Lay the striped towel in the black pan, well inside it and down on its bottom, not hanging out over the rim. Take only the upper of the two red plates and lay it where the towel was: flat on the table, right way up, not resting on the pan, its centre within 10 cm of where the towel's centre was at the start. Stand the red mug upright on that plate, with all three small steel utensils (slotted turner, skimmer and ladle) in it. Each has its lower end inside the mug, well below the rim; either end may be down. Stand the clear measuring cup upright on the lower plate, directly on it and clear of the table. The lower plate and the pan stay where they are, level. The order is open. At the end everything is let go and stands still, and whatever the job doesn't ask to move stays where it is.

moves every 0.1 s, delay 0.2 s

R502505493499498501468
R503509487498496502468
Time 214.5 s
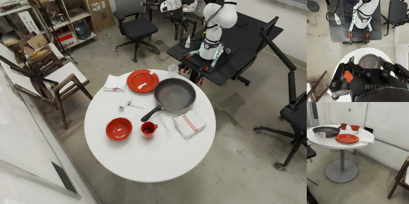C552 R544648520532595504560483422088e626559574

R508521469495490505471
R512530455492485508481
R517540440490479510490
R520546433489476511500
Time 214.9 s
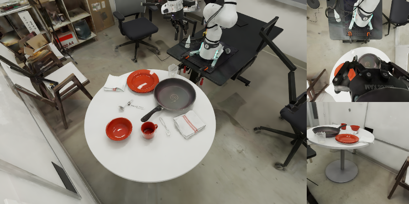C552 R546654511526596502568483429056e625558573

R521549430489475512500
R521551429490474513500
R520551429491474513500
R519551429492473513500
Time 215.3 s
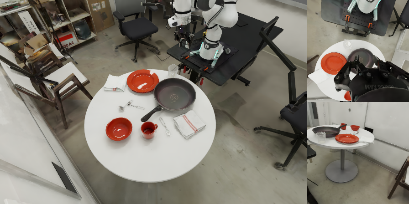C552 R552668490513599497586487450056e621558570

R518551428493473513500
R517552428494473513500
R516552427495473514500
R514553427497473515500
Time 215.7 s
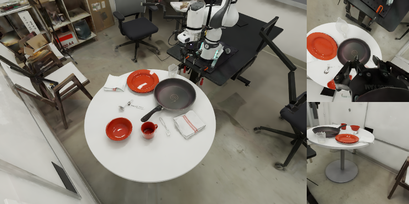C552 R558681470501600492596497473056e615557560

R513553425498473515500
R513553422499474515500
R514554419499475515500
R514555417499476515500
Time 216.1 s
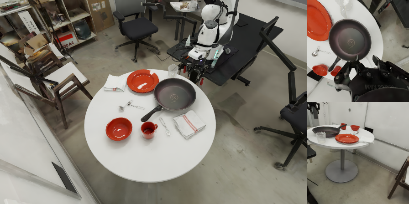C552 R565697448485598487599515505056e605560538

R514556416500476515500
R512556416501477516500
R509552419502478516500
R508549422502480516500
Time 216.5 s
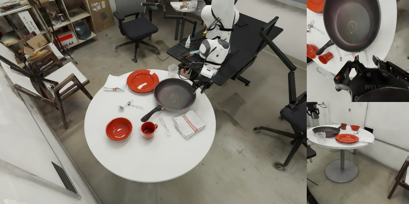C552 R571710429476595483592528527056e600569520

R503539437501485514500
R498529452501489512500
R493517470501494509500
R490506482501497506500
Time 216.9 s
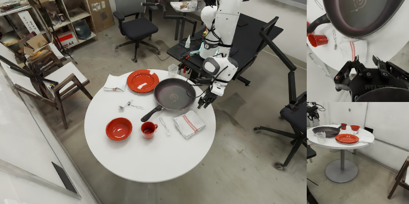C552 R577723411468592479581538545056e601580503

R489500490500500505500
R490497494500500504500
R492497497500500504500
R493498498500500503500
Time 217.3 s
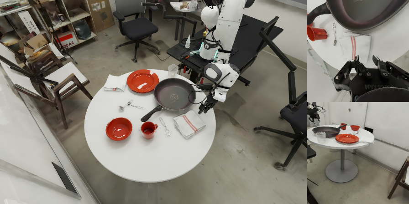C552 R576726407466592478579540547056e602584498

R495499498
R497499499
hold
hold
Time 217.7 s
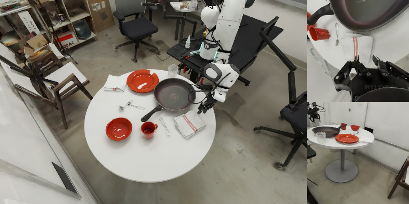C552 R574725406464591478578542547056e602584498

hold
hold
hold
hold
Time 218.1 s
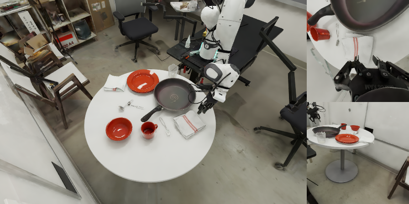C552 R574725406464591478578542547056e602585498

hold
R501511500
R501522500
R501534499
R502543497
R503539495
R503532494
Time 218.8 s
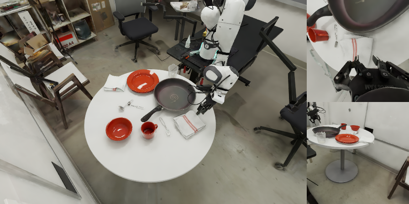C552 R574733408462590479577543546056e603589494

R503523494
R503516494
R503509494
R503505495
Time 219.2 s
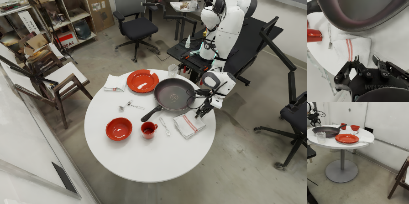C552 R573740408462590480577543547056e603594491

R503502496
R504501497
R504501498
R503501499
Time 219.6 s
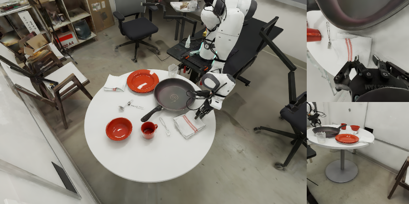C552 R573741407462590479577543546056e603596490

R502501500
hold
R500503500500501500460
R499505500501501500460
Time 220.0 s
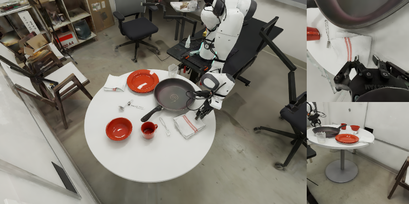C552 R574741406464591478578542547056e603596489

R499508500501501500460
R498510499501500500460
R497510499501501500466
R497510500501501500476
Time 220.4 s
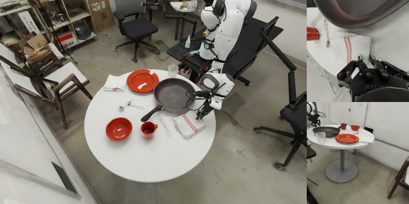C552 R574742406464591478578542546024e603596489

R498510501501501500486
R498508501501501500489
R498508501501500500489
R498508501501500500489
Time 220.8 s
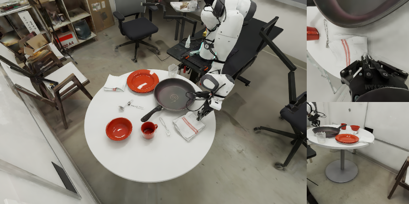C552 R574743405464590478578543546010e603597489

R498507502
R498507502
R498507502
R498507502
R499507502
R499507502
R498497502
R498486502
R497466502
R497447502
R493425503503495499490
R490409507505491499490
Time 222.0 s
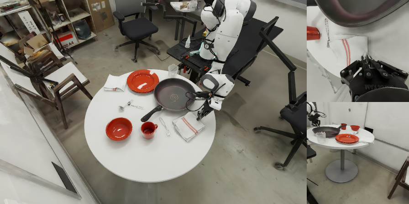C552 R573739403464590476578543546010e602594491

R484405511508481498490
R480409515509474498490
R485434519509478499490
R484442519509475499490
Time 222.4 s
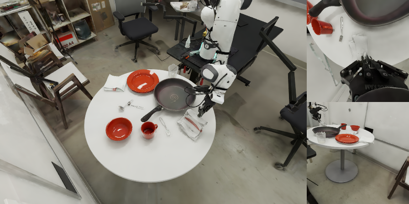C552 R568716399470592473572540557010e596584501

R486448517509471499490
R493460515508476498490
R488454514507473499490
R486450513506469499490
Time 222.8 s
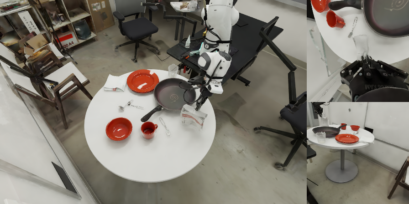C552 R561700399479593470554536576010e589576512

R481451517506464499490
R476454521504462499490
R471471531503461500490
R470488539502460500490
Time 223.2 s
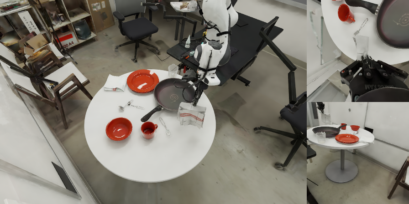C552 R553687401490594467527534590010e583573521

R473510555501464500490
R478526566501468499490
R489538572501478499490
R497543571500486499490
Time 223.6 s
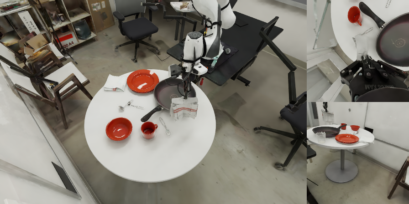C552 R540690416501594467496533594010e576572531

R504544567500491499490
R508543564500494500490
R508541559500496500490
R506538555500496500490
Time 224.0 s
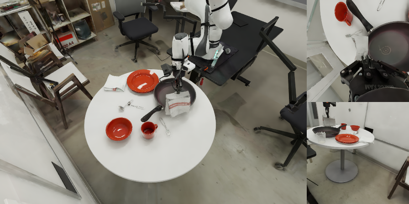C552 R537703433504594467490533594010e570573537

R503538553501497501490
R500538553501497501490
R500539553501497501490
R500539553501496501490
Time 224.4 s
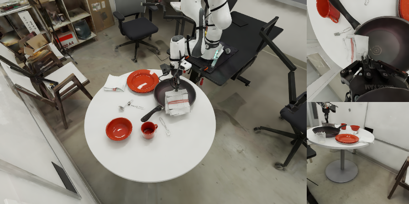C552 R536717450505594468491533594010e565575542

R499539553501496501490
R499539552501496501490
R500536547501496501490
R500533543500496501490
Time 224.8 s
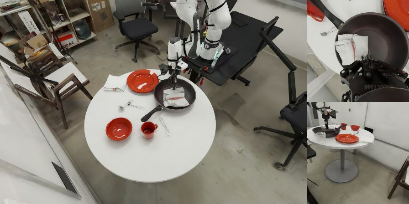C552 R534729466504595468490532594010e560579544

R503527536501496500490
R505523529501497500491
R507514516500497500491
R506505508500496500491
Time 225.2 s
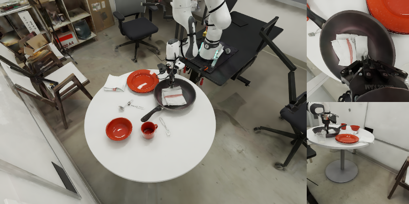C552 R533737475504595469490531595009e556583546

R505499504500496501491
R503496503501496501491
R503496503501497501491
R503496503501497501491
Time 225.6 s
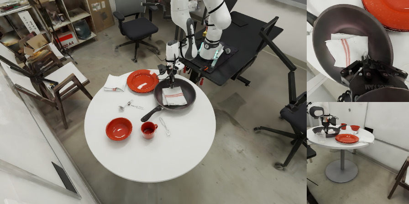C552 R533739476505595469490532594009e554585546

R503496503501497501491
R503496503
R503496503
R502496503
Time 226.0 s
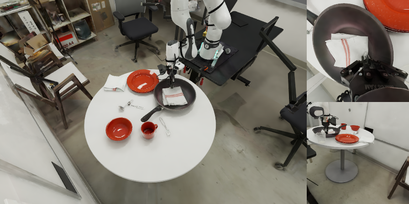C552 R533739476505595469488532594009e554585546

R502496502
R501497501
hold
hold
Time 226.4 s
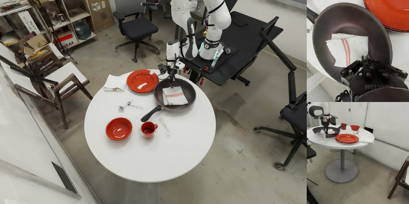C552 R534738477504595469487531594009e555584546

hold
R500501500500501499527
R500501501500501499527
R500501501500501499526
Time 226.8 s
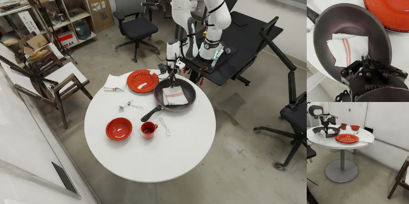C552 R534738477504595469486531594010e555583546

R500501500500501499516
R500500500500501499508
hold
hold
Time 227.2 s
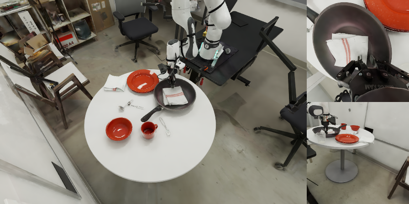C552 R534738477505595470487531594036e555583546

hold
hold
hold
hold
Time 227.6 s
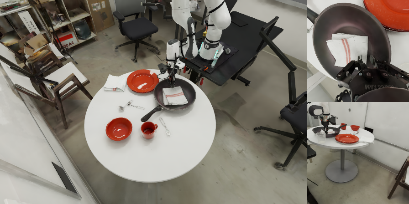C552 R534738477505595470488531594036e555583547

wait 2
R499488500500500500514
R499475500500500500514
R493455506500508498511
R488440515501517496500
R481448528502528493500
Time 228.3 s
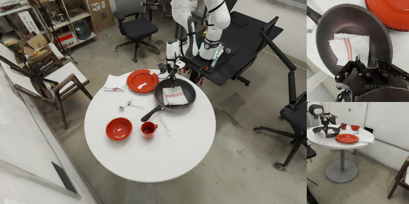C552 R534733475506594468490533594050e557581551

R477463538504536491500
R476481541504541489500
R476491537503544487500
R475495533502545486500
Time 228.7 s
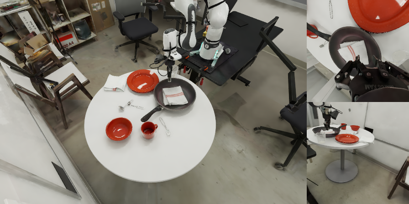C552 R526720483505594467525531592050e565574561

R473496531502545486500
R470495530501545486500
R467495529501545487500
R466495531501545487500
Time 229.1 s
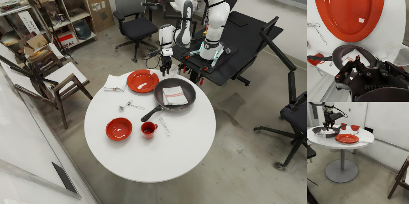C552 R520720493504594466569521569050e567572565

R465496532502545486500
R465497533502545486500
R464497533502545486500
R465498532501545485500
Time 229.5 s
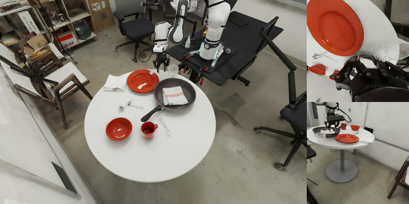C552 R511719502503594465595508529050e568572567

R465498531501545485500
R465499531501545485500
R466500530501545485500
R467502530501545485500
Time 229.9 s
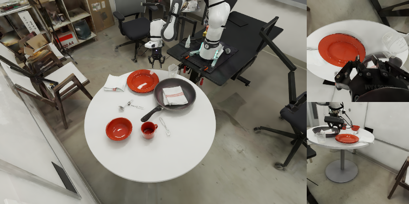C552 R502719511502593464598491482050e567572567

R467504530501545484500
R467507530500545484500
R467510529500545484500
R467514529499545484500
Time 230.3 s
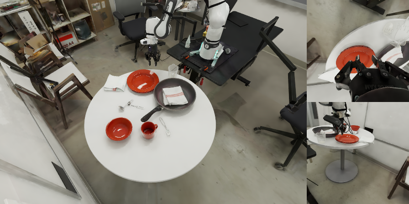C552 R493720520500593464576476440050e565573566

R468518528499545483500
R468522527499544483500
R468525527499543483500
R472525523499536486500
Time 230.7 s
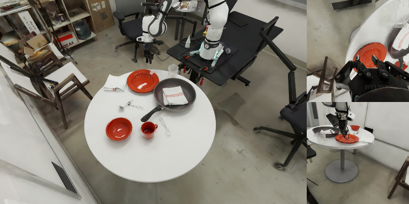C552 R484722529499593463530465411050e562576566

R477524520499530488500
R484519513500519493500
R489515509500511496500
R493511506501505498500
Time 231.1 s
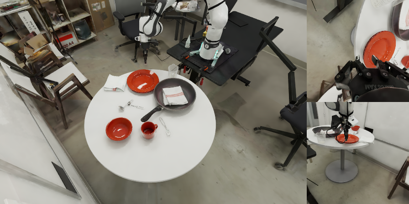C552 R479726534498592462501462408050e558579566

R495509506
R496508506
R497508506
R497508505
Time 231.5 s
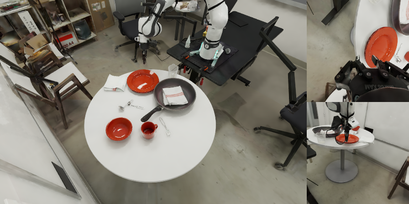C552 R478727534498592462496462408050e557581566

R498506504
R499504502
hold
hold
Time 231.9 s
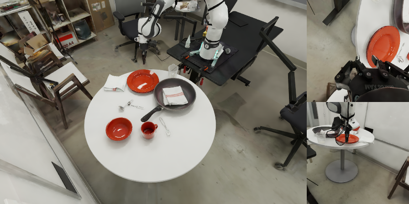C552 R478729535499593462496462407050e556582565

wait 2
R501507494
R501515489
R501516489
R499519488
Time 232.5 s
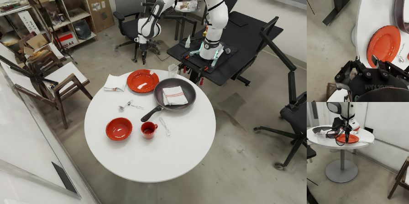C552 R478730534499593462496462407050e555583565

R497519490
R496517491
R496515492
R495510494
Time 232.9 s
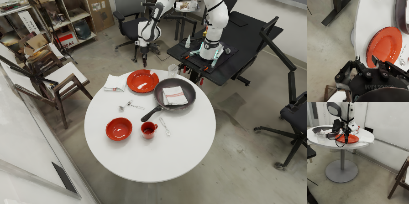C552 R479735531501593462497462407050e552585564

R495509495
R495509495
R495508496
R496509495
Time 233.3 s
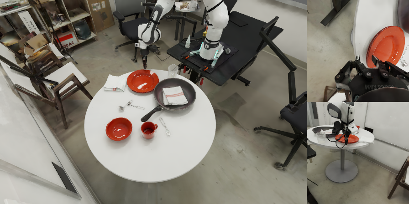C552 R479737530501593462496462407050e551588564

R496510495
R496508495
R496506496
R495504497
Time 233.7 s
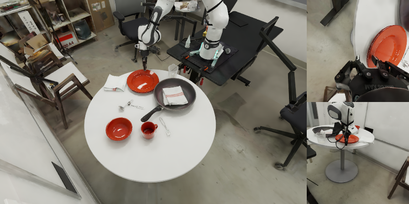C552 R479740529501593463496463407050e550589563

R495502498
R496502498
R498502498
R499501499
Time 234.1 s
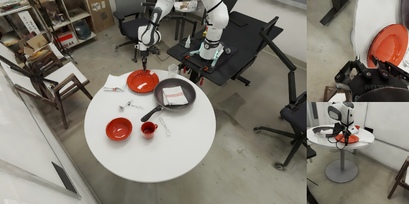C552 R478740528500593463496463407050e549590563

hold
hold
R501500502500500500460
R501499502500499500460
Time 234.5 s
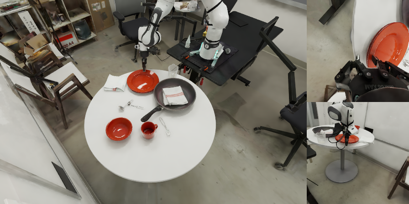C552 R478740528498593463496463407050e549590563

R502499504500499500460
R503501506501499500463
R504503508501500499472
R505505510501500499479
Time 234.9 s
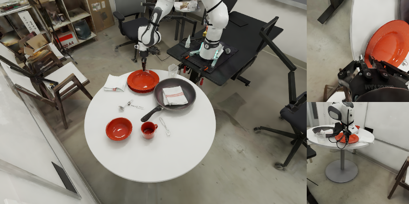C552 R477739526497592462496461408020e549590564

R506506509501500499480
R506506509501499499480
R506506509
R506506509
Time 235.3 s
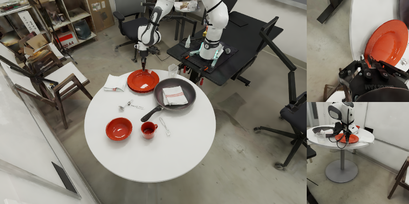C552 R477738526497592461496461408019e549589564

R507506509
R507506509
R504498506500500499490
R502490504498500499490
R500483502494499499490
R500477500491498498482
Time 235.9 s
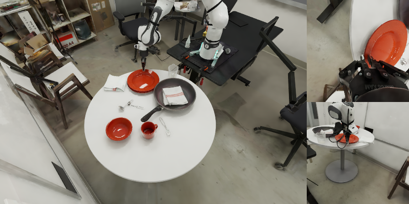C552 R476738526497592460496460408018e549589565

R499471499483497498482
R497467499477496499483
R495462500472495500485
R493460500470494500488
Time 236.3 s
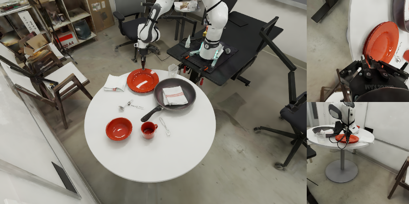C552 R476732526498585447497447416011e551589573

R489454499476490499490
R485448495483486499491
R486434488490487500493
R491422483496490499494
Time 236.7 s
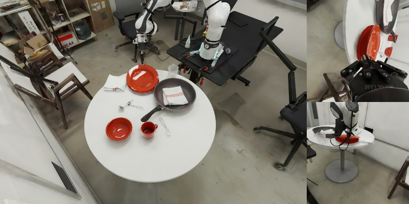C552 R472720528502570428503428430005e554588581

R499419467500491499495
R506419455504490498495
R512429439506488497495
R516440428508487497495
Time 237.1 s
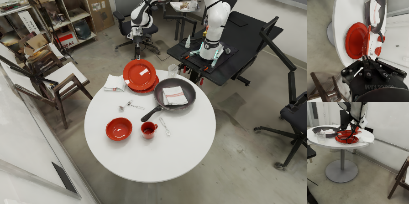C552 R467702521505567426510426434004e556585578

R520453422508486497495
R522462421508486497495
R524470423507485497495
R524475424507485497495
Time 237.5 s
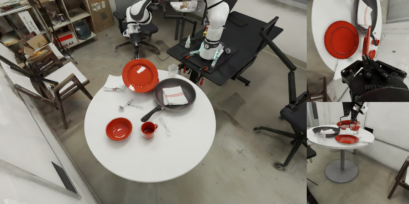C552 R470688496513571431519430432004e559579567

R526480425507485498495
R526484424506485498495
R527487422505484498495
R527490422505484497495
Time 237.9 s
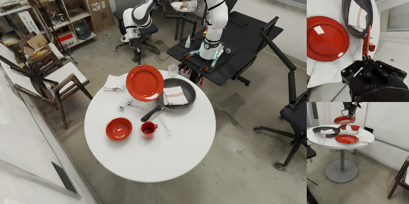C552 R477683471522574437530433432004e558579557

R530492423505484497495
R533493424505483497495
R538493427505483498495
R543493429505483498495
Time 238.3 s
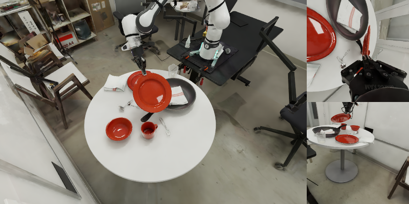C552 R488681443532576444543436437004e556583545

R549493434505483498495
R554492438505483499495
R559493443505482499495
R562494446505482499495
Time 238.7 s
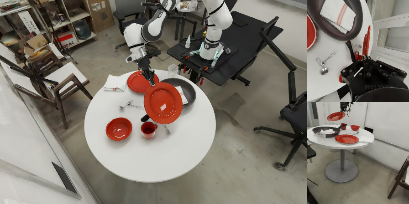C552 R504681421541577451554437445004e555587534

R566496450505483499495
R568498453505483499495
R571502458505483499495
R573504462505483499495
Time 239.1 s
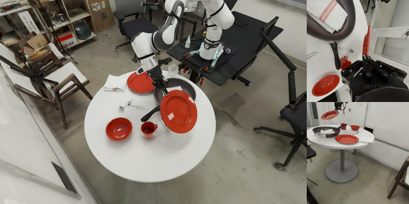C552 R522681406547578458562437453004e557590526

R564521469504486499495
R555538476504488500495
R532555487504492500495
R513567493503496501495
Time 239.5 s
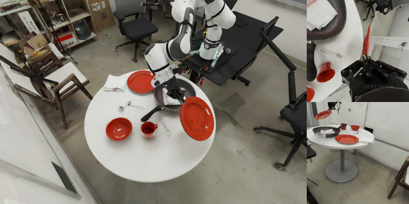C552 R546688394555577468568437463004e559596516

R498565499502498501495
R491559502502498502495
R483553505502498502495
R477550507502498503495
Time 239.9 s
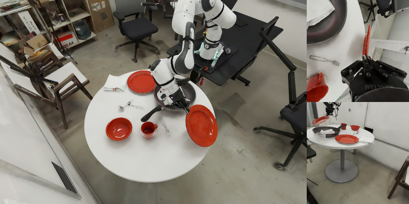C552 R548708394556577469568436463005e556604512

R475550508502498503495
R473554510502498504495
R476556509502497504495
R479558509502497504495
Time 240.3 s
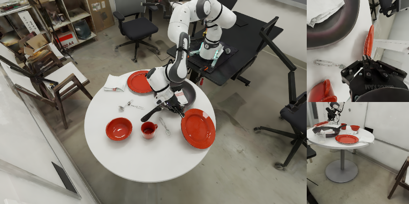C552 R542720396557576469567435463006e553613511

R484551506503497504494
R488544504503497505493
R492530502503497505493
R495519501504497505493
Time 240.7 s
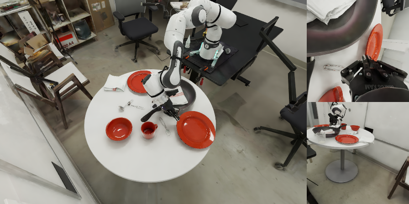C552 R537734399558575467566434464007e551623510

R496511501504496506493
R497508501504496506493
R497507502504497505493
R498507502504497505493
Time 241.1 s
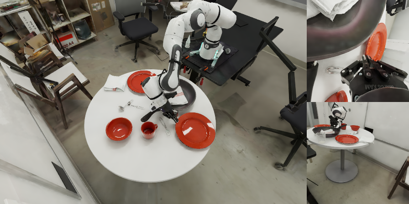C552 R537736398557575467567434464007e551626509

R498507503504497504493
R499505504504498503492
R500503504503499501492
R500501504
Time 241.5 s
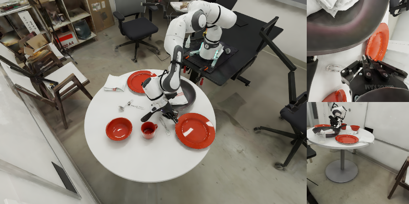C552 R536738398555578470570438465008e552626507

R500499504
R501499504
R501498503
R501498502
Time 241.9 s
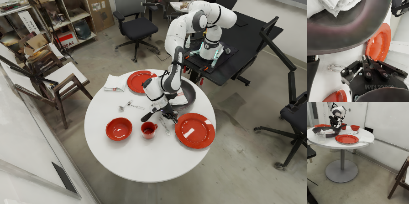C552 R536739399554579472571439464008e553626507

R501497501
R502497500
R502497500
R502498499
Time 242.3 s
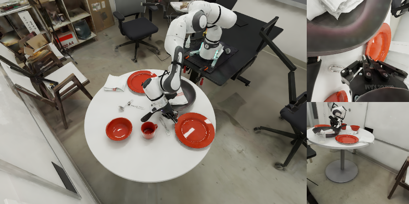C552 R536739399554579472571439464008e552626507

R502498499
R502498499
R502498499
R502498499
R502498499
R502498499
R501498499
R501499499499501500520
R501501499500501500520
R497500501500501500519
R493500503500500500510
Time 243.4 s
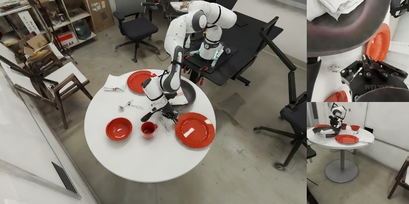C552 R536738399555579472570438464018e552626507

R488495506
R483490508
R486491506
R490493504
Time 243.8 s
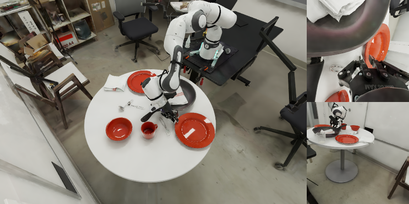C552 R533737401555578472569438463028e552626508

R495496502
R498498501
R499498500
R499499501
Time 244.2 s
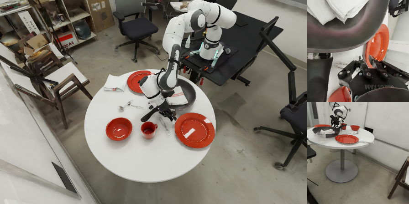C552 R532736401556578471569437463028e551626509

R498499501
hold
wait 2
R499502501
R499502502
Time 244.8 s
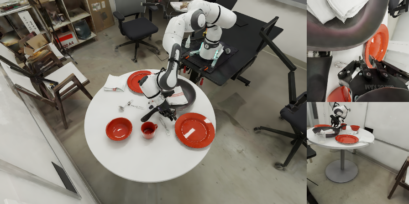C552 R532735401555578471569438464028e551625509

hold
hold
hold
hold
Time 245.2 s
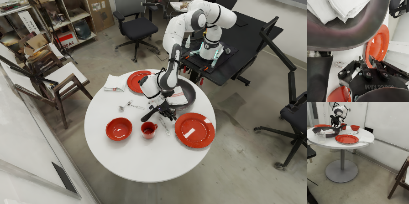C552 R532736401555579472570438464028e551625508

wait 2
R498487501500501500506
R495474502500501500506
R486454496502505509500
R478439491503509517500
R468444480505515528500
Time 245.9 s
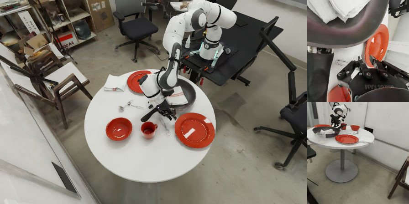C552 R528729400551581471572441464034e554619508

R462455471507518536500
R457475463506521541500
R454491456503523542500
R452502453499523541500
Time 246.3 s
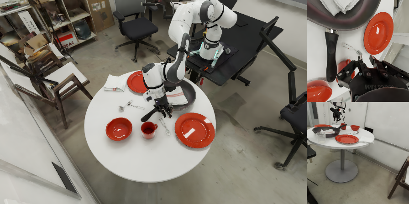C552 R516714392521593471581467451034e561610504

R449508451497522540500
R454510455495518534500
R460512457494514528500
R475516467494508517500
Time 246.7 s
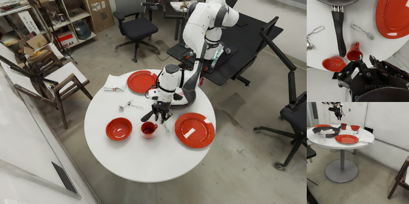C552 R501710379470592473573504432034e575611492

R484518478495504510500
R490517486496501504500
R493515491497501502500
R497514492497501501500
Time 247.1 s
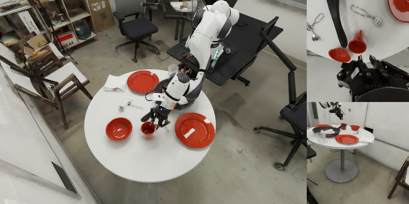C552 R497711374459587473569511429034e580618487

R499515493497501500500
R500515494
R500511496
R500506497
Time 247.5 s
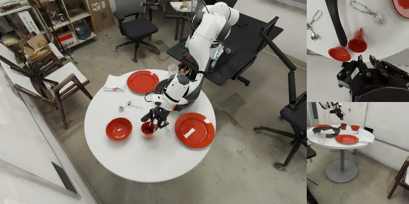C552 R496713373458586472569511428034e579621487

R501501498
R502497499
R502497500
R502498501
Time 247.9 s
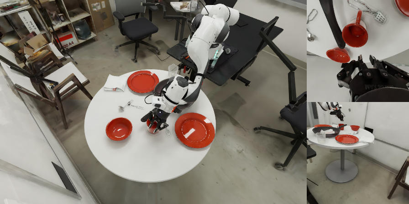C552 R495715372458586471569509428034e578623487

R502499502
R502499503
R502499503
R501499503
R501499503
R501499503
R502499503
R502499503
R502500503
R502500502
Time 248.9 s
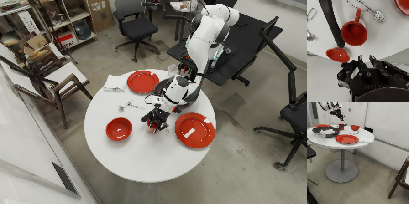C552 R495714372458586471569509428034e578623487

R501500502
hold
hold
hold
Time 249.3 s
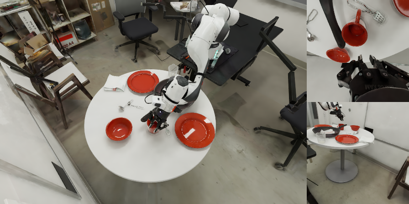C552 R496714372458586471568509428034e578622487

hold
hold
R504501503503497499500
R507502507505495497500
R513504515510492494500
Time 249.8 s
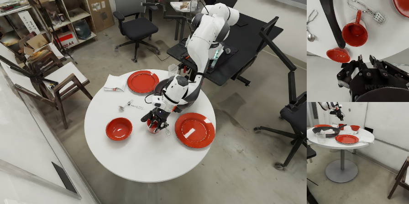C552 R496714372458586471569509428034e578622487

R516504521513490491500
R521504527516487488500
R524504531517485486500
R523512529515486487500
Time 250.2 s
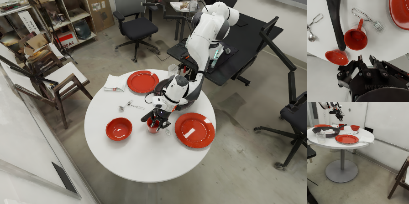C552 R502717378469593480578513439034e577619489

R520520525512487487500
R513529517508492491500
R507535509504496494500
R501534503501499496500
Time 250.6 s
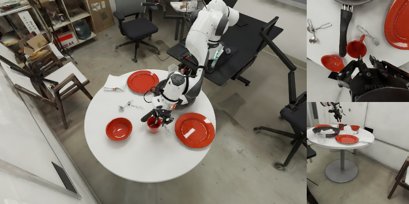C552 R507720385480597489586513451034e575617490

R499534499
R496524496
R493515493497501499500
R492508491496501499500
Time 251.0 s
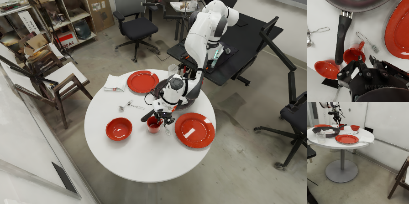C552 R510728388482598493587512453034e574619490

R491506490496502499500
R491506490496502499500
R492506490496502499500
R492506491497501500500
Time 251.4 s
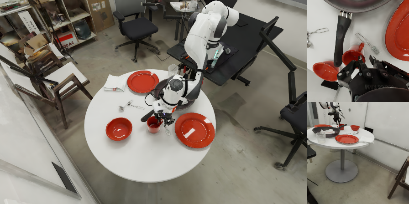C552 R509728388483598492587512453034e574620490

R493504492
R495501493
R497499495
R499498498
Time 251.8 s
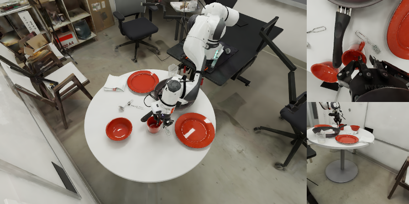C552 R508731386483598490587510451034e573623489

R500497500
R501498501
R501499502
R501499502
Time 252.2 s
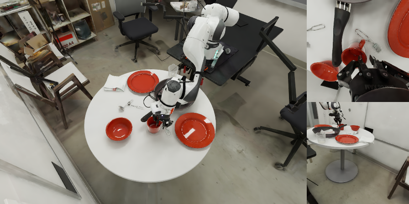C552 R507730385483598489587510451034e573624489

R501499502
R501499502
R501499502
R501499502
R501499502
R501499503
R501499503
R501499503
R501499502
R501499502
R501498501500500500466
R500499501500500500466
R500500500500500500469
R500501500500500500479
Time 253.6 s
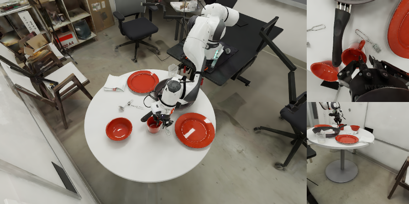C552 R507730386483598490587510452021e574624489

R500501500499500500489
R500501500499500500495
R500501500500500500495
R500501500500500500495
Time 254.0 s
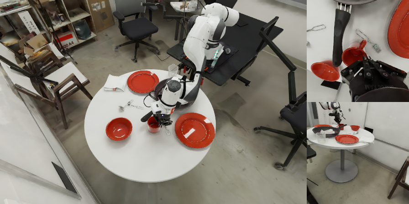C552 R507730386482598490587510452005e574623489

hold
R503492497
R506483494
R510465493
R513449494
R536453497
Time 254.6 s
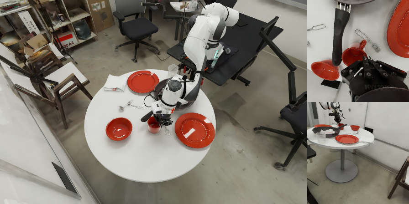C552 R508727384482598488587510452005e575621489

R558464500502502498495
R578480503503502498495
R587491504503502499495
R587496503
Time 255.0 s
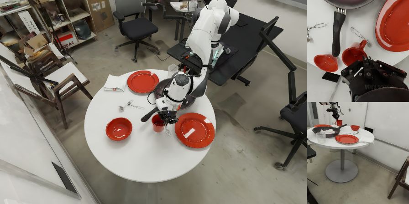C552 R521716381483598488588509453005e580612489

R582497503
R578495503
R576494502500502502495
R570498501500502503495
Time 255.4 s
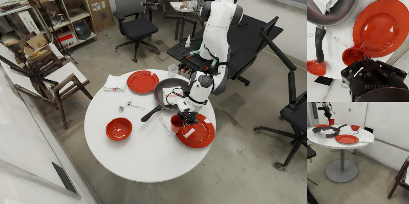C552 R552717380485598490588508453005e593602489

R564502500500501503495
R541515500500501503495
R520525499499501503495
R502526498499501503495
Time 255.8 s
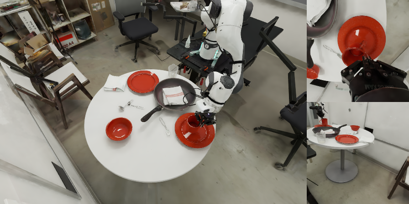C552 R572719380485598490588509452005e600599488

R493525495499501503495
R492522492499501503495
R495518490498501502495
R497512488498500502495
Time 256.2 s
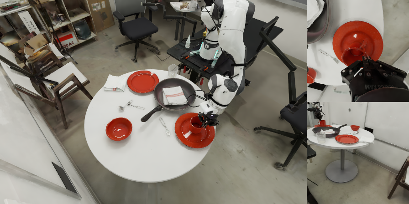C552 R573726383485598491587509452005e602600487

R497507487
R497503487
R496501487
R496501487
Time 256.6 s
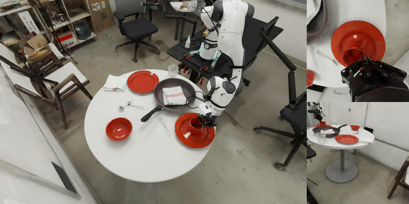C552 R573728383485598491587509452005e602602487

R496501487
R497502488
R498503491
R500503495
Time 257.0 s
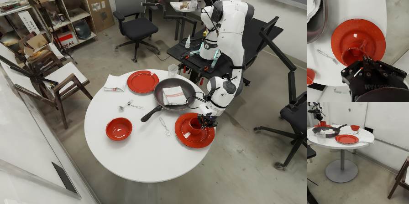C552 R572728381483598490587510452005e601602486

R501502498
hold
hold
R501500502
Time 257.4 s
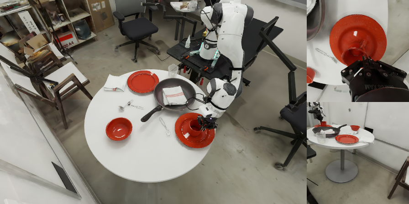C552 R572729379482598489587510452005e601604485

R501500502
R501500502
R501500502
R501500502
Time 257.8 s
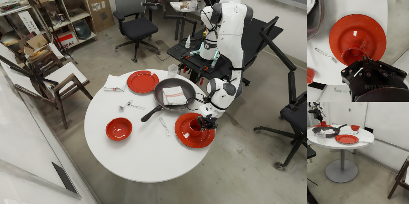C552 R572729379483598489587510452005e601604485

R501500502
R501500502
R501500502
R501500502
R501500502
R500500502
R500500502
R500500502
R500499502501500500521
R500499502501500500521
R500499502500500500520
R500498500500500500510
R500498500
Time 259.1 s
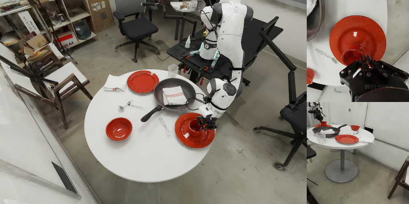C552 R572729380483598490587510452024e601604485

R500498500
R500498500
R500498500
R500498500
R500498500
R500498500
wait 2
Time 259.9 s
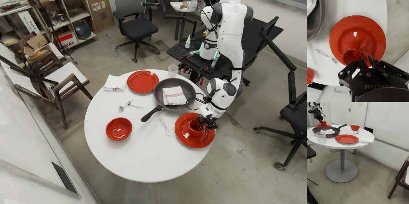C552 R572729379483598490587510452025e601604485

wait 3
R500489501
R500478501
R490461503501496500500
R481448506502492499500
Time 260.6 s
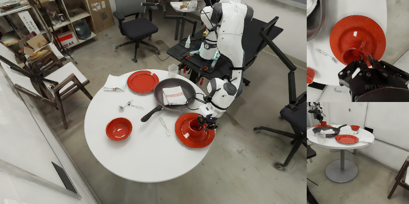C552 R572727379483598490587510451025e601602486

R459457513505481498500
R440470518507473496500
R427488521508467495500
R421499520508465494500
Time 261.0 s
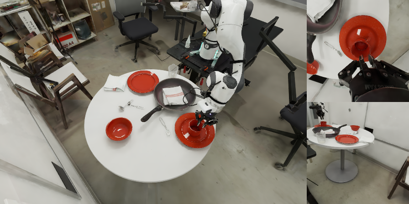C552 R559712382484598492594513469025e594597491

R423511515507462493500
R426520508506461492500
R434535502505461491500
R439548497504462491500
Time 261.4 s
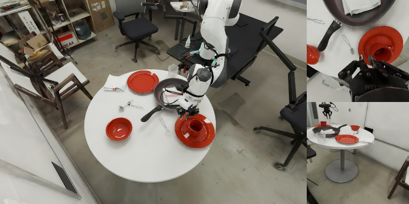C552 R534712392491600498599509508025e581601494

R454551492502468492500
R465550489500474493500
R479536486499484495500
R489522485498491497500
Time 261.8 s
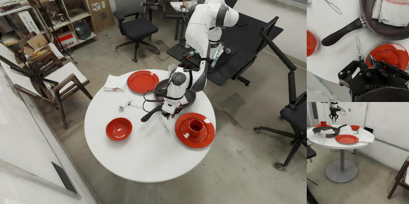C552 R520724395499600502592500539025e572612494

R494511485497496499500
R497506487497498499500
R497505490
R497506492
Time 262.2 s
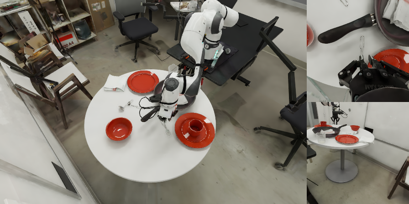C552 R519726393500600501590500543025e570619493

R496506493
R497505495
R498503496
R499500498
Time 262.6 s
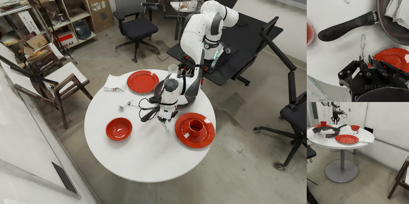C552 R518728392500600500590500544025e569621492

R500498499
R501498500
R501498501
R501499502
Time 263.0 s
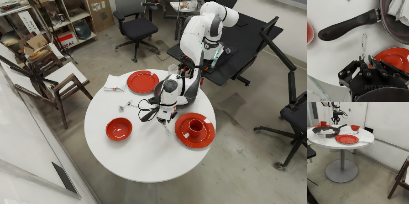C552 R518728391500600499590500544025e569622492

R501499502
R501499502
R501499502
R501499502
R501499502
R501499502
R501499502
R501499502
R501499502
R501499502
R501499501
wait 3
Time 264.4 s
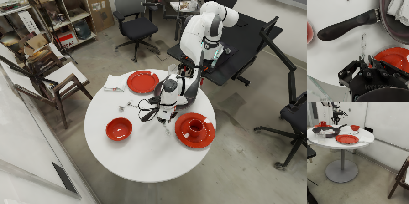C552 R518728391501600500590500544025e569622492

hold
hold
hold
hold
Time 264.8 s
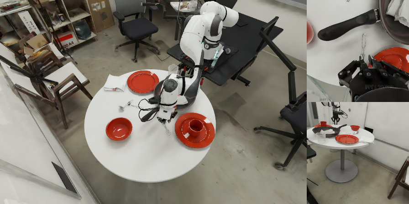C552 R519728392501600500590499544025e569622492

R500510500
R500520500
R499532500500499501500
R498541498
R496541495
R493536492498499502500
R491528490498500503500
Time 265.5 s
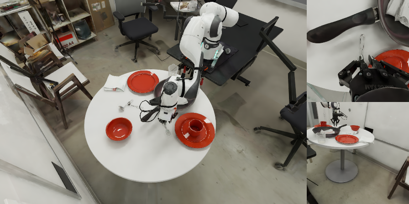C552 R521736394503600502590497544025e569625492

R489521488497500503500
R489517487497500504500
R490516487497499504500
R491516488497499504500
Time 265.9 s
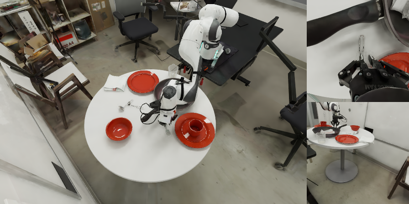C552 R521741394504600502590496544025e569629491

R492516488497499504500
R492514488497499504500
R492512489498499504500
R492511489498499504500
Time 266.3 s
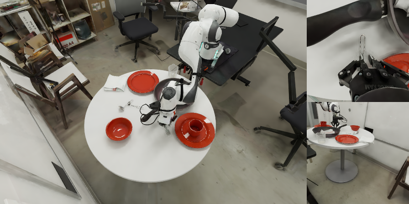C552 R520743394504600502590496544025e568631491

R492511490498499504500
R492511490498499504500
R492511491498499504500
R493511491498500503500
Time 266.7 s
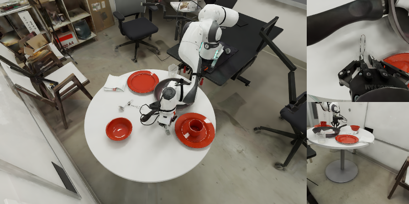C552 R520743394503600502589496544025e569631491

R493511492498500503500
R494510493498500503474
R495510494499500502474
R496509496499500502478
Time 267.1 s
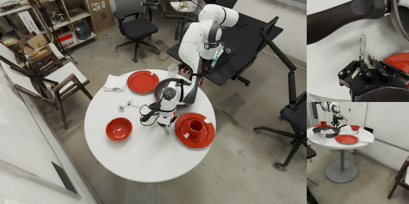C552 R519743392502600501589498545017e569632491

R498509497500500501488
R500509499
R500509500
R501509500
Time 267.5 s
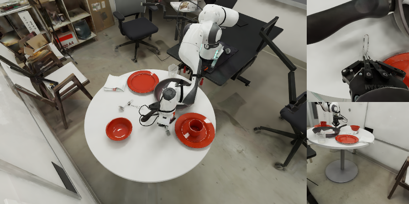C552 R518743391501600500590499544000e569633491

R501508501
R501508501
R501508501
R501508501
R501508501
R501502501500500501525
R501496501500500501525
R501493501500500500522
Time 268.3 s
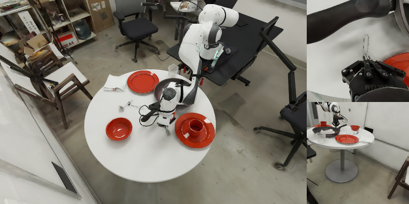C552 R518743391501600500590500545008e569634490

R500490502500500500513
R499490502
R499490502
R499490502
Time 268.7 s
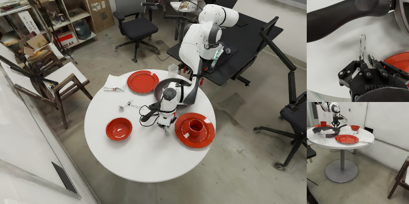C552 R519743391501600500589500545025e569633490

R499490502
R499490502
R499490502
R500491503
R500494503
R501497503
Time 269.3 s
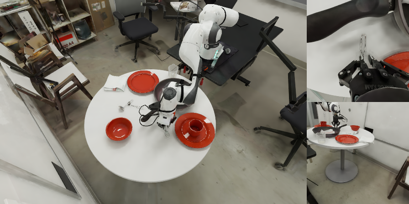C552 R518741391500600499589500545025e569632491

R502500502
R502502501
R501502499
R500501498
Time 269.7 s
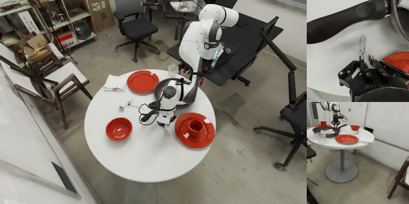C552 R519740392501600500589499545025e569630491

R499500498
R499500498
R499500498
hold
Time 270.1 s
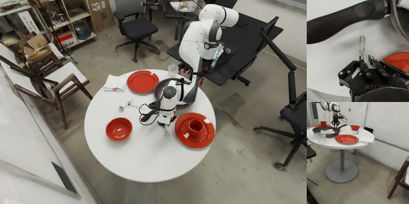C552 R519741392501600500589499545025e569630491

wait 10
R500502500
R499504497
R497506494
R496508491501499500500
R495510491
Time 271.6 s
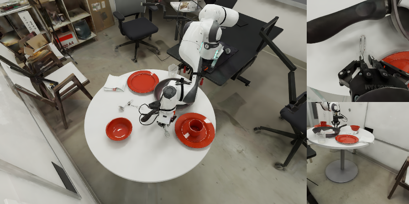C552 R518740391500600499590500545025e569632491

R497510492
R499510494
R500509496
R501508498
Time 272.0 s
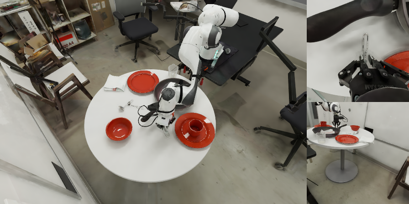C552 R517743389501600499590500544025e570639490

R501507500
R502507500
R502507501501497500500
R503507501501497500500
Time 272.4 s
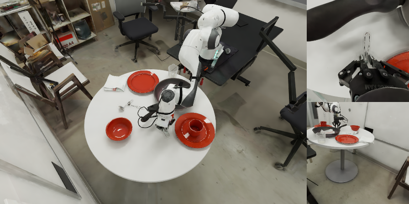C552 R516744388500600499590500543025e570642490

R503507502
R503507502
R503507502
R503507502
R503507502
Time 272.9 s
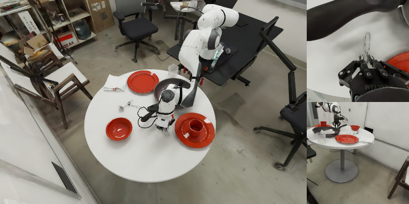C552 R516744388500600499590500544025e571643490

R503507502
R503507502
R503506502502499500475
R503506502502500500475
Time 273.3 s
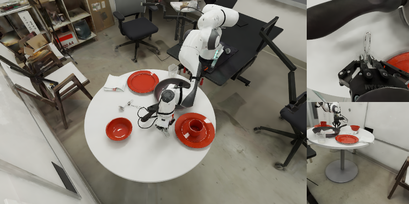C552 R516744388500600499589500545025e571643490

R502505502501500500478
R501504502501500500488
R500504502501500501494
R500504502501500501494
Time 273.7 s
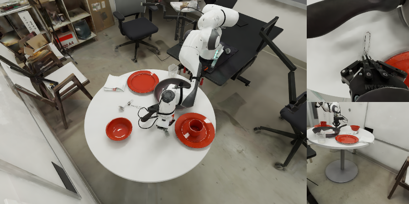C552 R517744388501600499589500545006e571641489

R500504502501500501494
R500504502
R500504502
R500504502
R500504502
R500504502
R500493502
R500482502
R503462502500507504494
R507443501499514508494
R513435503497524513494
R517435509497531517494
R523444516495536519494
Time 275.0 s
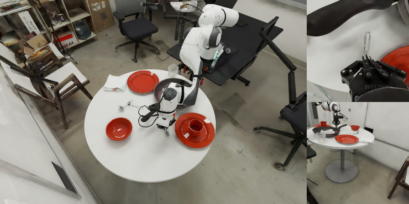C552 R517735383496600495593506536006e573633489

R525452521493539520494
R527458524490540519494
R527460524487539518494
R528461523484539518494
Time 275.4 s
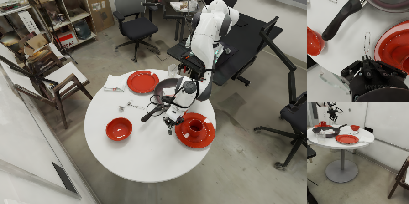C552 R525722380475596492597525499006e583614488

R528461521481538517494
R529462519478537516494
R529462518476536516494
R529463517474534515494
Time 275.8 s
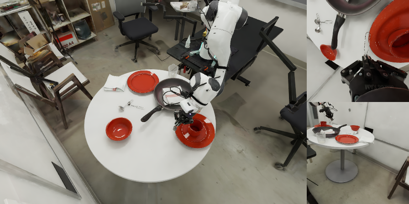C552 R534713381454588489583539460006e600603486

R529464515472533515494
R528465513469531514494
R527466512468530513494
R525469510466528513494
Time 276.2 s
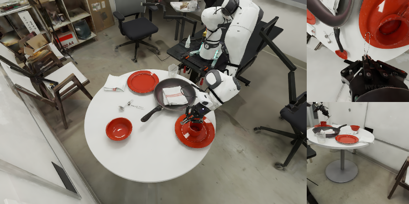C552 R546703381433573485554533423006e622599488

R523471509466527513494
R517489508470522512494
R511504509475519511494
R500522509484513508494
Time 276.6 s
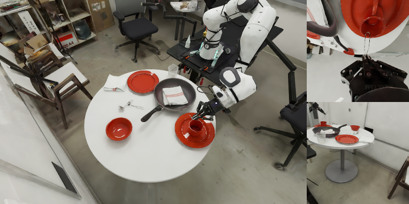C552 R557698381422560480531509405006e638602489

R491532509491508505494
R486536507495505503494
R485536503496504502494
R488531499497502501494
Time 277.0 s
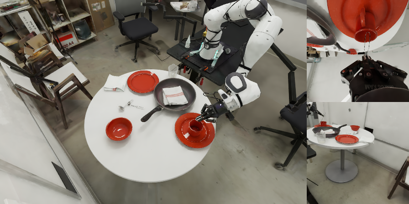C552 R559709384418553481524503403006e646610488

R491527497497502499494
R493523497497502498494
R494519497497502498494
R494511498497502497494
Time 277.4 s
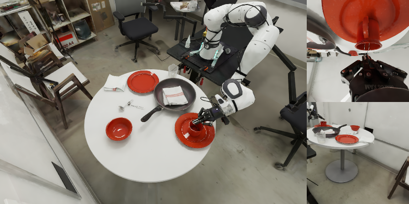C552 R558717384416552481524503403006e646617486

R494505498498502497494
R494501499498502497494
R494499499498502497494
R495498500498502497494
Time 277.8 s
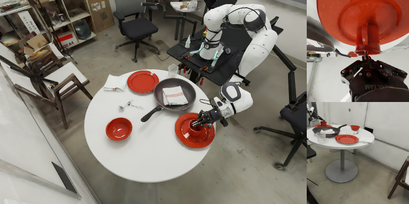C552 R557720383416551481524503403006e646620485

R495499501498502497494
R496499501498502497494
R498499502499502497494
R500499502
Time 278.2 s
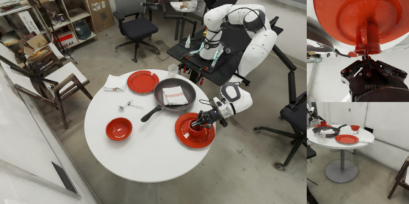C552 R556720383416552481523501403006e645620485

R502498502
R503497502
R502498502
R501499503
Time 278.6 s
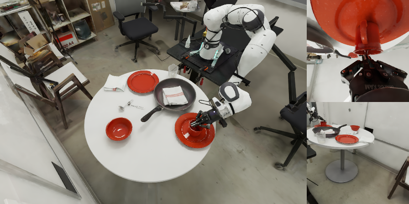C552 R556720382417553481522500403006e644620484

R499500504
R498500504
R499500504
R499499503
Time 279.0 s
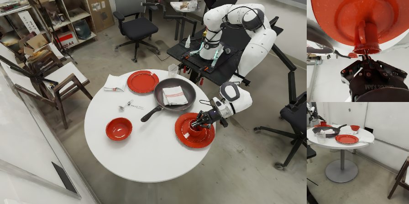C552 R556720382418553481522499402006e644619485

hold
hold
hold
R501499500500499501514
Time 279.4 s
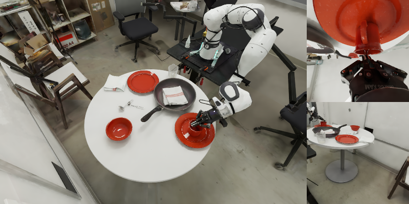C552 R556720383418554482522500402006e644619485

R501499500500500501513
R501499500500500501512
hold
hold
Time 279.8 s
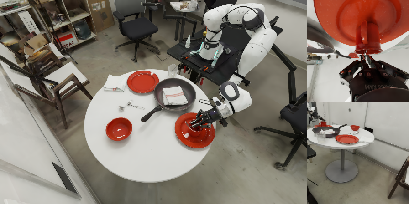C552 R556720383418554482522500402019e644619485

hold
hold
hold
R504487502500500501506
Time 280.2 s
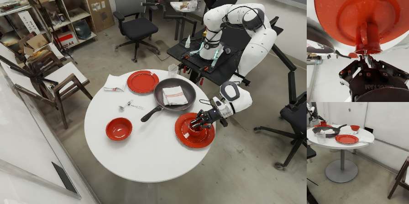C552 R556720383418554482522500402019e644619485

R510476503500500500506
R497458513499501495500
R483445522498503490500
R458445534498505484500
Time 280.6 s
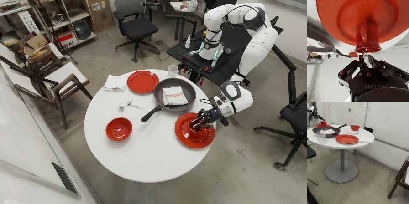C552 R557714384417553482521499402025e643612487

R442451540497505479500
R431467543496505476500
R427478544495506475500
R429490543495506474500
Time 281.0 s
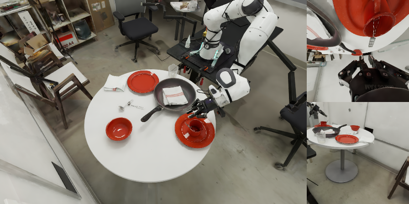C552 R541700393423563487514497401025e634599490

R432496539494506475500
R432498536494507476500
R431498534494507477500
R429501533495508478500
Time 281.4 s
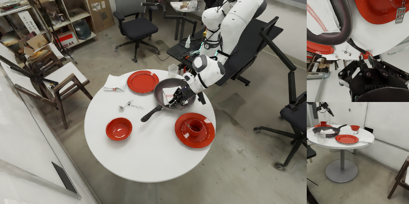C552 R517697409439579493504493400025e612587495

R425503532495509480500
R424514532497510480500
R425525532499511480500
R428542528500512479500
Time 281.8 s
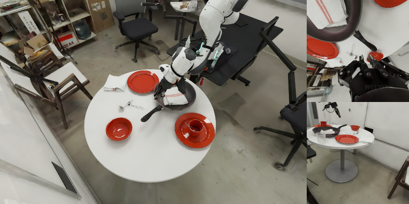C552 R492698423459591495491491401025e589586502

R429556524500512480500
R434572518501512481500
R438582514501512482500
R448577507501510485500
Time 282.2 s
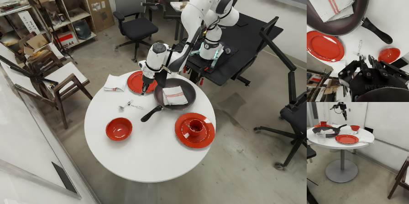C552 R474708435479598501479496402025e571596504

R456568502500508488500
R470548496499506493500
R480531492499504496500
R489519491499503498500
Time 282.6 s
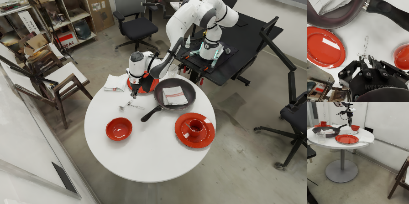C552 R464723439490599504472501404025e560611504

R493513492
R494512495
R495513498499503499500
R494513500
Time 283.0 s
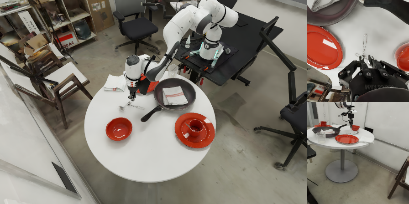C552 R463724437492600504472501404025e558618503

R494510501
R495505500
R497499499
R499496499
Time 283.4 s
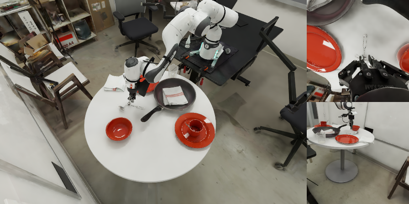C552 R462729437493600503470501405025e557621503

R500496500
R501497501
R502499502
R502499502
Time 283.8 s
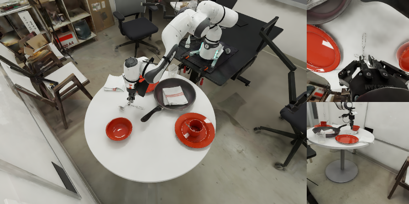C552 R461728436492600503470500405025e556622503

R503499502
R503499501
R503499501
R502500502
R502500502
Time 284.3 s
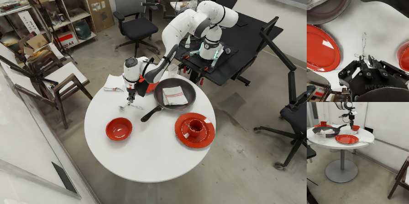C552 R461728436492600503470500405025e557622503

R502499502
R501499502
R501498501
R501498500
R500498500
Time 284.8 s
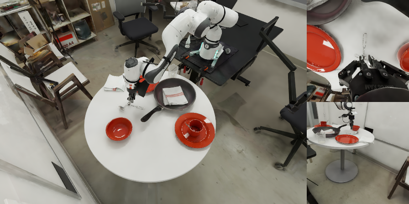C552 R461728437492600504469501405025e557622503

hold
hold
hold
hold
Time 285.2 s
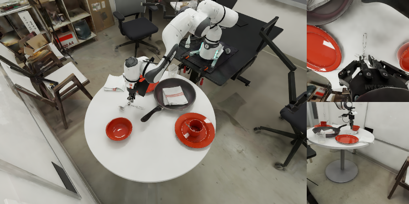C552 R462728437492600504469501405025e557622503

hold
R499511498
R498521498
R497533497
R494542496
R492541494
R489535493497499502500
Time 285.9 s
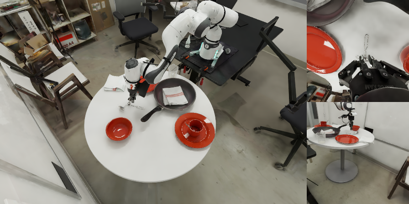C552 R463733438494600505469503405025e556624503

R487527492497500502500
R487520492497500502500
R487515492497500502500
R489514492497500502500
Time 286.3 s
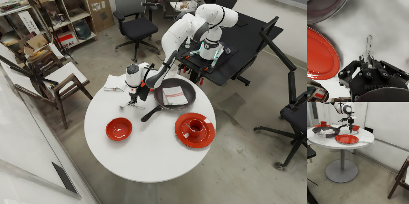C552 R463741439494600505470503405025e556629502

R490514492497500502500
R491515492497500502500
R491513492497500502500
R491511493497500502500
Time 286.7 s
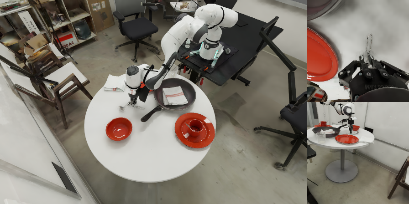C552 R463743438493600505470503405025e555632502

R491509493497500502500
R491507493497500501500
R491507493
R491507493
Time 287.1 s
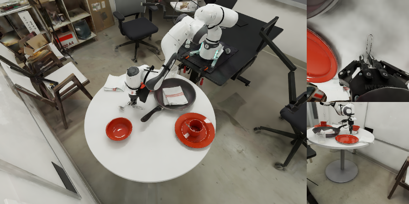C552 R462744438493600505470503405025e555633502

R492507494
R495507495
R497507497
R499506498
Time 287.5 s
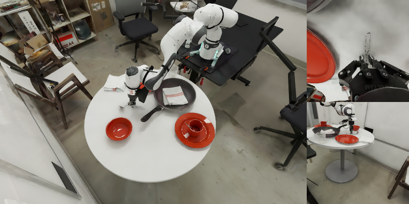C552 R460744437492600503470500405025e555635503

R500506499
R501506499
R502506500
R502506500501500500475
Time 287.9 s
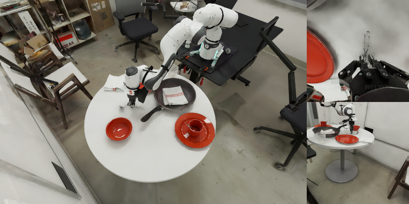C552 R460744437492600502470500405025e554636503

R502505500501500500475
R503505501501500500478
R503505504501500499488
R504505506
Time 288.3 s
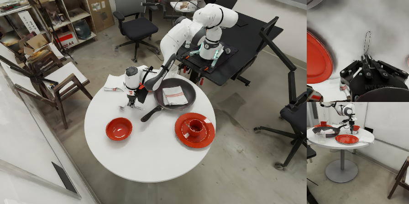C552 R459744435491600501470498405004e554637503

R504505506
R504505506
R504505506
R504505506
R504505506
R504505506
R504505506
R504493506
R504481506
R510460503502499502496
R516438499502499504496
R531419491503497511496
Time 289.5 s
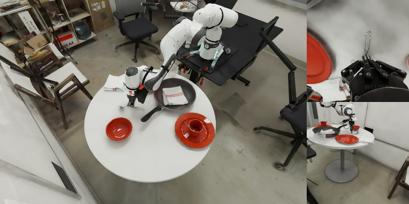C552 R460743435491600501470498405004e556632502

R545407486503496516496
R562410484504496519496
R575417487505496520496
R582431490505496520496
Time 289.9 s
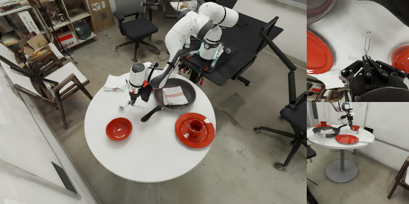C552 R468723424474597501476495403004e568616497

R584442491504496521496
R584453490503496521496
R583460487502497520496
R582465485502497520496
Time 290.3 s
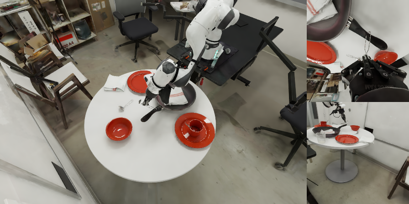C552 R488710414455589504482496402004e587602491

R579467482501497520496
R576468479501496520496
R572470478502497520496
R568471478503498521496
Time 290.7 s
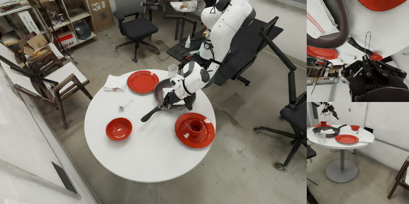C552 R518704403436576503490495401004e614598488

R566472476504498522496
R564471472504498523496
R563470468504499523496
R554478469503499522496
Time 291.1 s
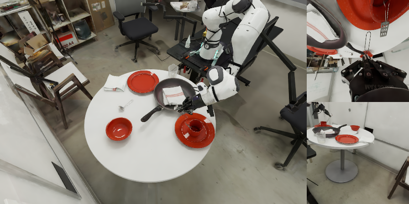C552 R542700393422562503495498400004e633603487

R546486470502499520496
R523503481501500515496
R504517489500501510496
R491525496500502506496
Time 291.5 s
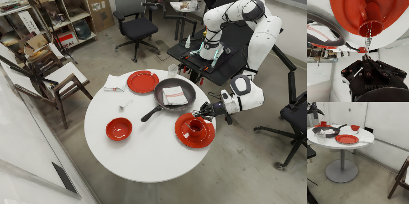C552 R559701386413550502498501400004e642612486

R487529499499502503496
R490523498499502501496
R494517497498502500496
R497510495497502500496
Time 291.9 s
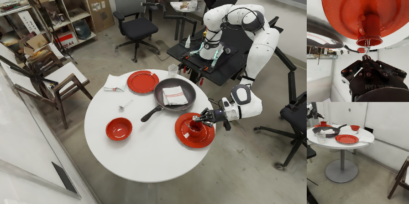C552 R558714386411545503498502400004e644623484

R498506495497502499496
R498498496497502499496
R498492497498502498496
R498487497498502498496
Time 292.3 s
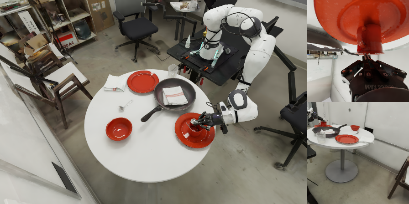C552 R557721386410544503498502400004e643629482

R498485498498502498496
R498485498498503498496
R498485499498503498496
R499486500498503498496
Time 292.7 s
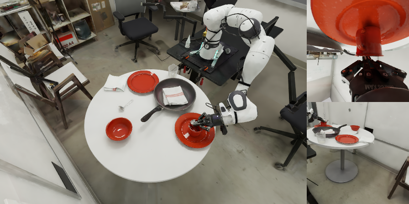C552 R557722385410544502498502400004e642630482

R500488502
R501491503
R502496504
R502501505
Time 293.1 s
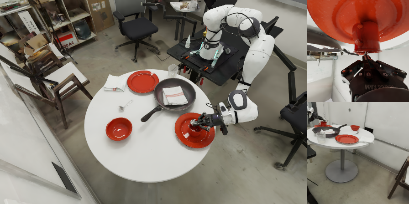C552 R556718384411545503496499400004e641628482

R502503505
R500503504
R500501503
hold
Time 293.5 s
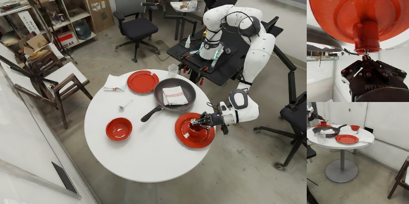C552 R557718385411546504495500400004e641627482

hold
hold
hold
R501499499500499500514
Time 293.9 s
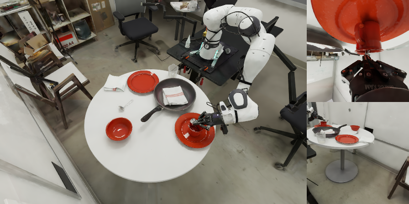C552 R557718385411546504495500400004e641627482

R500500499500499501513
R500500499500499501511
hold
R499500498
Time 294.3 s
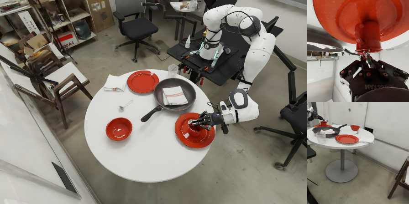C552 R557718385411546504495500400017e641627482

R498499498
R498499498
R498499498
R498499498
R498499498
R499500498
R499501498
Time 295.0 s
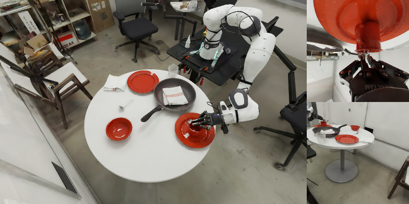C552 R557718385411545504495500400016e642627482

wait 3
R506489499500500500509
R512477499500500500509
R510452503502498496506
R506431508505497492500
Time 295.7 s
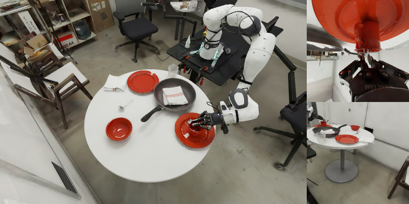C552 R558715384410544502497499400025e642623483

R482429522509494486500
R460437534511492481500
R439460546511491479500
R429480553511490478500
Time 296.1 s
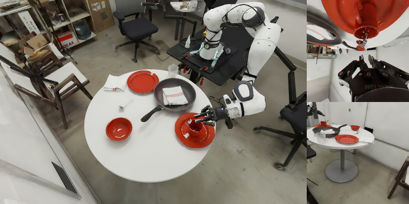C552 R551695386414550500503505400025e639609487

R427494554510489478500
R429500552509488479500
R432501548508487481500
R434501544507486481500
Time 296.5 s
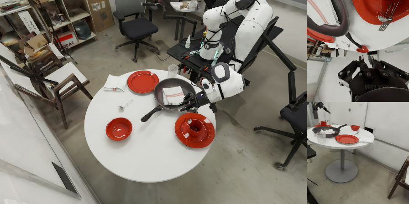C552 R527692399423563498513513402025e626595491

R434499541507486482500
R432496539506486482500
R430494537505486483500
R429493536503485483500
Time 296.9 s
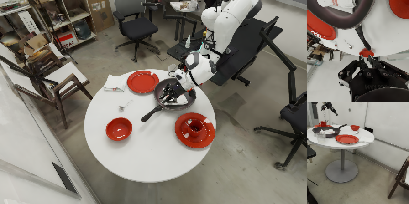C552 R502694413434575495528518406025e606588496

R427493534503485484500
R425493532502485484500
R425502530502484484500
R425513529502483484500
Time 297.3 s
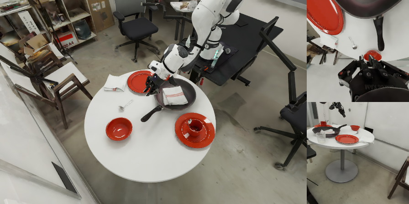C552 R476694428449586490546516413025e582586506

R433536525502482483500
R440557519501481483500
R454577508500482483500
R465588500499483484500
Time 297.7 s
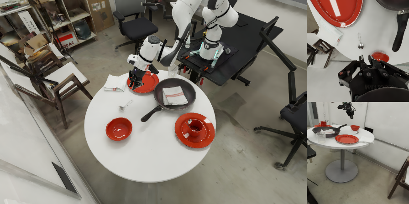C552 R457702440465592485563511423025e562594515

R476580494498486487500
R482566490498489489500
R487540489498493492500
R491518489498496494500
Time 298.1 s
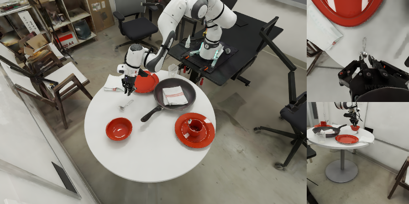C552 R450725442477596481574504433025e550610517

R494504490498498496500
R497498493498499496500
R499498496499500496500
R500500498499500496500
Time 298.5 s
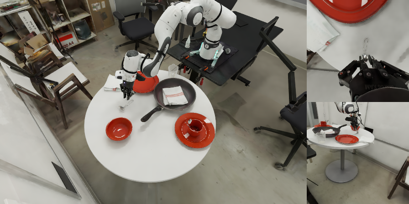C552 R448728440478596480575503434025e547617517

R499502499499500497500
R499503500
R499503500
R500502500
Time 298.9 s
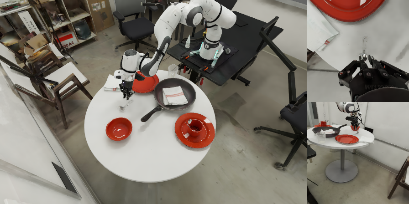C552 R448727440481596479575500434025e547617517

hold
hold
hold
hold
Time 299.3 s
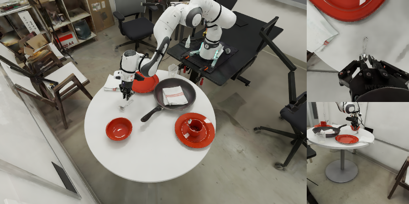C552 R448728440482596479575500434025e547619517

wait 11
R498508496
R496517491
R493529487
R490540484
R488540485
R486537488
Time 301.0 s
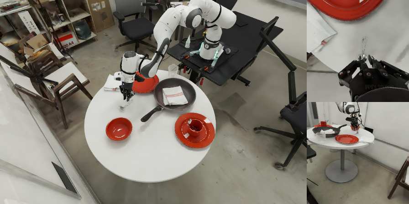C552 R449733437483596479576499435025e546624516

R486528491
R487521494
R489516495
R491514496
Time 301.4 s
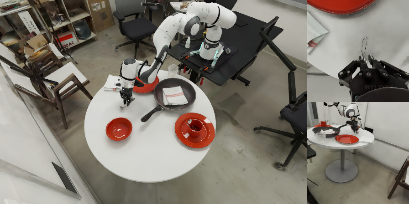C552 R447741435483596479576499435025e546633514

R492513497
R493514498
R494512499
R495510499
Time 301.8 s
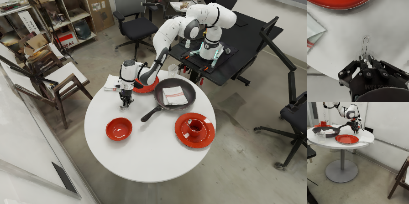C552 R446742434483596479576499435025e546637514

R495508499
R495506499
R495506500
R496507500
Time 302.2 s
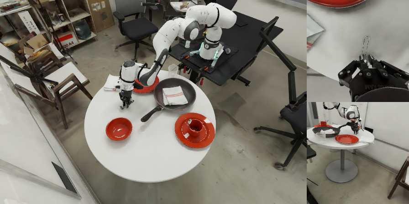C552 R446743434483596478576499435025e546639514

R496506500
R498506500
R499506501
R500506501
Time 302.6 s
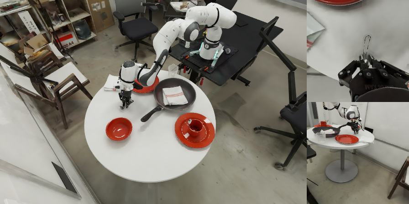C552 R445743434482596479576500435025e546640513

R501506502
R502506502500501499475
R502505502500501499475
R502505503501501499478
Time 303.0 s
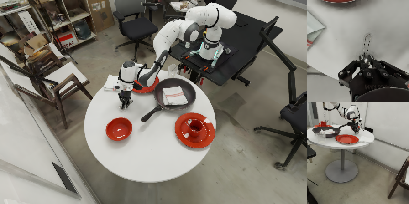C552 R445743433482596479576500434017e547641513

R501505504501501500488
R500504504501501500494
R500504504501501500494
R500504504501501500494
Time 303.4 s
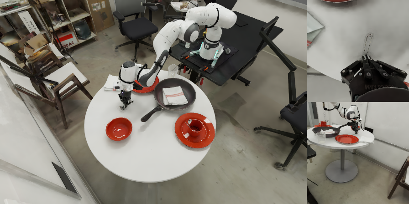C552 R445743433482596479576500434006e547641513

R500504504
R500504505
R500504504
R500504505
R500504504
R500494505
R500483505
R505462502500501501495
R510441499500502502495
R524423492499502506495
R538412488499503510495
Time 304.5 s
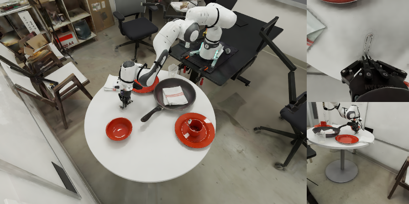C552 R444738432480596478575501434006e548634512

R553411488500503512495
R563415491501504513495
R572423494499504514495
R577429495497504515495
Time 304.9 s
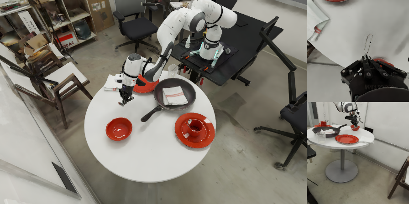C552 R451718424469592477574508433006e555616509

R584443493495504516495
R589454491492503517495
R592470488490502517495
R573482496491501511495
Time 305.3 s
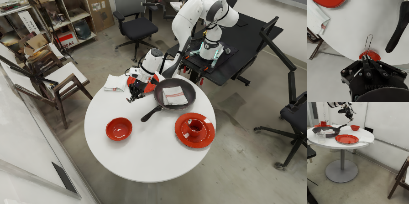C552 R468701416450584476568521430005e573598502

R570491495490501510495
R548494502492501506495
R553496495490501508495
R562499486487500510495
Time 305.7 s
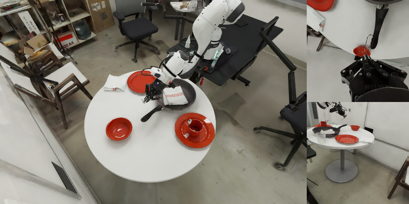C552 R488696410439574471564525428005e597594493

R574501479484499511495
R581505475483498512495
R581506476481498511495
R575505478481498511495
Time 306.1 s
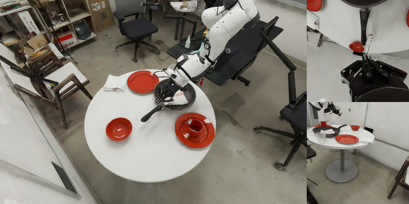C552 R508694401431562462562523425005e621602487

R569503481480497510495
R565501481480497509495
R563500482480496507495
R562499481480496506495
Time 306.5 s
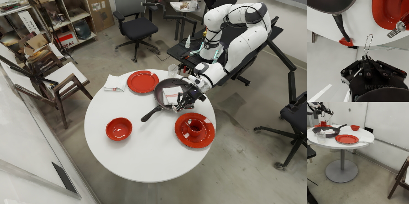C552 R535695390428546449563515424005e649619488

R557504483482495504495
R551509483483495503495
R527524492488498502495
R505536500493500501495
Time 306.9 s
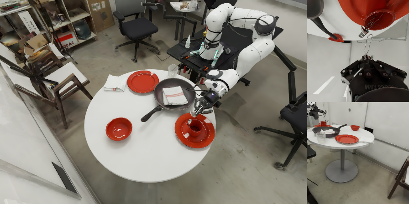C552 R558695381430532437568504427005e665638495

R487544506497502501495
R480548509498503500495
R480544510499503499495
R482539510500503498495
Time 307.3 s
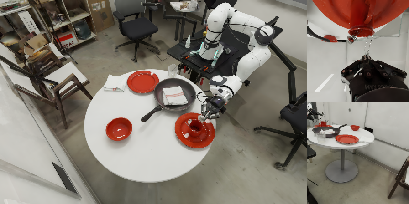C552 R564705379431527433570501429005e669654499

R483532510500504498495
R483527510500504497495
R482521510501504499495
R481518510502504500495
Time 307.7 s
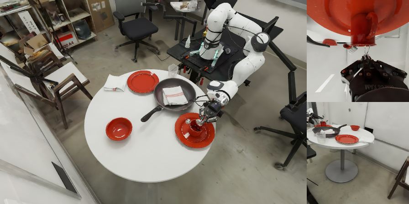C552 R564713379431526432570499429005e667662500

R480514511503503501495
R480511511503503501495
R479510512503503501495
R479509513503503501495
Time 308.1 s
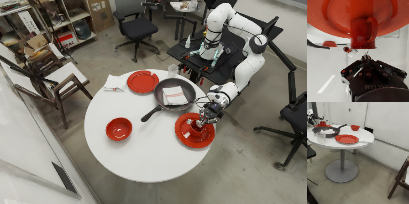C552 R565715378431527432570498428005e665663499

R482507511502503501495
R489502507
R498498502
R504497498
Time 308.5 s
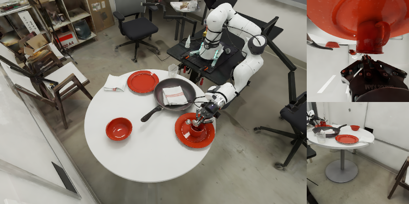C552 R559718382429528436567501426005e663663498

R505497497
R504496498
R502497499
R501497500
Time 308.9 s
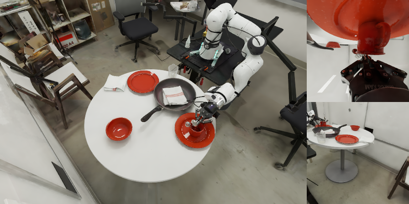C552 R559718381429528435568501427005e663663498

hold
R500499501500500499514
R501500501500500499513
R500500501500500499512
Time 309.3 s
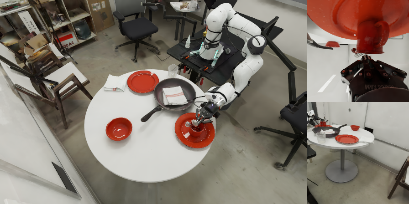C552 R560717381429527434568500427006e663664498

hold
hold
hold
hold
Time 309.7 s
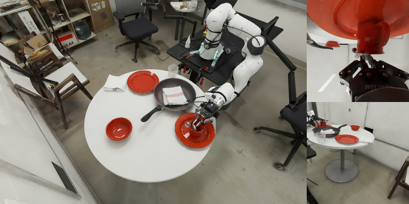C552 R559717381430526434568500427018e663663497

hold
hold
hold
hold
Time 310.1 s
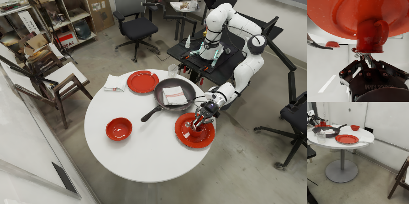C552 R560717381430528434568499427018e663662497

hold
hold
hold
hold
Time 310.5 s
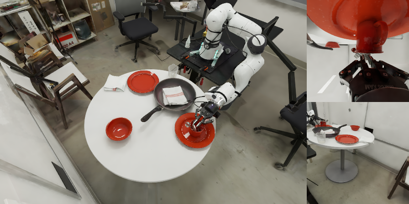C552 R560717381430528434568500427018e663661496

hold
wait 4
R506490506500500500515
R511480512501500500515
R508477535508502500513
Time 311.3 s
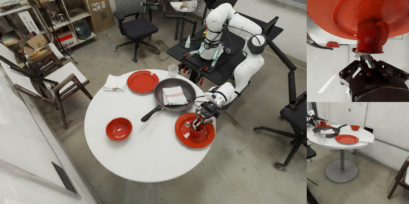C552 R560716381430527434569501427026e664658496

R504477557516504498500
R495485577524505497500e510390498
R489492590530505495500
R486497597533504492500
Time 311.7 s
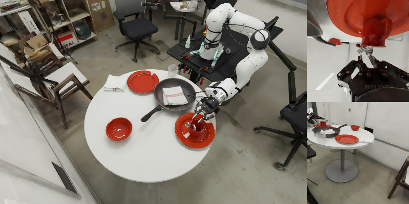C552 R559711394428533439567513427034e666643496

R484499599535503490500
R482498599535502488500
R482498598535501486500
R482500598534500483500
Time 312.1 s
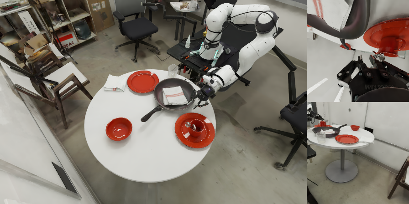C552 R553711417428550453566532433034e663619496

R481500598534499481500
R481499598532498479500
R481499597531497476500
R483499596528495473500
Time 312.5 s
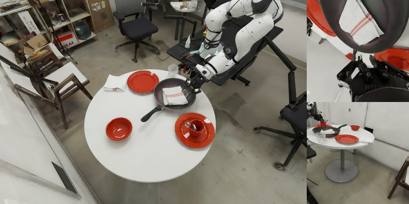C552 R545712448437573475573546450034e646591501

R484499595526494471500
R485499594523493468500
R487500592521493467500
R488500590517492466500
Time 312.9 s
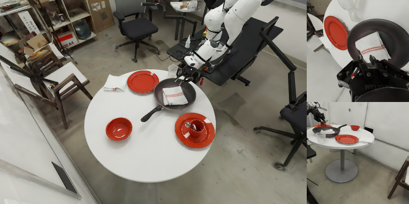C552 R538713472453588494584543467034e628574511

R488500588514492465500
R488500585511492466500
R485498582509492467500
R485496566506494472500
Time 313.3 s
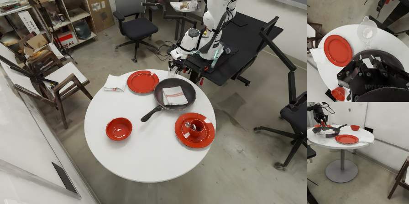C552 R533714500482598510596520482034e607563527

R486495552505496477500
R492496530503498485500
R497498515503500491500e494503495
R500500507503502495500
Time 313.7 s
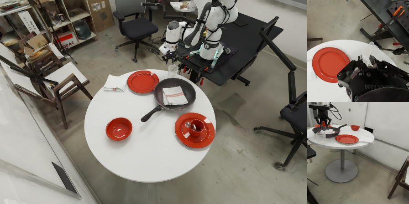C552 R528713518504599514600497491034e597561537

R502500505503503496500
R500500507503504497500
R499499509503505497500
R498499508503505498500
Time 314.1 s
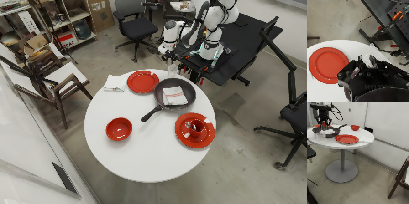C552 R529713518506599514600495493034e596561537

R498500506502503498500
R498501504502502499500
R499501502
hold
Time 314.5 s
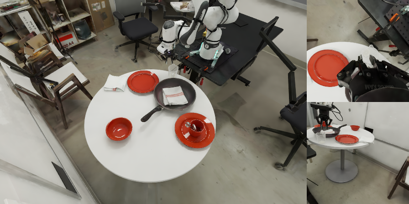C552 R528713519509598516599493489034e596562536

hold
hold
R501500498
hold
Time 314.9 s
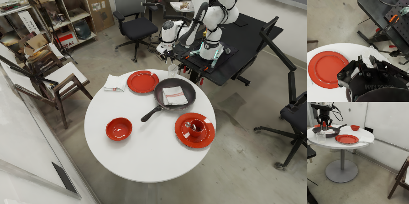C552 R528713520509598517599493490034e596562535

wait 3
R501510498
R501520496
R499533498
R494542502502500503500
R491542507503499503500
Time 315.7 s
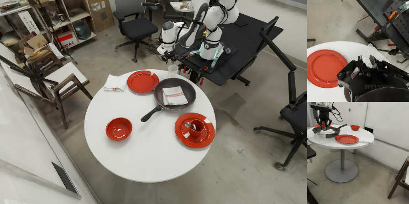C552 R531718516512598513599490489034e595565529

R490538510504499503500
R490525509503499503500
R490514507502500503500
R491506505501500503500
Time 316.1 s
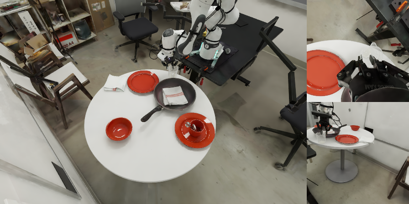C552 R531727517511598516599490490034e592570520

R491502503500500503500
R493501503499500503500
R493501504499500503500
R495501504
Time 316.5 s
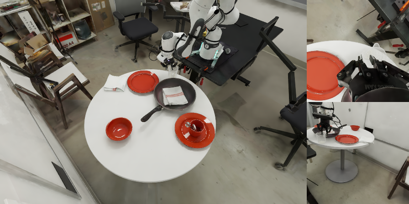C552 R529729517510598517599491490034e591572517

R498501504
R501501503
R502501501
R503500501
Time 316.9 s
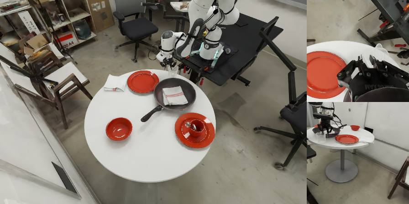C552 R528729518509598516599493490034e590572518

hold
hold
hold
hold
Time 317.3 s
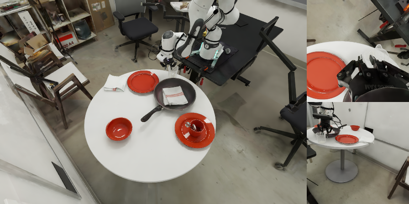C552 R528729518509598516599493490034e590572517

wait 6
R500499499500500500466
R500499500500500500466
R500499500500500500469
R500500500500501500479
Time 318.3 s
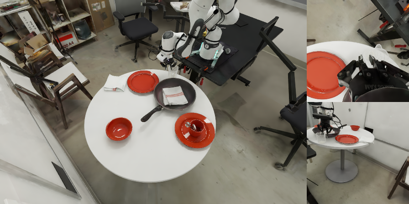C552 R529729518509598516599493490021e590572517

R500500500500501500488
R500500500500500500495
hold
hold
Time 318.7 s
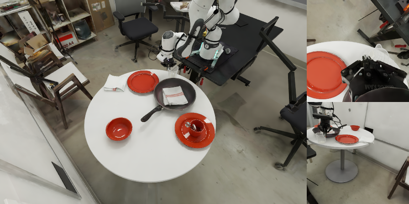C552 R528729518508598516599493490004e590572518

R504491501
R508481502
R505464500500501500496
R503450497499503499496
R480456488498509498496
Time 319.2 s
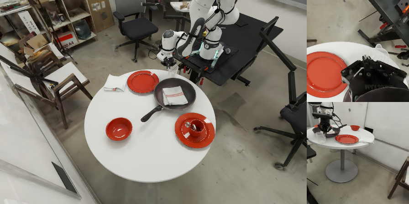C552 R528725519506598518599495491004e592569520

R459467481497514497496
R436480479498518497496
R420489479501520498496
R413498478504520498496
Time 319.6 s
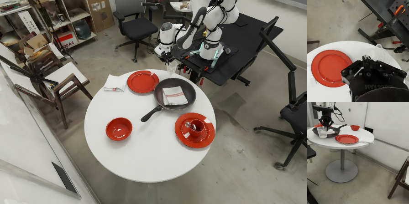C552 R517712514509599510597494477004e593567525

R413507477506519497496
R413513476507519496496e445560451
R414516475507519496496e440565458
R419522476506518496496
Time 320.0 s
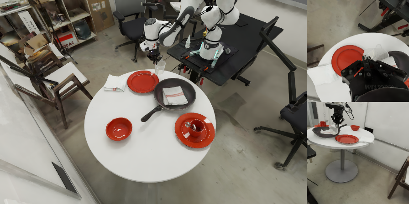C552 R495708509510599507591494460004e584574518

R424527477505517495496
R447540482505512495496
R468552487504507495496
R486553491504504495496
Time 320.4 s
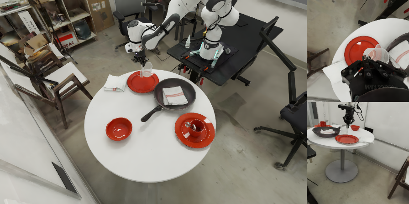C552 R471711503512599507582494444004e571589511

R496548493504502495496
R499538494503501496496
R500531494502501497496
R500524495501501497496
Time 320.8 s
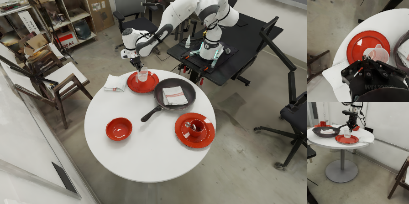C552 R469721502513599510582495442004e565597508

R500519496500501497496
R500517496
R500516496
R501516496
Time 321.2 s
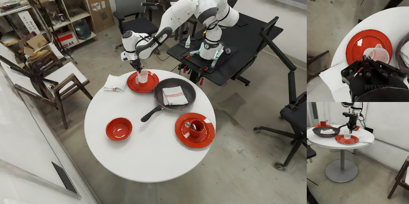C552 R469722502514599510581494442004e564599507

R501516496
R501515497
R501511499
R501505499
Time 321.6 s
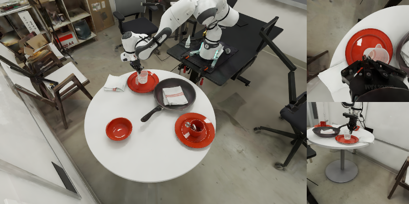C552 R469725501515599509581493442004e563601507

hold
hold
R502499500
hold
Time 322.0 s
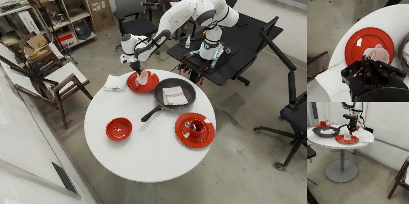C552 R469727501516598510581493442004e562602507

hold
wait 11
R501499501501500500522
R501499501501500500522
R501499501501500500520
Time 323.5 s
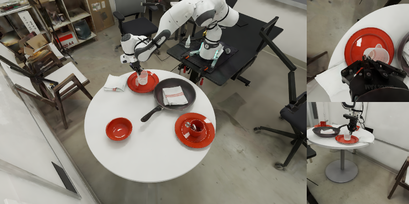C552 R469727501516598510581492442011e562603507

R500498501500500501510
R499498501
R499498501
R498498501
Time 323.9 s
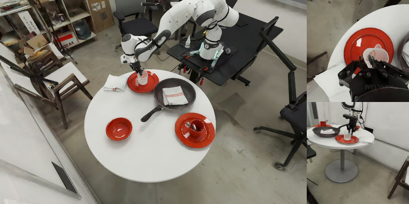C552 R470727501517598510581492442026e562603507

R499498500
hold
hold
hold
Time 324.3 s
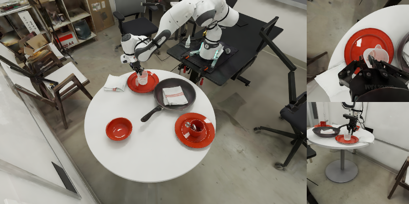C552 R470726501516598510581493442026e562602507

hold
R498501500
R499501500
hold
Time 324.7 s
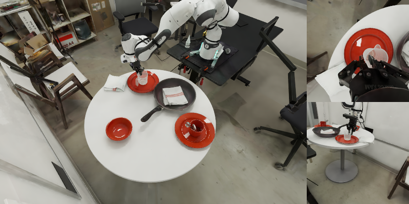C552 R470726501516598510581493441026e563602507

hold
hold
R499490500
R499480500
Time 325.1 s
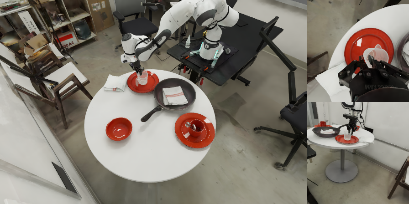C552 R469726501515598510581493442026e563601507

R501460501
R504443502
R511431503
R517426503501501497500
R520436504501501496500
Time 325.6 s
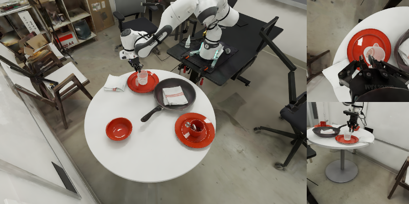C552 R467714501513599510582495442026e566596509

R520449504501501496500e518467518
R516470504501501497500e511479514
R512486504501501497500
R509495503501501497500
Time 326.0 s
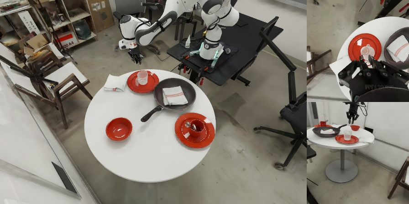C552 R470696501513599509582495442026e571587512

R507499502502501497500
R506499501502501497500
R505498500
R503498500
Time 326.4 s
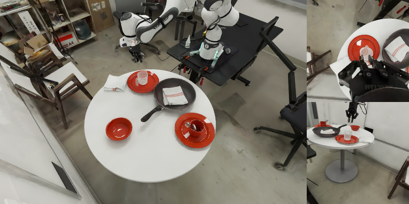C552 R472696502514599509581494442026e572584514

R501497499
R499497499
R498497499
R498498499
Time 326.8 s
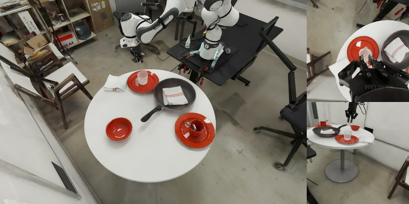C552 R473696502516598510581493441026e572584514

R498500500
R498501501
R499501501
hold
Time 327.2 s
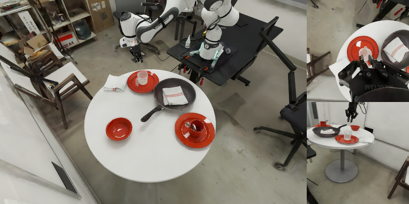C552 R473695502516598510580493441026e572584514

hold
hold
hold
hold
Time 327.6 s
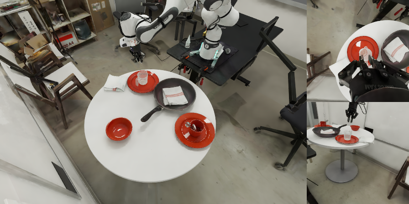C552 R473695502516598510580493441026e572584514

hold
hold
hold
hold
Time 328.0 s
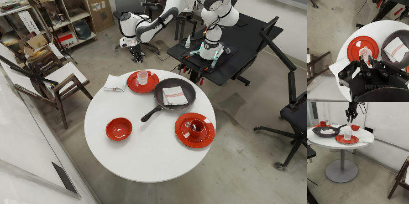C552 R473695502516598510580493441026e572584514

hold
hold
hold
hold
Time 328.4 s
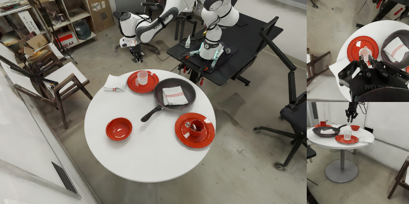C552 R473695502516598510580493441026e572584514

hold
hold
hold
hold
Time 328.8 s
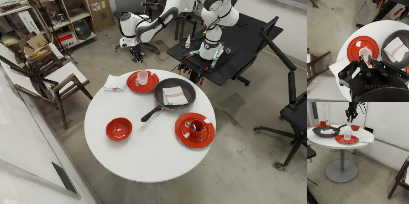C552 R473695502516598510580493441026e572584514

done
